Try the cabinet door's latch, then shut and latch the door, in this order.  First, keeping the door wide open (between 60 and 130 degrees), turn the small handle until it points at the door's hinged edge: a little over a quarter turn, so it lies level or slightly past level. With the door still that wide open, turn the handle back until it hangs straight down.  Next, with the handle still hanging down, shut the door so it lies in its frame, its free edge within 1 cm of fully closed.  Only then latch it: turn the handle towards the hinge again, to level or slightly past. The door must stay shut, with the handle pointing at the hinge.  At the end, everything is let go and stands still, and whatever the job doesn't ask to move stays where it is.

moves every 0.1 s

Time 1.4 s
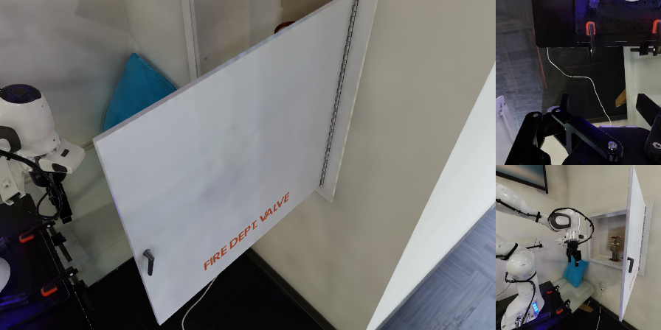C548 R388722413494600493446502584088e280633378

R500498494501504502460
R501496489503508503460
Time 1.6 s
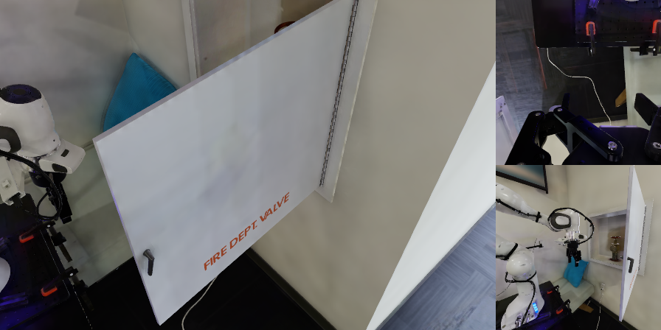C548 R388723413494600494446502584080e280633378

R502490475506517507460
R504484463508524510460
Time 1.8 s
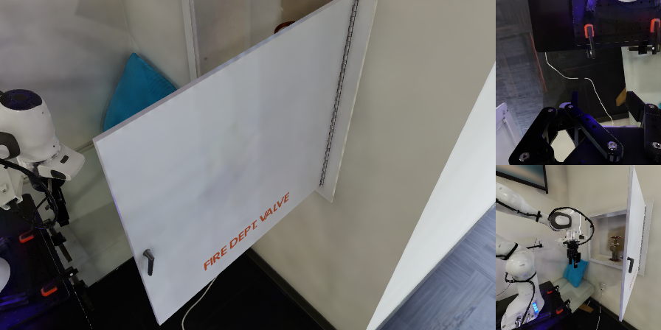C548 R388722409491600497453499588061e280633379

R507479454510531512463
R510477449511534514472
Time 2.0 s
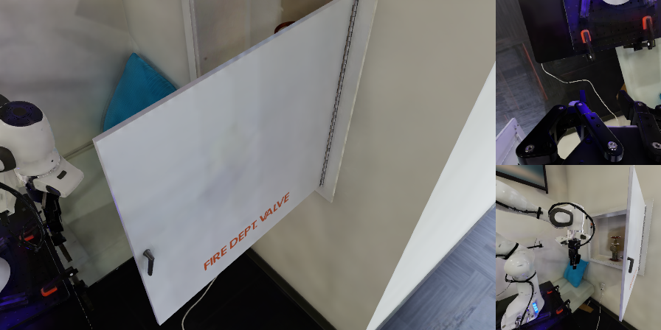C548 R389720402486599504467492594043e281632380

R512477448511535515482
R515478447511536516491
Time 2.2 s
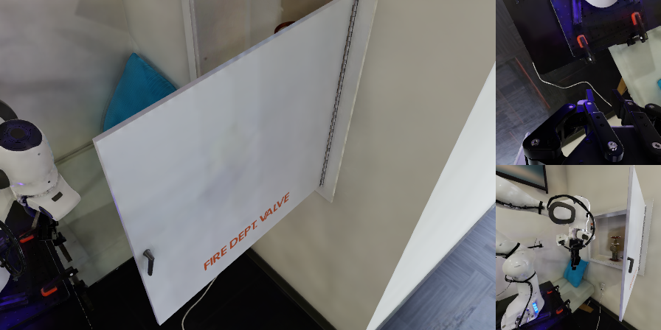C548 R390717394481597513484484598029e284630382

R518478447510536516500
R521479447510536517500
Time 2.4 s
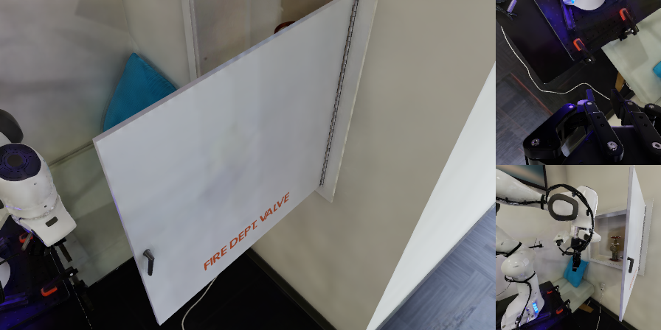C548 R391714386478595522503478597029e289628383

R525479447509536517500
R527480447509536518500
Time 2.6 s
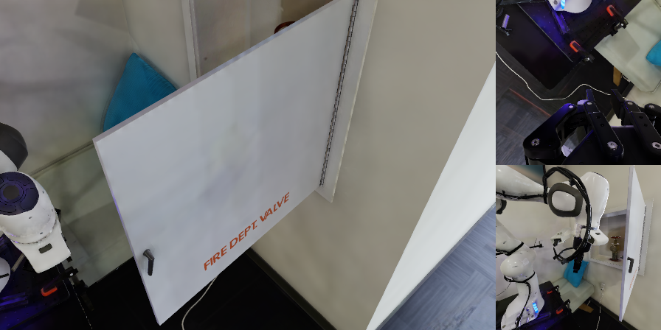C548 R394712378476592532523473594029e296625384

R531480447509535519500
R534481447508535519500
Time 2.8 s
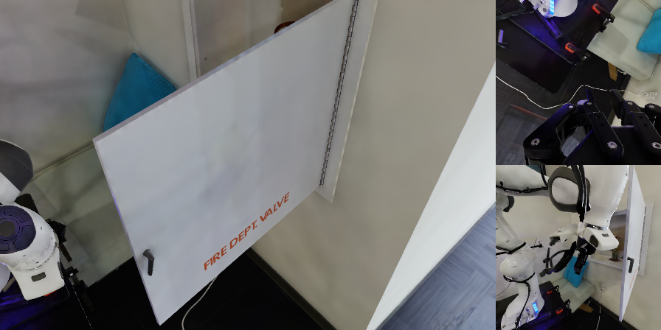C548 R397709371476588541541471586029e305623385

R539481448508534520500
R543482450508534521500
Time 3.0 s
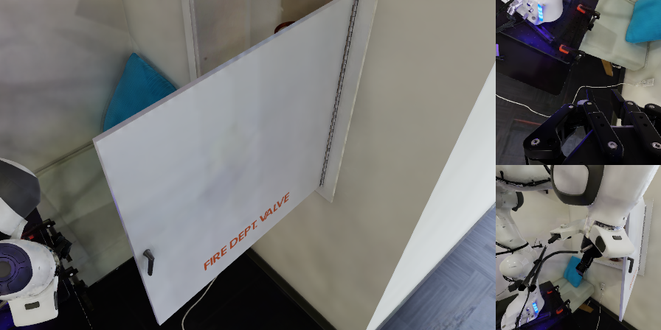C548 R400707366477585548554470579029e312622386

R548483453508533522500
R552485454508532523500
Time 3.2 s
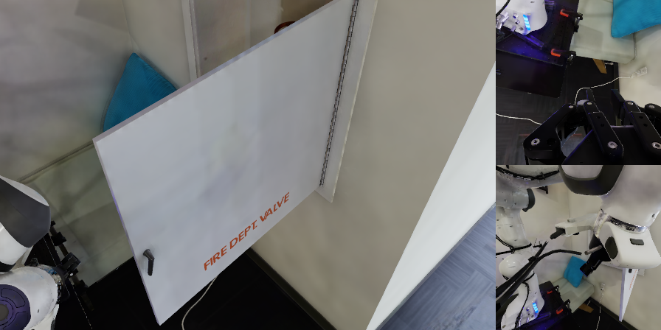C548 R407704358479578559573472562029e329623387

R558487458508530524500
R562489462508529525500
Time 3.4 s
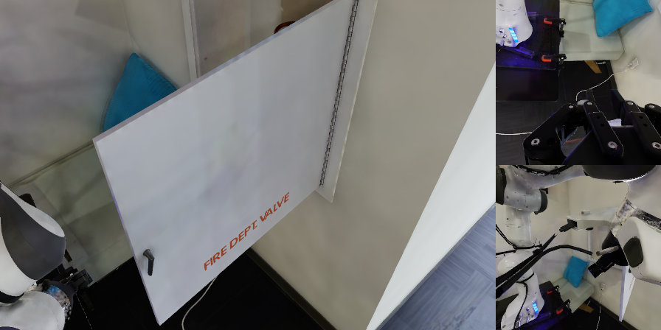C548 R412702354482574565582475551029e340625387

R568491469508527525500
R571492475509526526500
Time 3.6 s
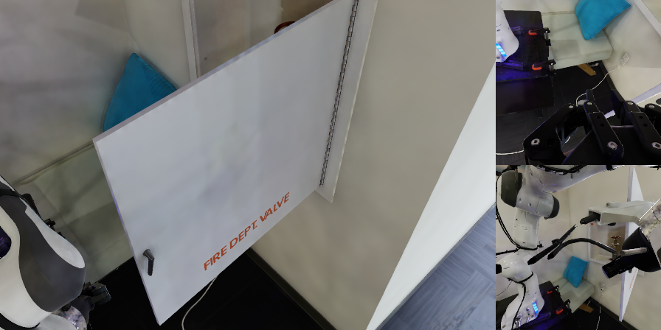C548 R424700350486567573593484532029e357633383

R573492485509523526500
R574492492510521526500
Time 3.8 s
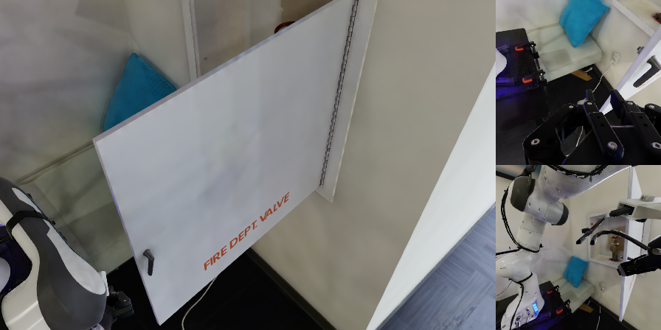C548 R435699349489560579598494518029e366641378

R566494499509516523500
R557495503508512521500
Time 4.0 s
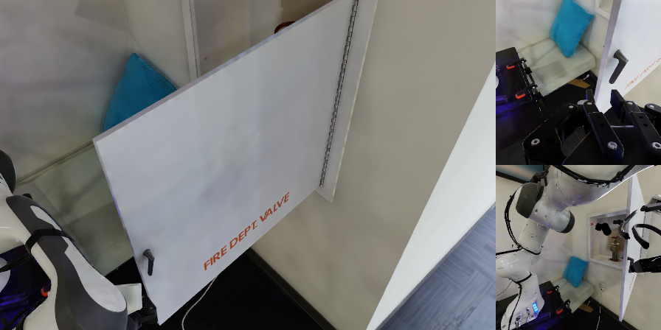C548 R446698349491554584600504508029e373649373

R540495503505507516500
R528495502503504512500
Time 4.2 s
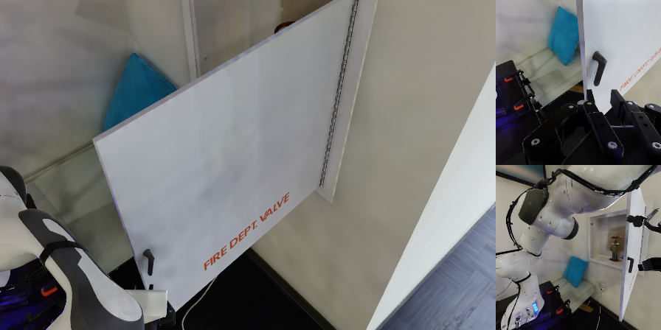C548 R452699351491550586599511504029e376655369

R514494500501501507500
R507493499500500504500
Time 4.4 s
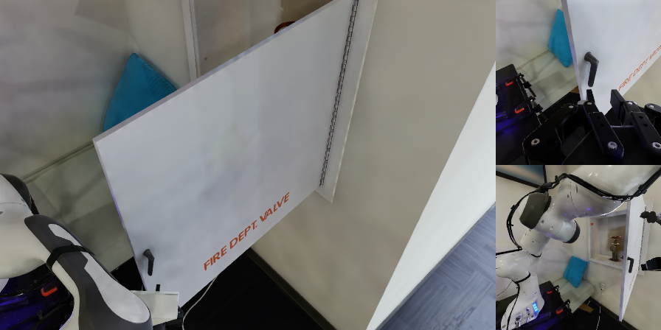C548 R454699351490550586599514503029e377658367

R502492498
R501492499
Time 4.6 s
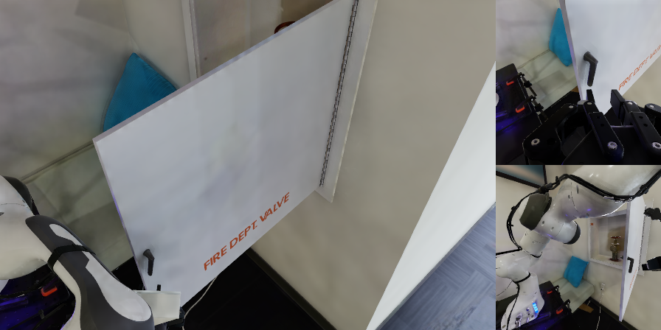C548 R455699351490550586599514503029e377659367

R500493499
R500494499
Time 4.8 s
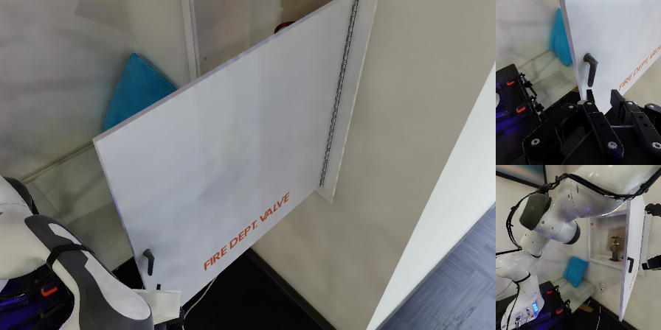C548 R455698350490550586599515503029e377659366

R500495499
R501498499
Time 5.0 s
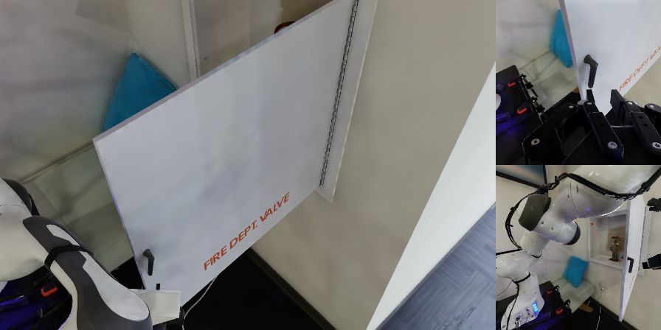C548 R455697350489550586599515503029e377659366

R501499500
hold
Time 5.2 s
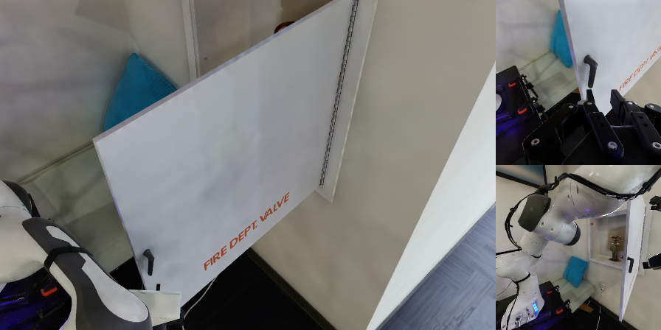C548 R455697350489550586599515503029e377660365

hold
hold
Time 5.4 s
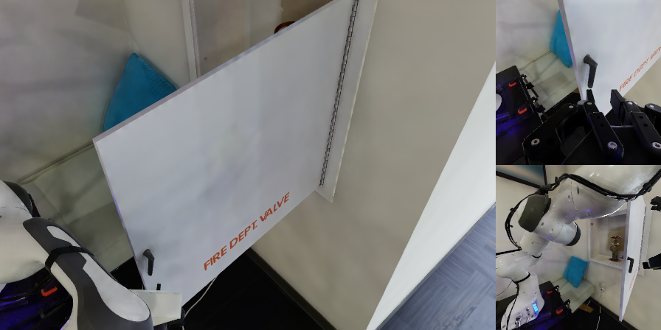C548 R455697350489550586599516504029e377660365

hold
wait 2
R499503507501497501500
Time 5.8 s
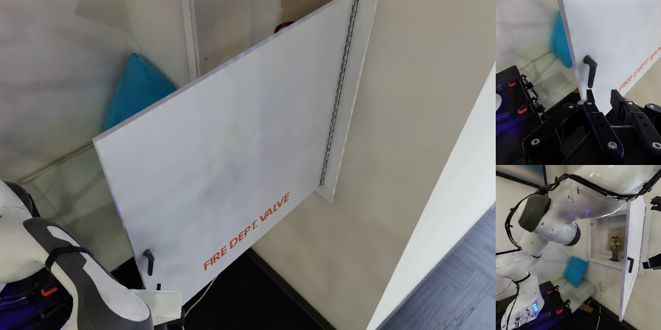C548 R455697350489550586599516504029e378660365

R499507513502494502500
R499514524503488503500
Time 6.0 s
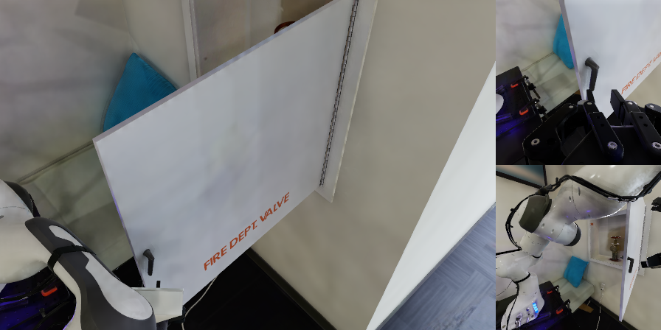C548 R455697353486548587598516507029e378661365

R498520531503484504500
R496523531502483504500
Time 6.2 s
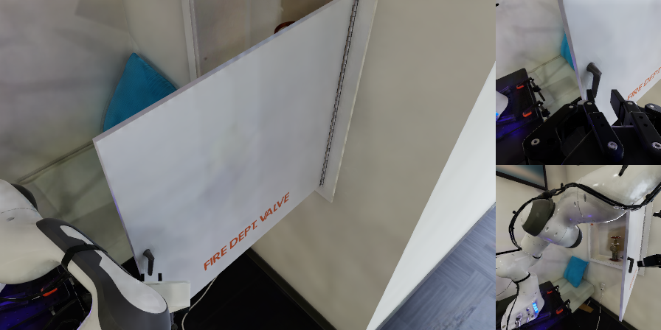C548 R455698356481545587598517512029e379663365

R493523528501484504500
R491519520500486502500
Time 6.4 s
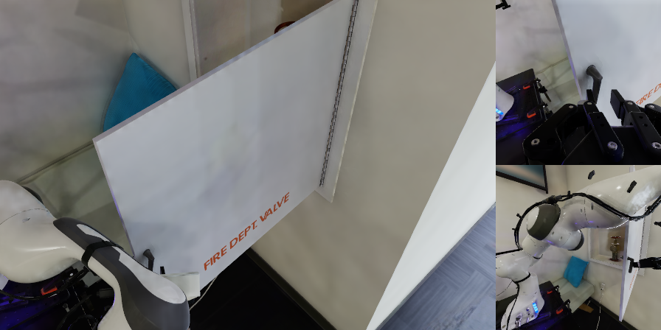C548 R454702362472542586596520521029e382667366

R490514514499489501500
R491509507499492500500
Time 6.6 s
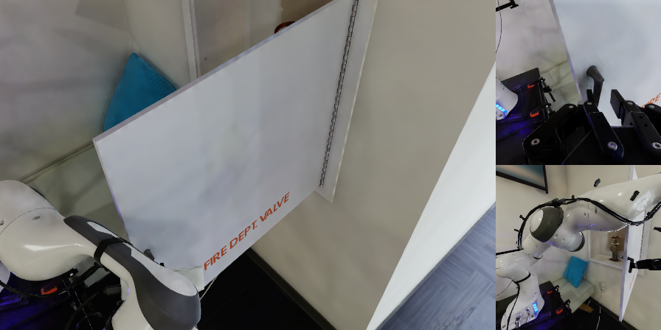C548 R453704365467541585594521526029e383668367

R492506503499494499500
R494505500499496499500
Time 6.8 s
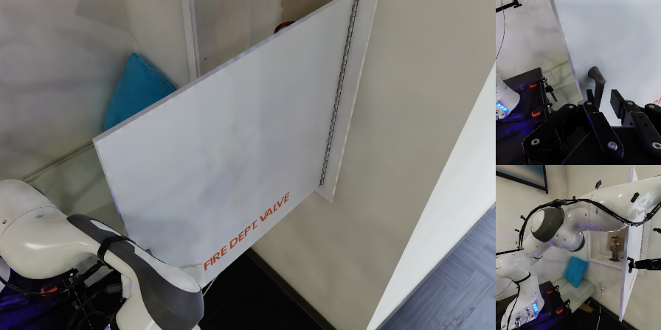C548 R453704366466541585594522527029e384668368

R495505499498497498500
R495505499498497499500
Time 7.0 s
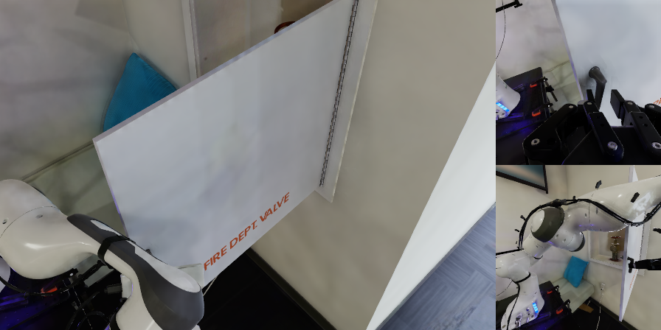C548 R453704366466541584594521528029e384668368

R496505499498497499500
R496504500498497499500
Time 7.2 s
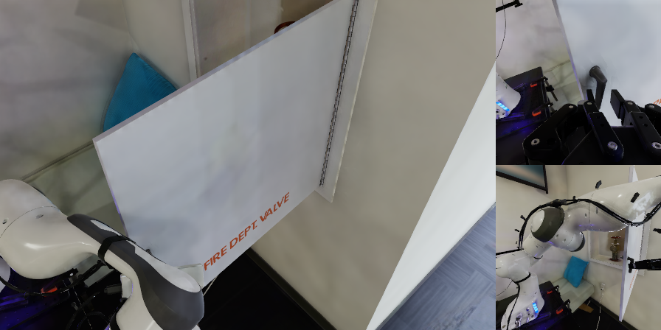C548 R452705365465541584594521528029e384668368

R496504500499497499500
R497503500
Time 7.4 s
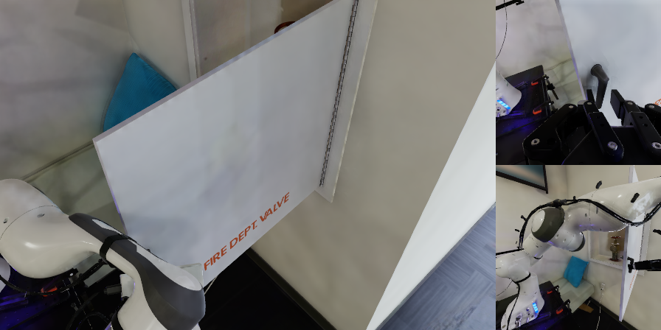C548 R452705365464542583593521529029e384668368

R498502500
hold
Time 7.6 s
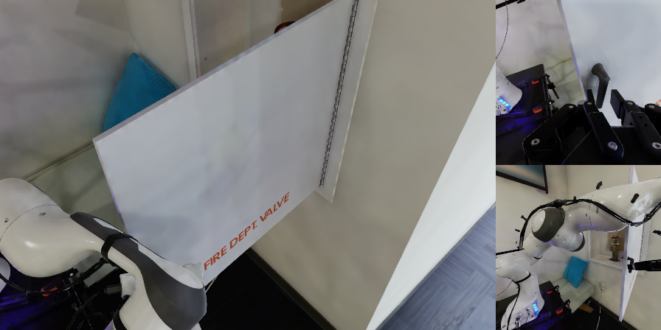C548 R452706366464542583593521530029e384668368

hold
hold
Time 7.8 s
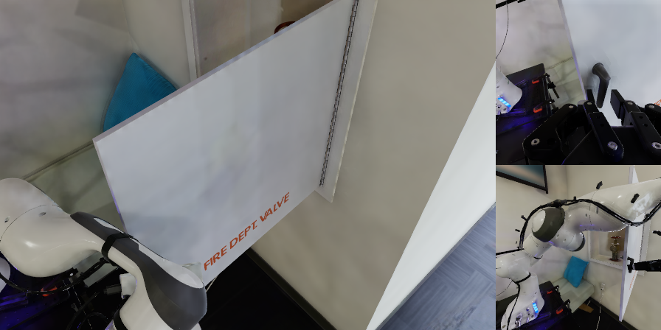C548 R452706365463542583593521530029e384668368

hold
R493501509500499500471
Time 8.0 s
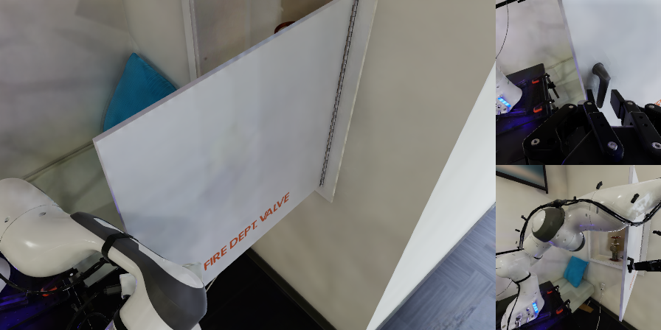C548 R451706365463542583593521531027e384668368

R486502517501497501472
R473501533503493502475
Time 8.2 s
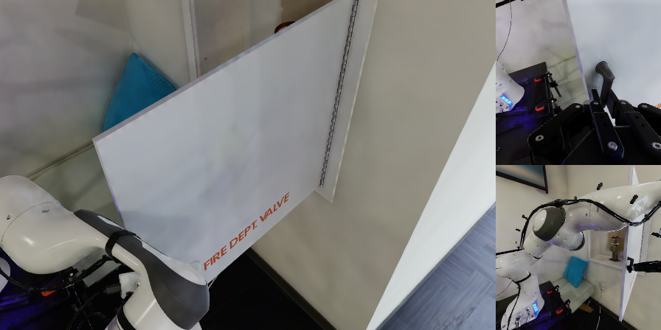C548 R450707366462543582592521532016e384667369

R462498545504491503484
R455496553505489503490
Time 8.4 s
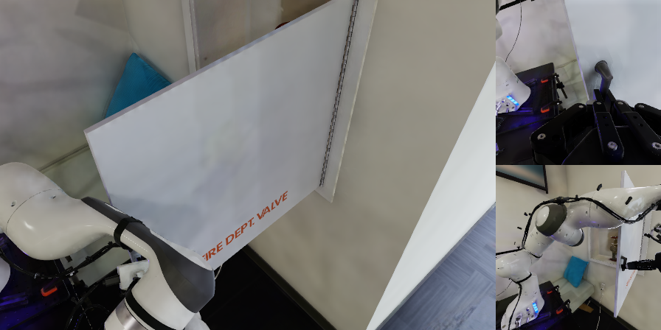C548 R446707371456541580590522538010e384664374

R453496558507489503491
R460496556512491494491
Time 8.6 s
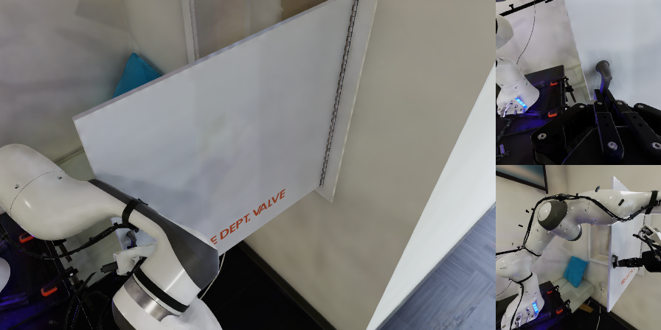C548 R438707379446538575584523549008e383657382

R468497553516493486492
R482496544523497473493
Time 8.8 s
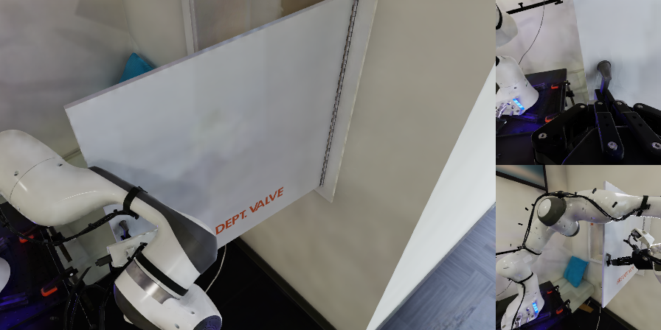C548 R434707386444535575582513555007e380652387

R492495537527500464493
R500492529531502457493
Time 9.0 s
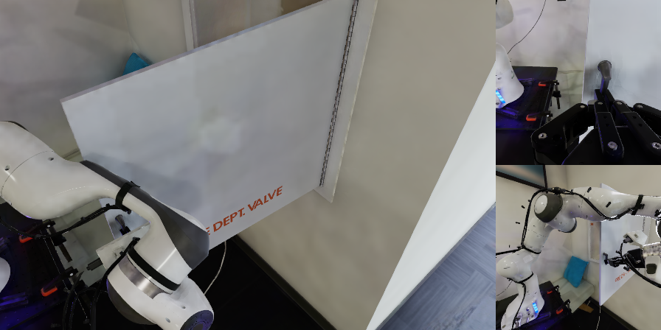C548 R434707390448535578581491558007e377648388

R505490523533503454493
R507487519535504452493
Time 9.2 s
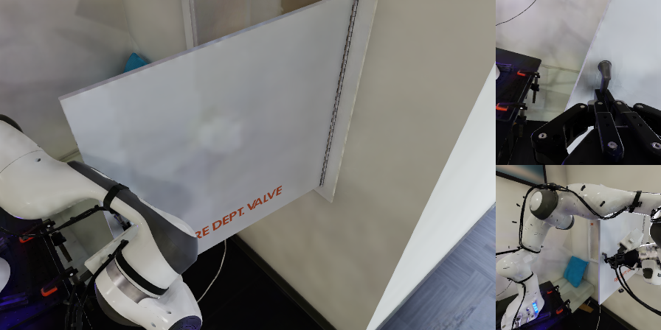C548 R435707392454534582578471556007e374645388

R507485516535504452493
R505483514536504452493
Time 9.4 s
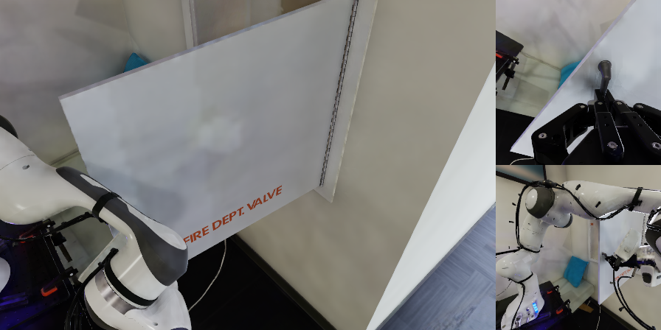C548 R437706394461530587567444549007e372643387

R503481512535503452493
R501480510535503452493
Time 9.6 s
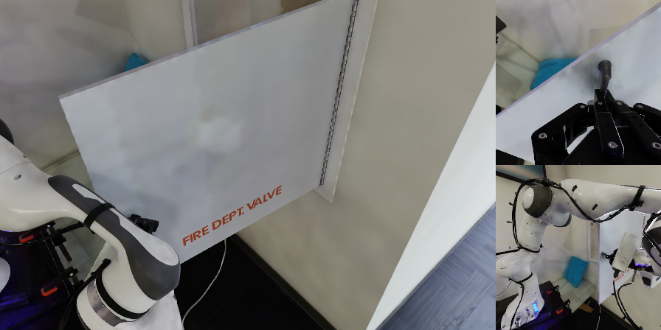C548 R439704396468522592551422537007e371642385

R500479508534503452493
R497480505531502457493
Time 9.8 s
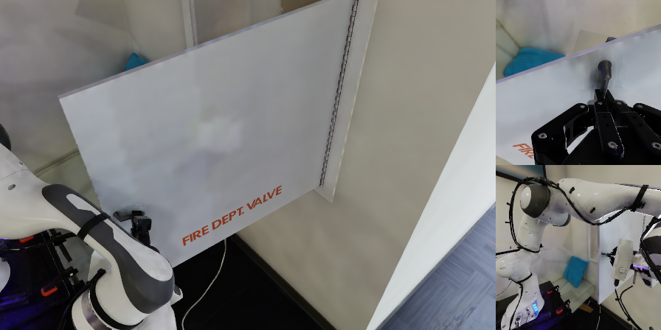C548 R440700397473512596524405519007e370642383

R495482503528502462493
R494486502522502472493
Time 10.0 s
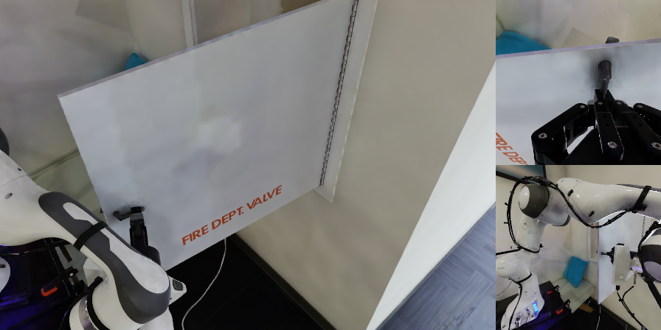C548 R440698398475505597505400506007e370642382

R494489500517501480493
R495493499511501489493
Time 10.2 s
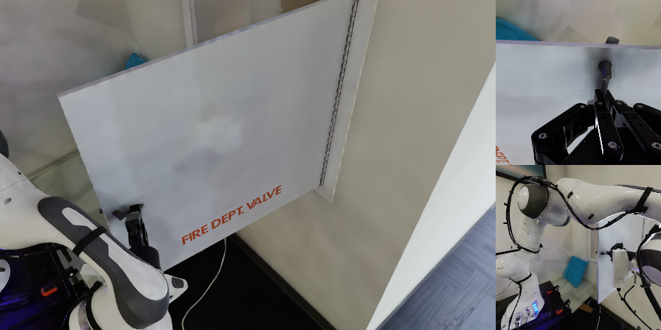C548 R440697398476501597495400500007e370643381

R495495498508501494493
R495497498506501497493
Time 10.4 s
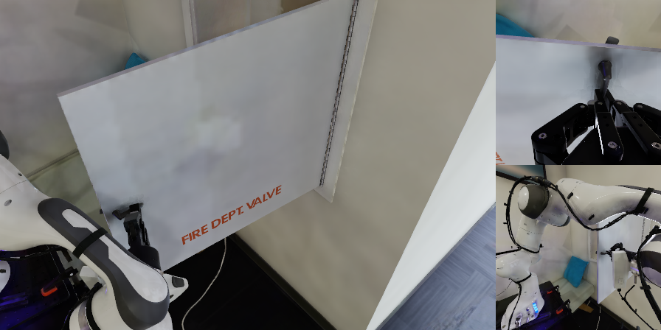C548 R440697398476500597492400498007e370643381

R495497498505501499493
R495498498504501500493
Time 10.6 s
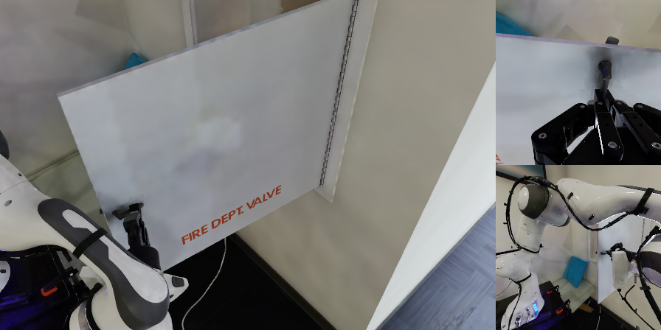C548 R440696398476499597492400497007e370643381

R495498497504501500493
R496498497504501500493
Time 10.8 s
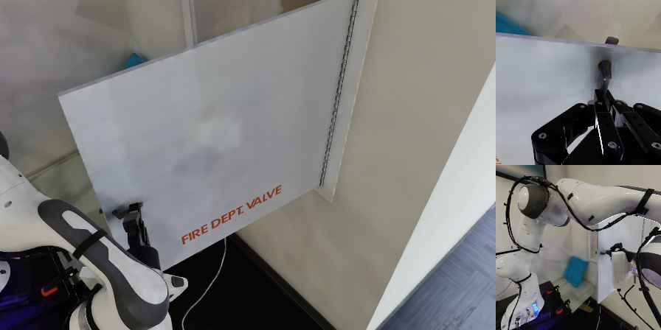C548 R440696399476499597491400496007e370643380

R496498497
R496499496
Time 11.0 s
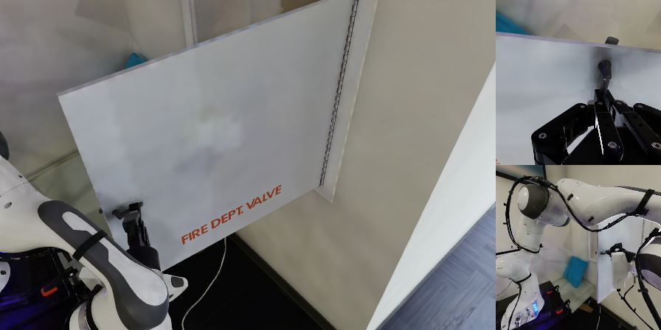C548 R440696399476498597491401495007e370643380

R496499496
R496499496
R496499496
R496499496
R497502497497501508493
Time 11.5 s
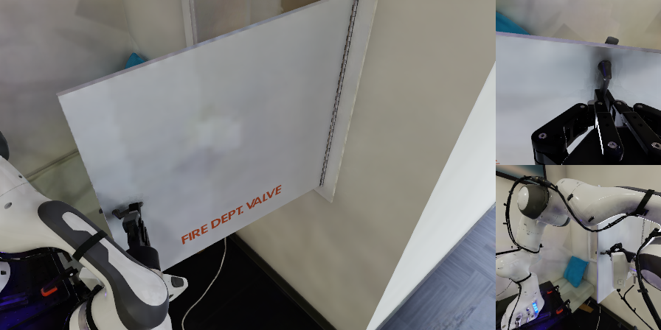C548 R440696399476497597491401495007e370643380

R498505497492501515493
R497511498483501529493
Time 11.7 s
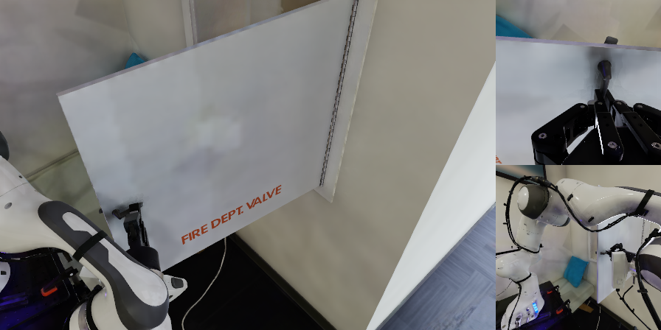C548 R440697399476498597498400497007e370643380

R497516498474501540493
R494519497467500547493
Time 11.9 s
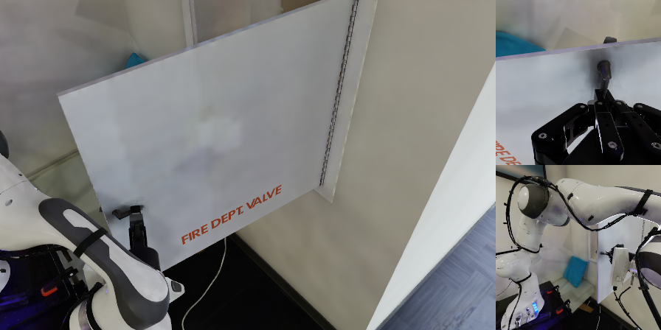C548 R440699399476503597518402508007e369642381

R493520496463500551493
R490519494461500552493
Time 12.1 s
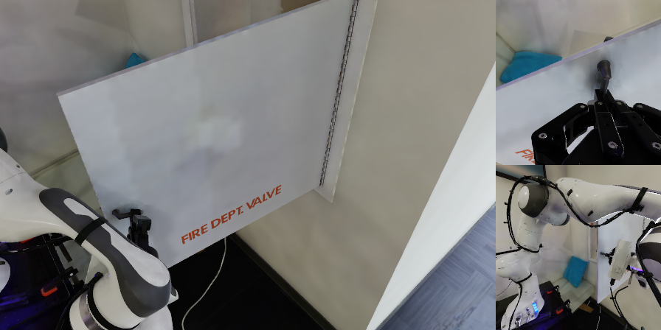C548 R439701398474510596536409519007e369641382

R488517492461499552493
R486514490462499552493
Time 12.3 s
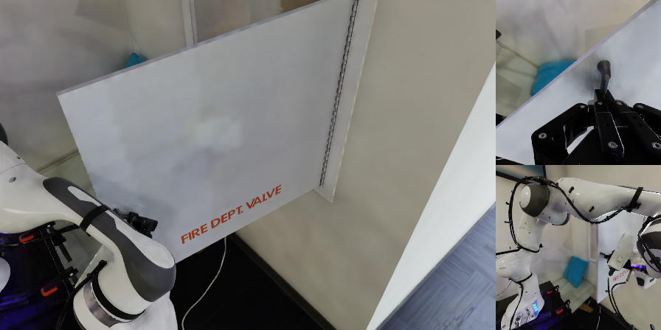C548 R436705398467521592562431538007e369641385

R486511488462499551493
R487508487465500546493
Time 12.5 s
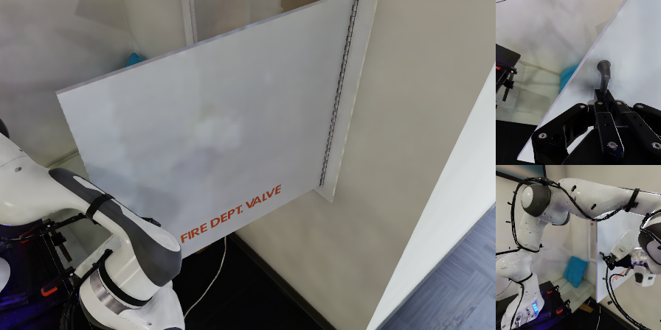C548 R434706397461528588576456548007e369641386

R488505486469499542493
R491503489476500532493
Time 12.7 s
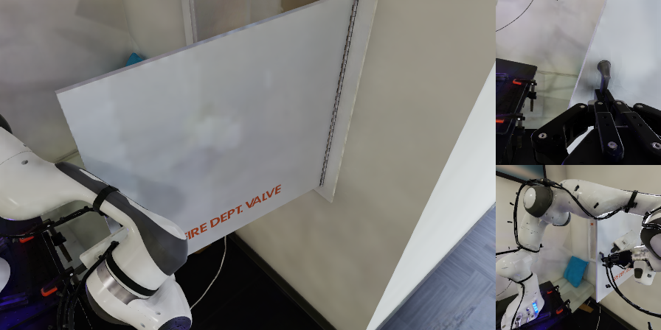C548 R432707396455531584582479552007e371642387

R493501492481499524493
R488500507487501515493
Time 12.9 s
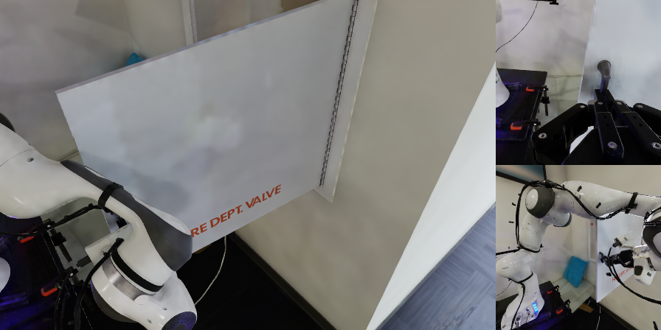C548 R431707395451531582584491553007e371642388

R482500521491502509493
R471500544493503505493
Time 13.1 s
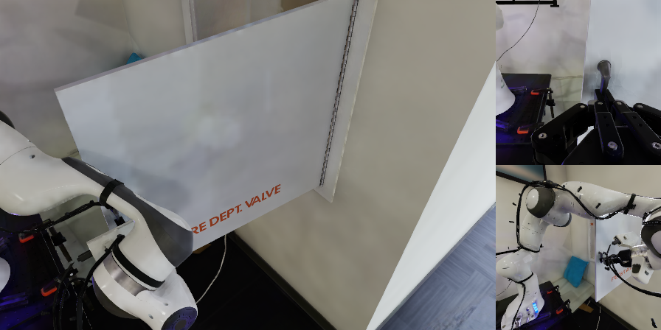C548 R429707397450531581584496554007e370641389

R462500564494506502493
R456500582494508500493
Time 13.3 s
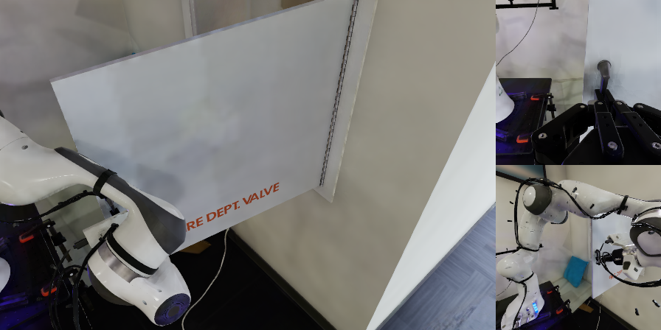C548 R424707405450531581585498553007e365636392

R454500594494510499493
R457500601495512499493
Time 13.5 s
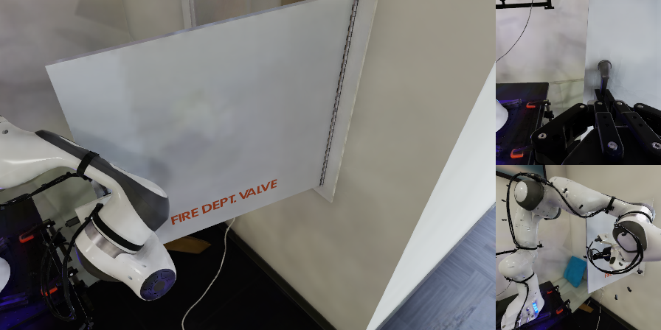C548 R418707417452532581586499551008e355630395

R460500604496513499493
R466499605496515499493
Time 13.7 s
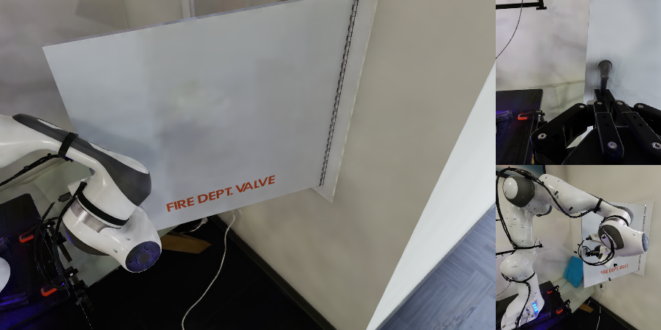C548 R412707432455533583588499548008e344625396

R471499604496516499492
R477499603496516499492
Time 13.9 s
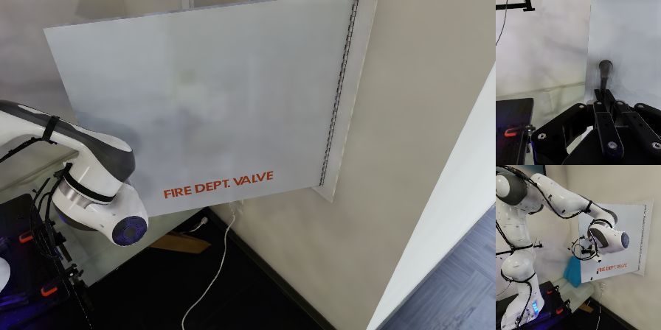C548 R408707447460534585590499543009e335623396

R482499601496516500492
R487499599496516500491
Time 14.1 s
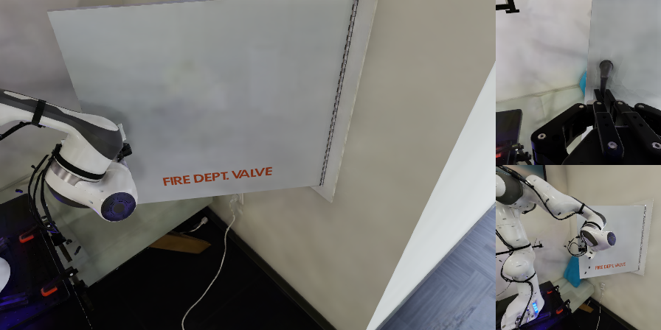C548 R406707459464534587592499539009e329621396

R491499598497516500491
R497499596497516501491
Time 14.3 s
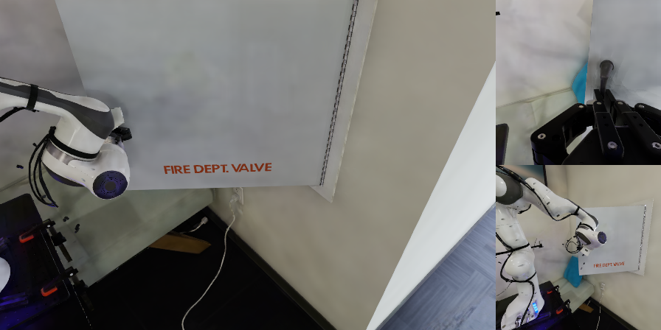C548 R405707478471535589595498531010e324621397

R500499595497516501491
R505499594497515501491
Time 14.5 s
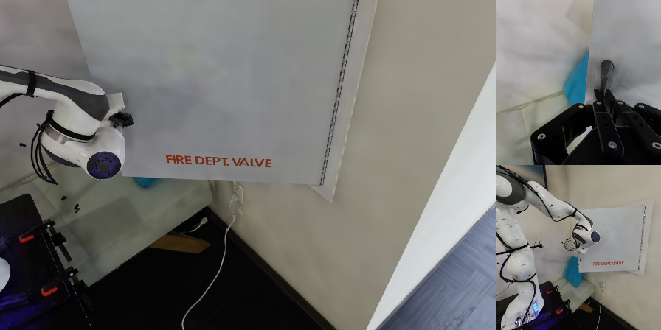C548 R405707492478536591597498524010e323621399

R509499595497515502491
R514499596498514502491
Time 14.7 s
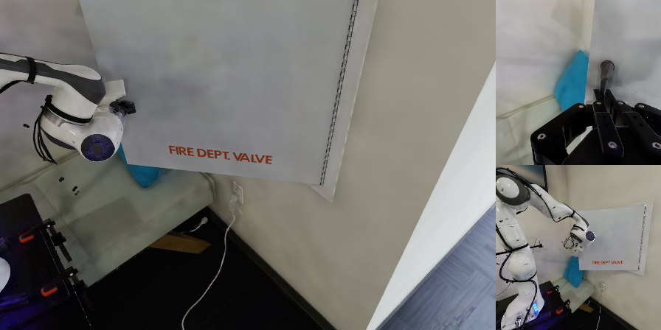C548 R407707505486537592599497516010e323621402

R518499599498514503491
R524499602498514503491
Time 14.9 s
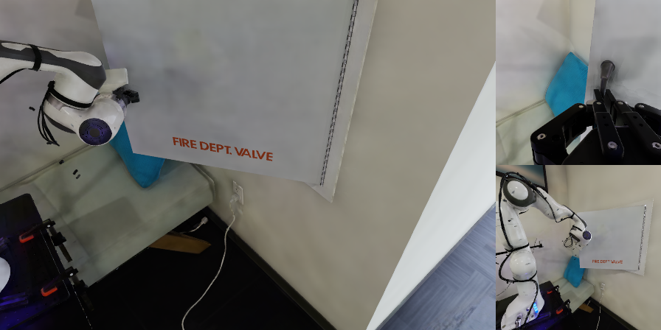C548 R409707518493538592600497509010e326621406

R529499604499514504491
R535500605499514504491
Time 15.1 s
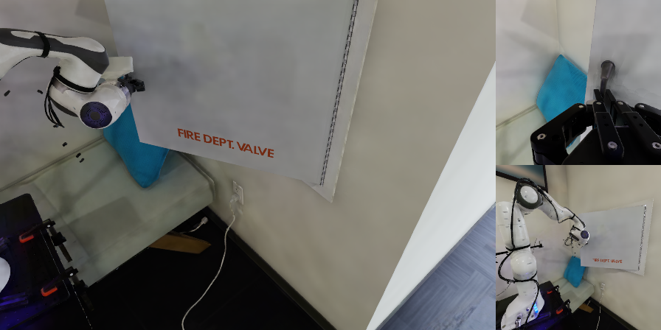C548 R413707531499539592600497502010e331623413

R540500605500515504491
R546500604500516503490
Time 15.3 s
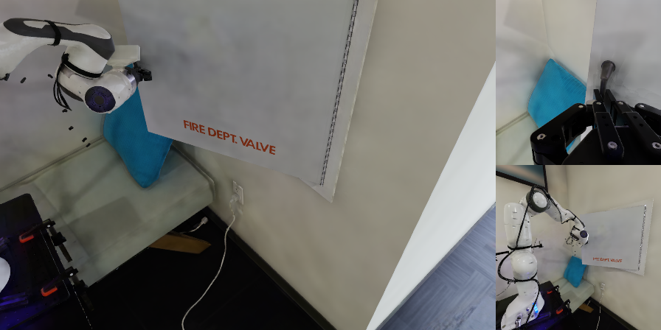C548 R417707541504540592600497497010e336624418

R550500603500517503490
R555500600500517503490
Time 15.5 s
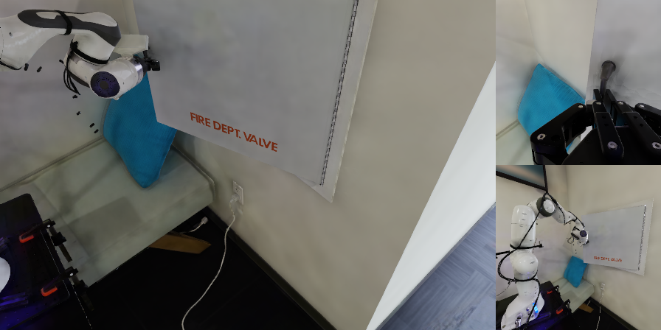C548 R425707557512541591599497488010e343630429

R558500596501518503490
R557501587501517503490
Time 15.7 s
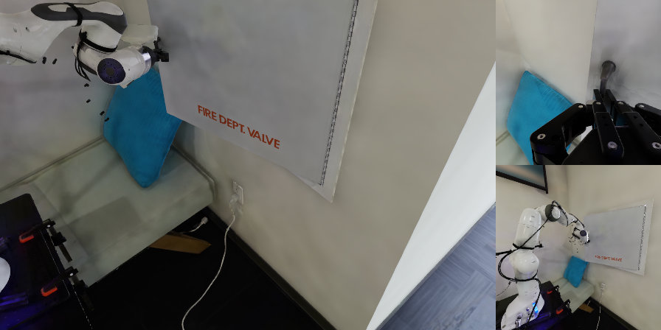C548 R432707569518541589598498481011e349636437

R556501579501516503490
R550501567501515502490
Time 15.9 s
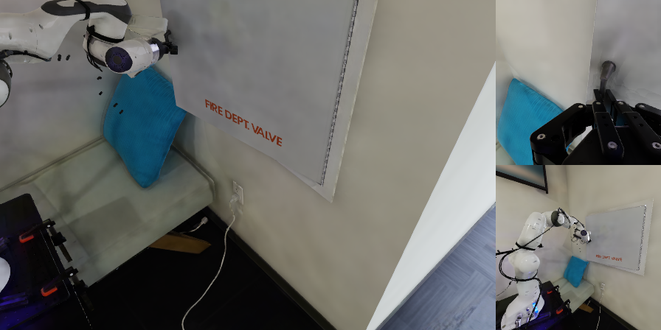C548 R439707578523542588597498475011e353643445

R545501558502514502490
R538501547502512501490
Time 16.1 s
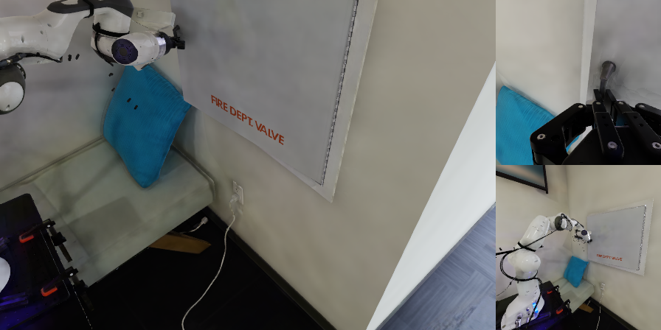C548 R445707585528542586595499470011e355650452

R532501540502511501490
R526501531502509501490
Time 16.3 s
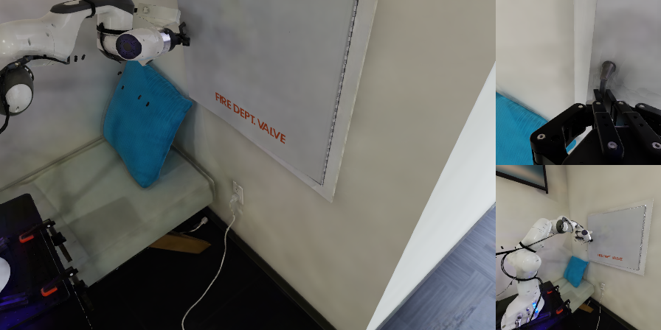C548 R449707590531542585594499467011e356655456

R521502526502508500490
R515502519502506500490
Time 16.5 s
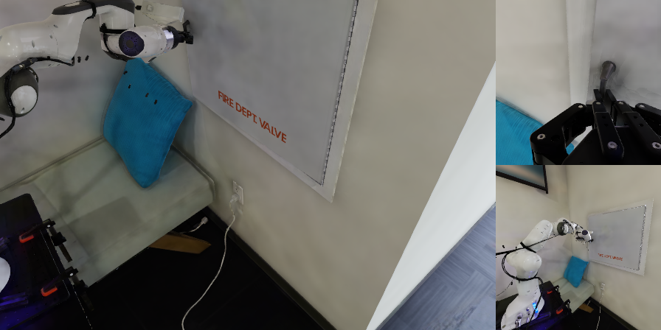C548 R452707593532542585593499464011e356659459

R511502515501505500490
R507502512501505500490
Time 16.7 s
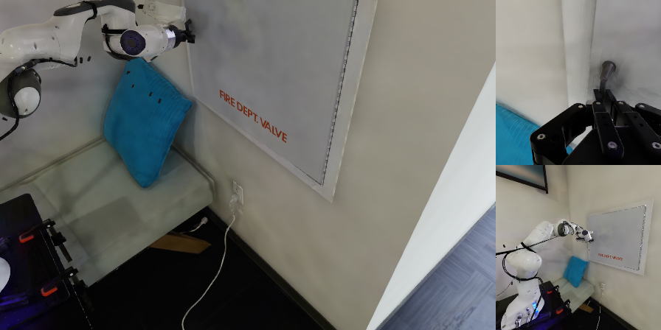C548 R453707594533542585593499463011e357661460

R505502510501504500490
R504502508501504501490
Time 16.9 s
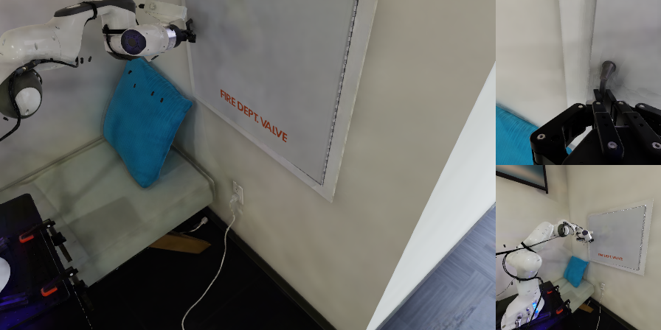C548 R454707595534542584593499463011e357662461

R503502508501504501490
R503502507501504501490
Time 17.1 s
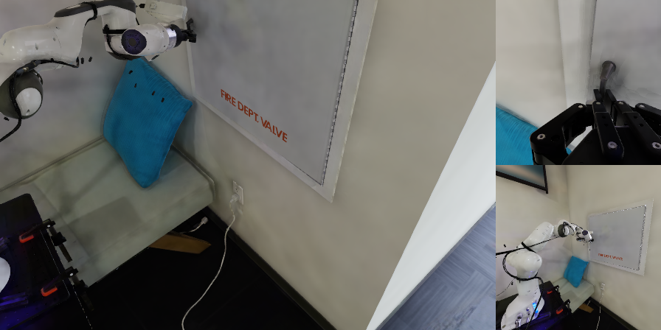C548 R454707595534541584593499463011e357663462

R502502507501503501490
R501502506500503501490
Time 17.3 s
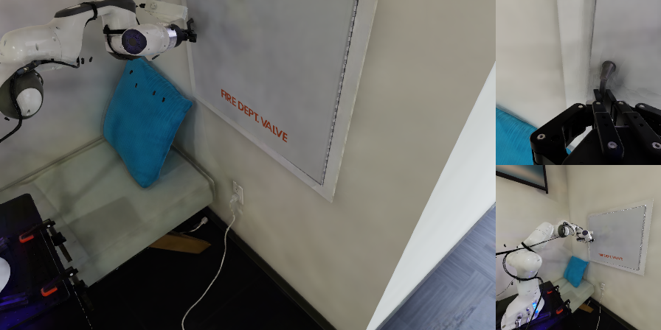C548 R454707595534541584593499462011e357663462

R501502506500503501490
R501502505500503501490
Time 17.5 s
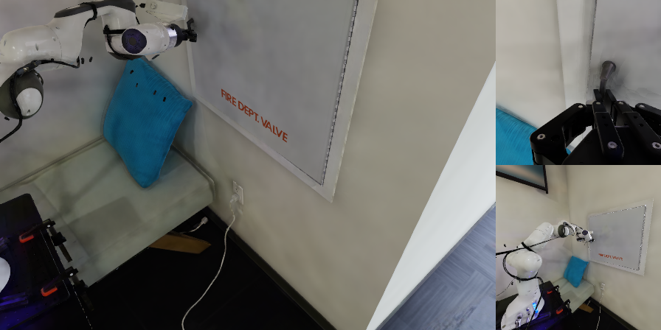C548 R455707595535542584593499462011e357664462

R500502505501503501490
R500502505
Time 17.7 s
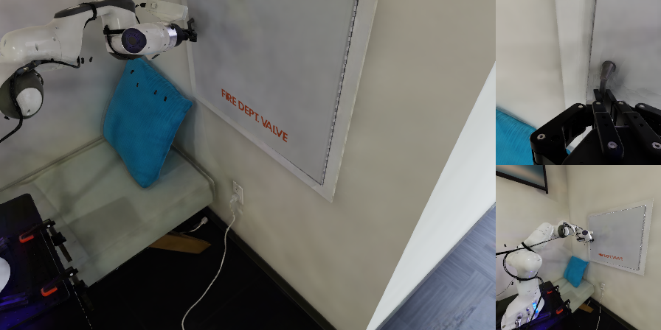C548 R455707596535542584592499462011e356664462

R499502504
R498502503
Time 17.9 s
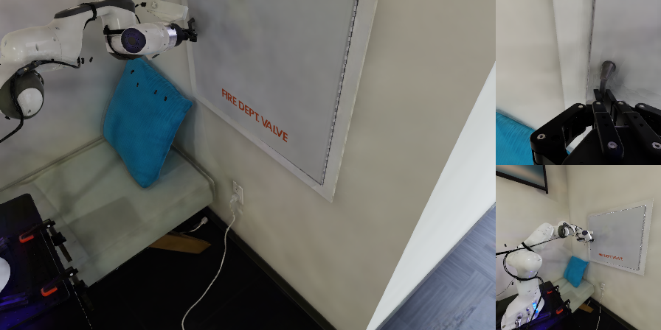C548 R455707596536541584592500460011e356665463

R498502502
R497502501
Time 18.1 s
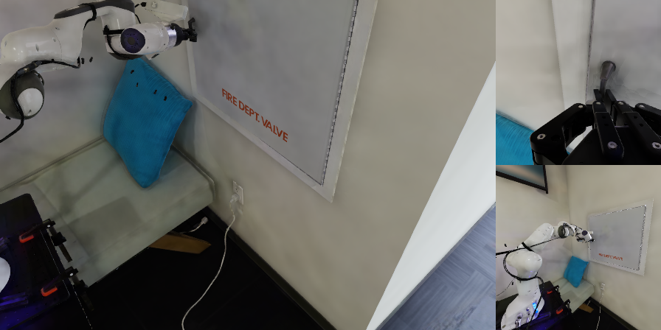C548 R455707596537541583591500459011e356666463

R497502501
R497502501
R497502501
R497502501
R497502501
R497502501
R498502500497500497490
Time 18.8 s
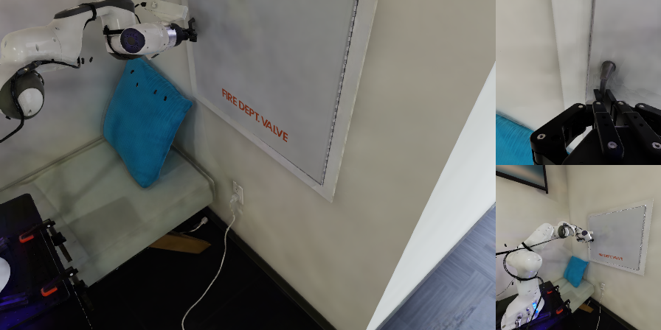C548 R455707596537541583591500459011e356666464

R499501499494500494490
R502501496488501486490
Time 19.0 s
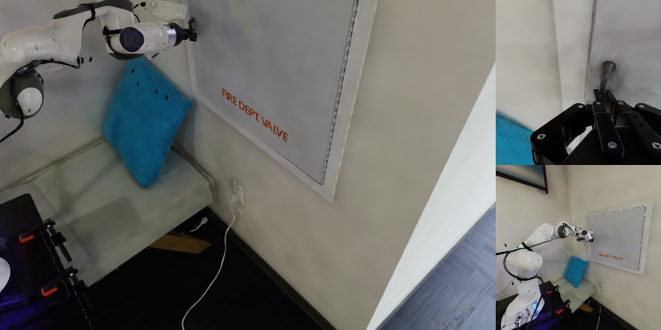C548 R456707596539542582591496459011e355666464

R503500493482502479490
R505498490477502472490
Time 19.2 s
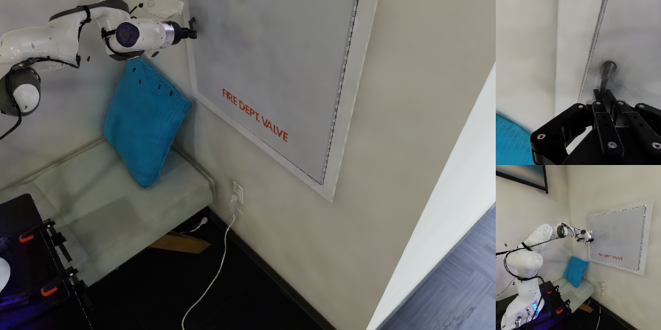C548 R457707596545545578589481459011e353667466

R506496488474503468490
R506493488472502466490
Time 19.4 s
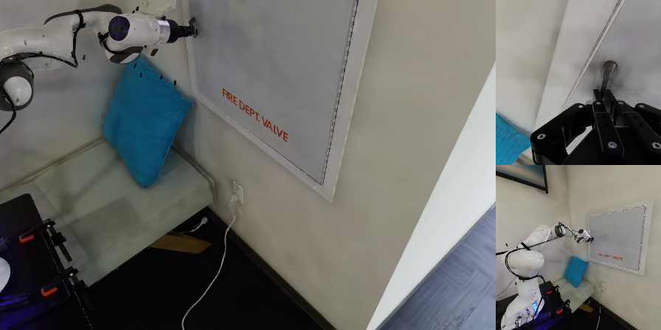C548 R458707594553547571584462462011e348668469

R507491488472502465490
R506488490472500464490
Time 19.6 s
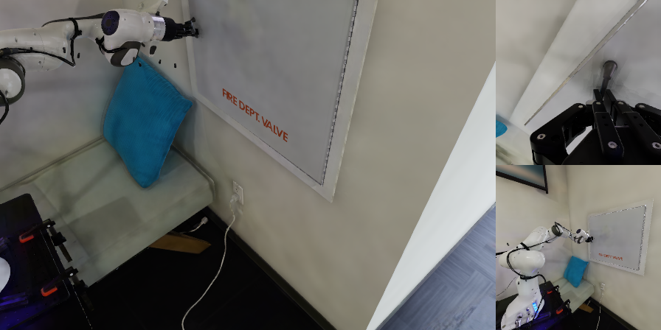C548 R460706592562546563575442469011e343670472

R506486491472499463490
R506485493471498463490
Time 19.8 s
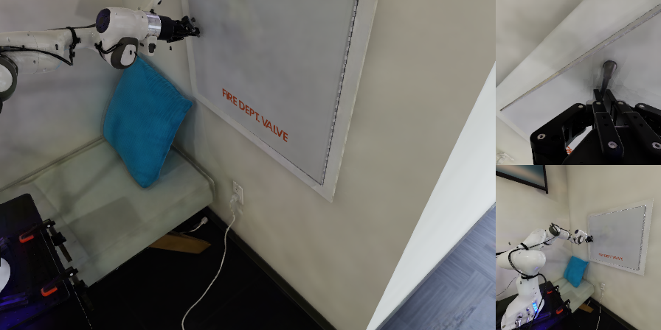C548 R461705591568544558566429476011e339672474

R505483495471497463490
R504482497471496464490
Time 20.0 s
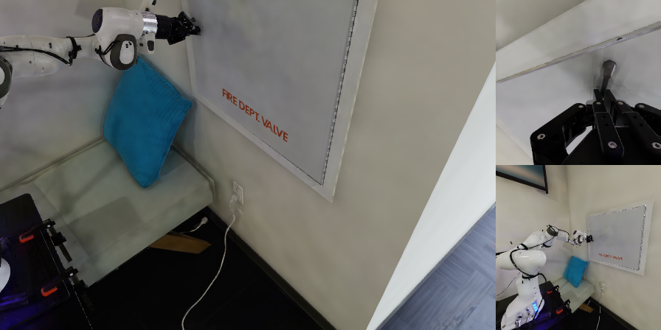C548 R462702590577538551548412493010e335677477

R503482499471495464490
R501484501474494469491
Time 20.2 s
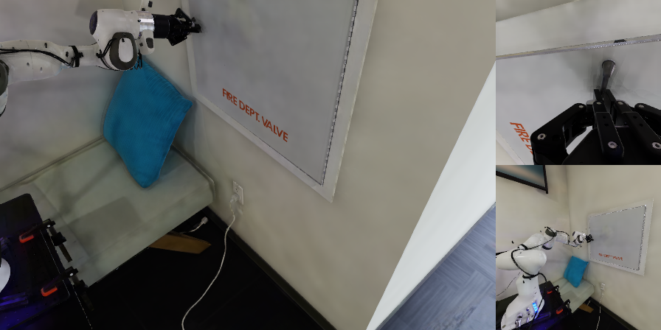C548 R463700589582531547532405506010e333681479

R500485502477494473491
R499489502482494480491
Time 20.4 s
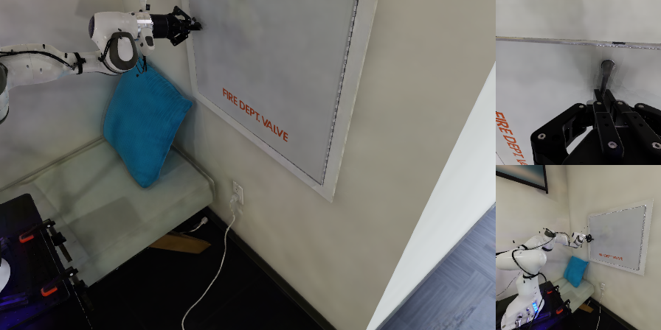C548 R463698589585525546519403517009e332684480

R498491502487495486491
R498494502492496492491
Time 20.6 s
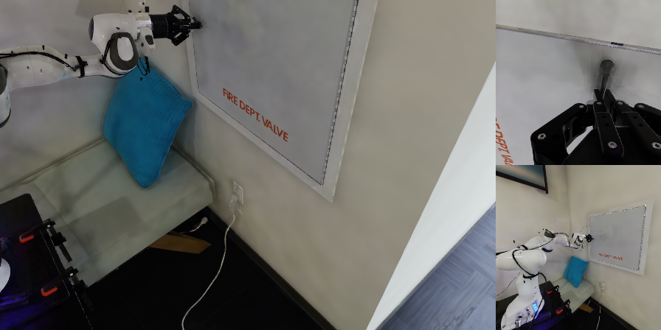C548 R463697590586522546513403522009e331686480

R498496502495497495491
R497497501497498498491
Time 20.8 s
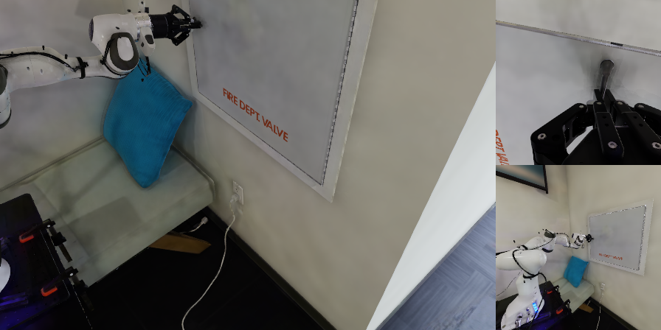C548 R463696590586521546510404525009e331686480

R497498501498498499491
R497498501
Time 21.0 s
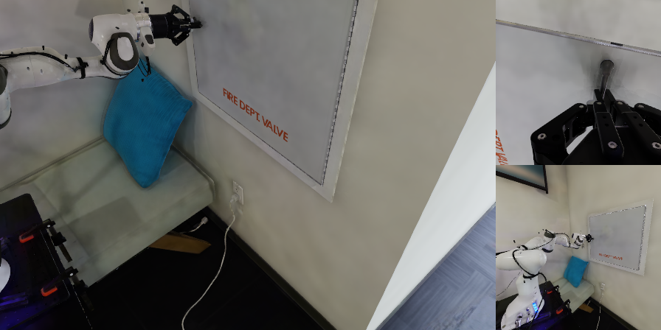C548 R463696590586521546510404525009e331687480

R497498501
R497498501
R497498501
R497498501
R497498501
R497498501
R497498501
R497498501
R498495502498498499540
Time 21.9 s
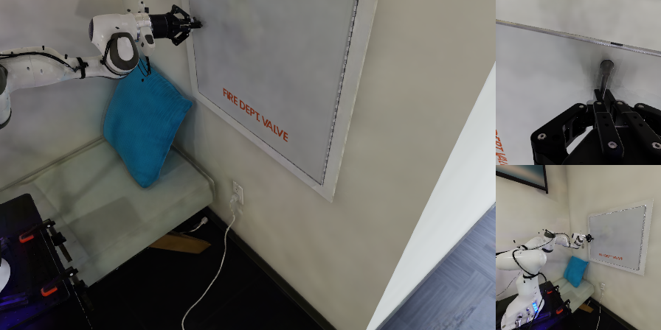C548 R463696590586521546510404525009e331687480

R499491502498498499540
R499491502499498499540
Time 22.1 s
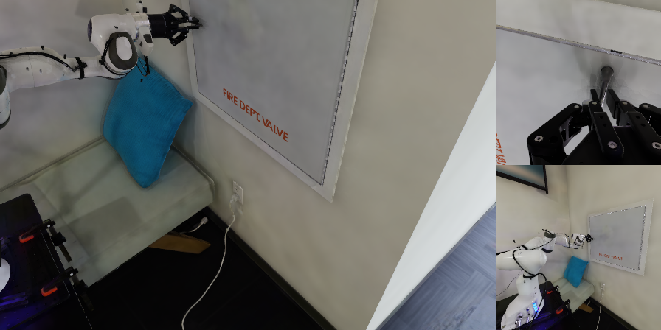C548 R461697592586521547509404527023e330687481

R505490496500500500540
R509488488500501500540
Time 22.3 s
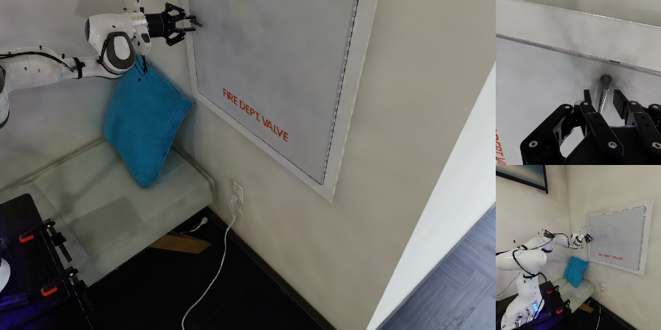C548 R459697593585521548508404527040e330687481

R509486484500501500540
R498483476500501500540
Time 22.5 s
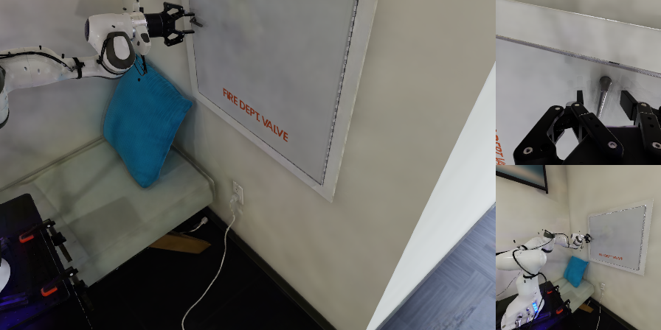C548 R458697594585521549508404527058e329687481

R485480468500502500535
R476478461500503501526
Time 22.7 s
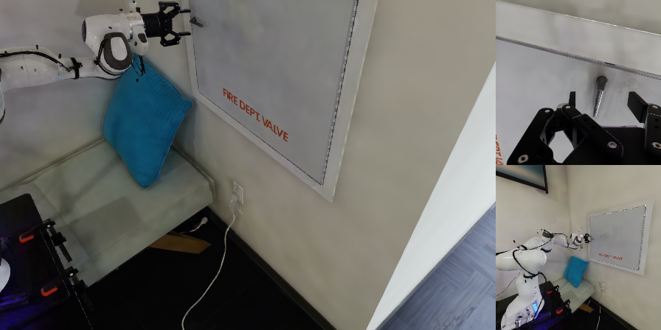C548 R455696593585519549506404527075e325686481

R471478457500503502517
R478483458500503503509
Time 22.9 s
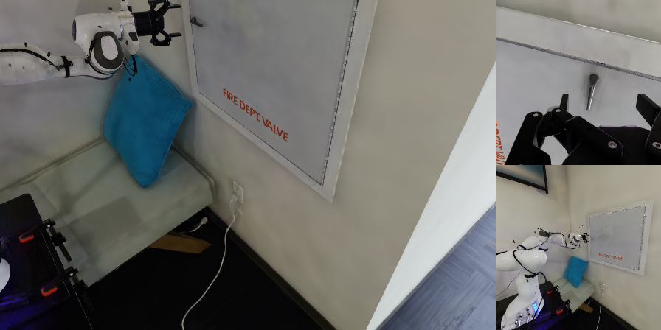C548 R448693591585518549505404527088e318683481

R487487460500503504500
R500491465500503504500
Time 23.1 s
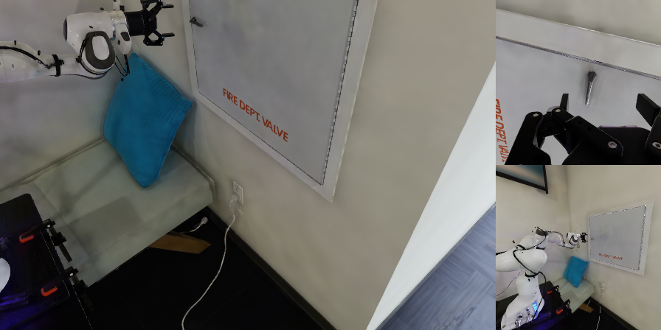C548 R444692588585519549506404528088e313680480

R509492470500503503500
R513492474501503502500
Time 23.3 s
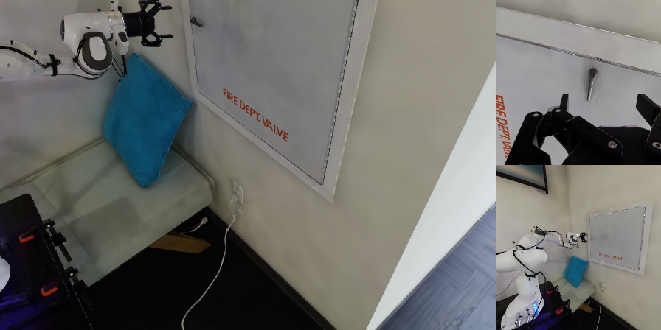C548 R443692587585520548507404528088e311679479

R514492477501502502500
R513491480
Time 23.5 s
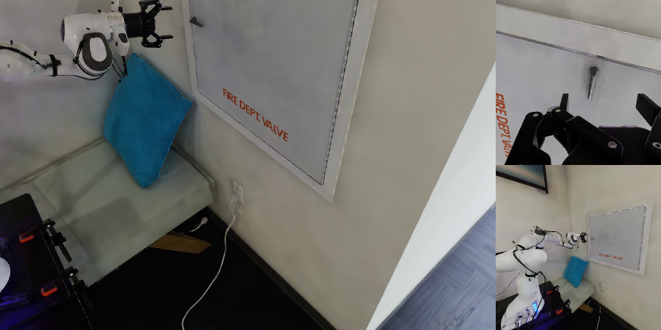C548 R444692586585520548507404528088e311678479

R513491481
R510492485
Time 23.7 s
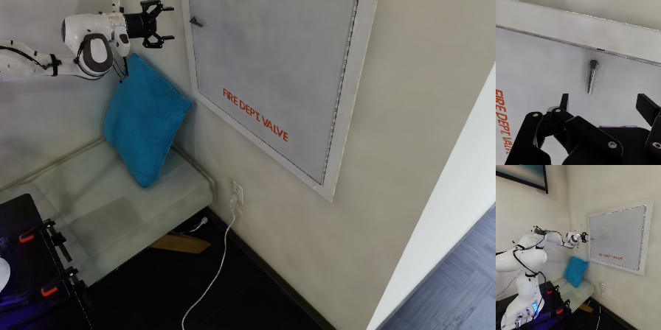C548 R446691583586520547507404527088e311677479

R506494490
R502498496
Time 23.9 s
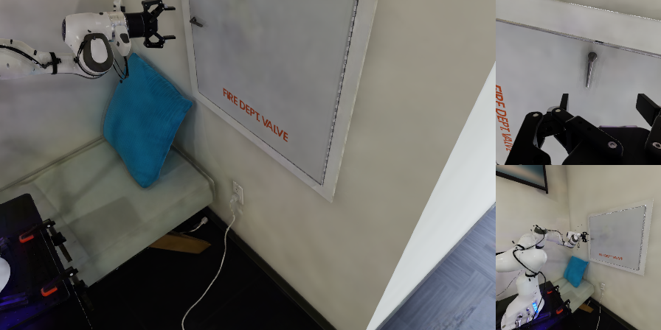C548 R447690581586520547508404527088e311676478

hold
R500502502
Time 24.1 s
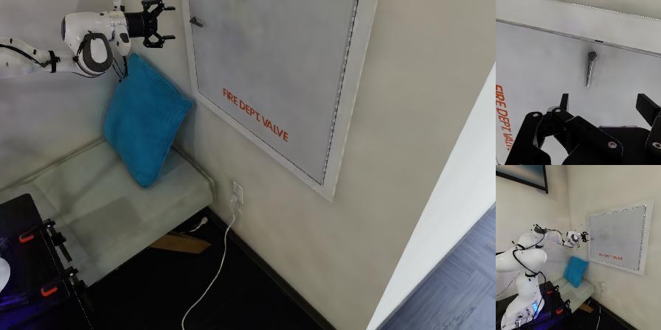C548 R447690581586521547509404527088e311674478

R500502502
R501501501
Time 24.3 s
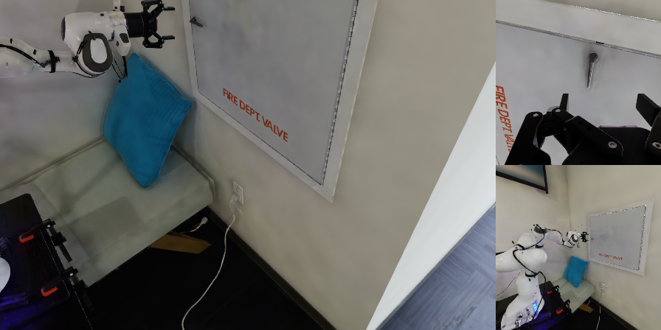C548 R446690581585522547509404527088e311674478

R502500501
R502499501
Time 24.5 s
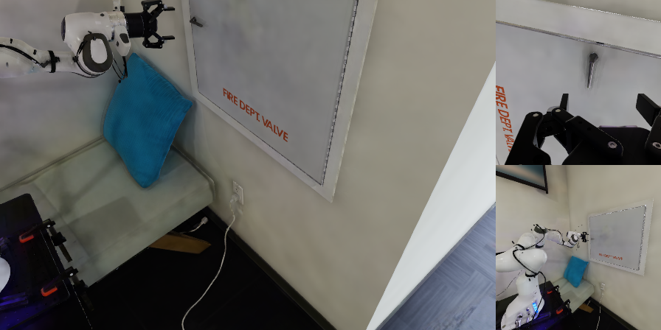C548 R446690581585522547509404527088e311674478

R502499501
R501499501
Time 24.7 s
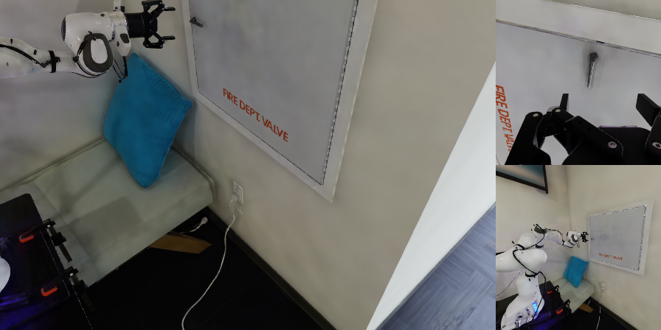C548 R447690581585522547509404527088e311674478

R501499502
R501499502
hold
R501499502
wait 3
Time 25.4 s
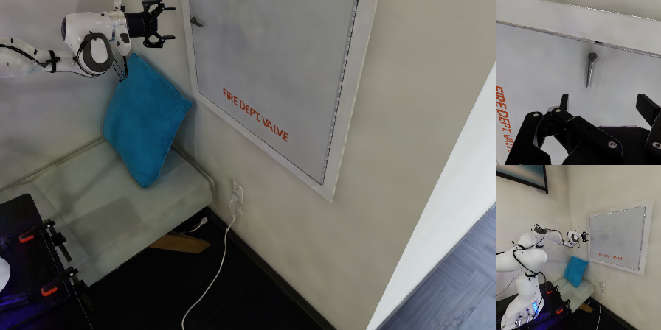C548 R447690581585521547509404527088e312674478

hold
hold
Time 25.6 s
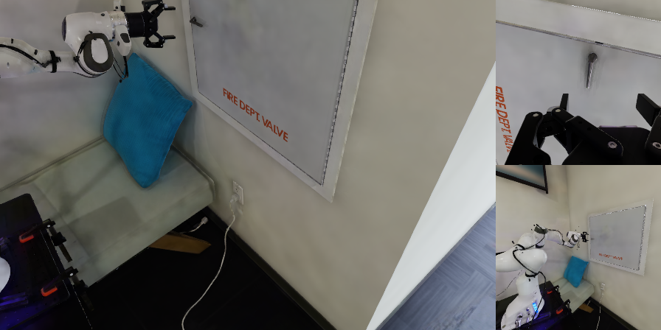C548 R447690582585521547509404527088e312674478

hold
hold
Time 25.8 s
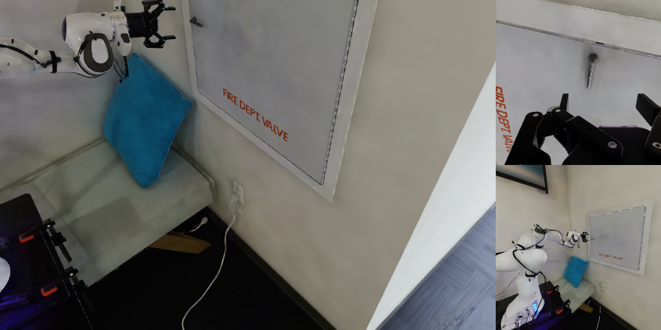C548 R447690582585521547509404527088e312675478

hold
hold
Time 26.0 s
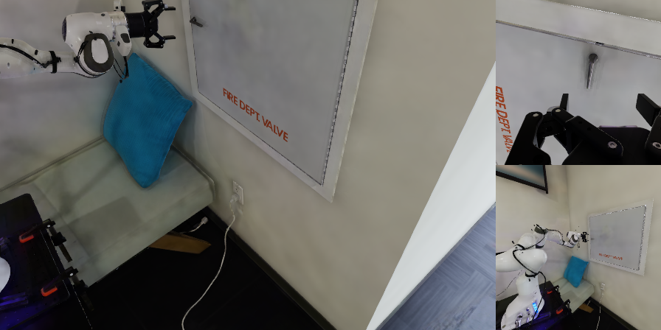C548 R447690582585521547509404527088e312675478

done
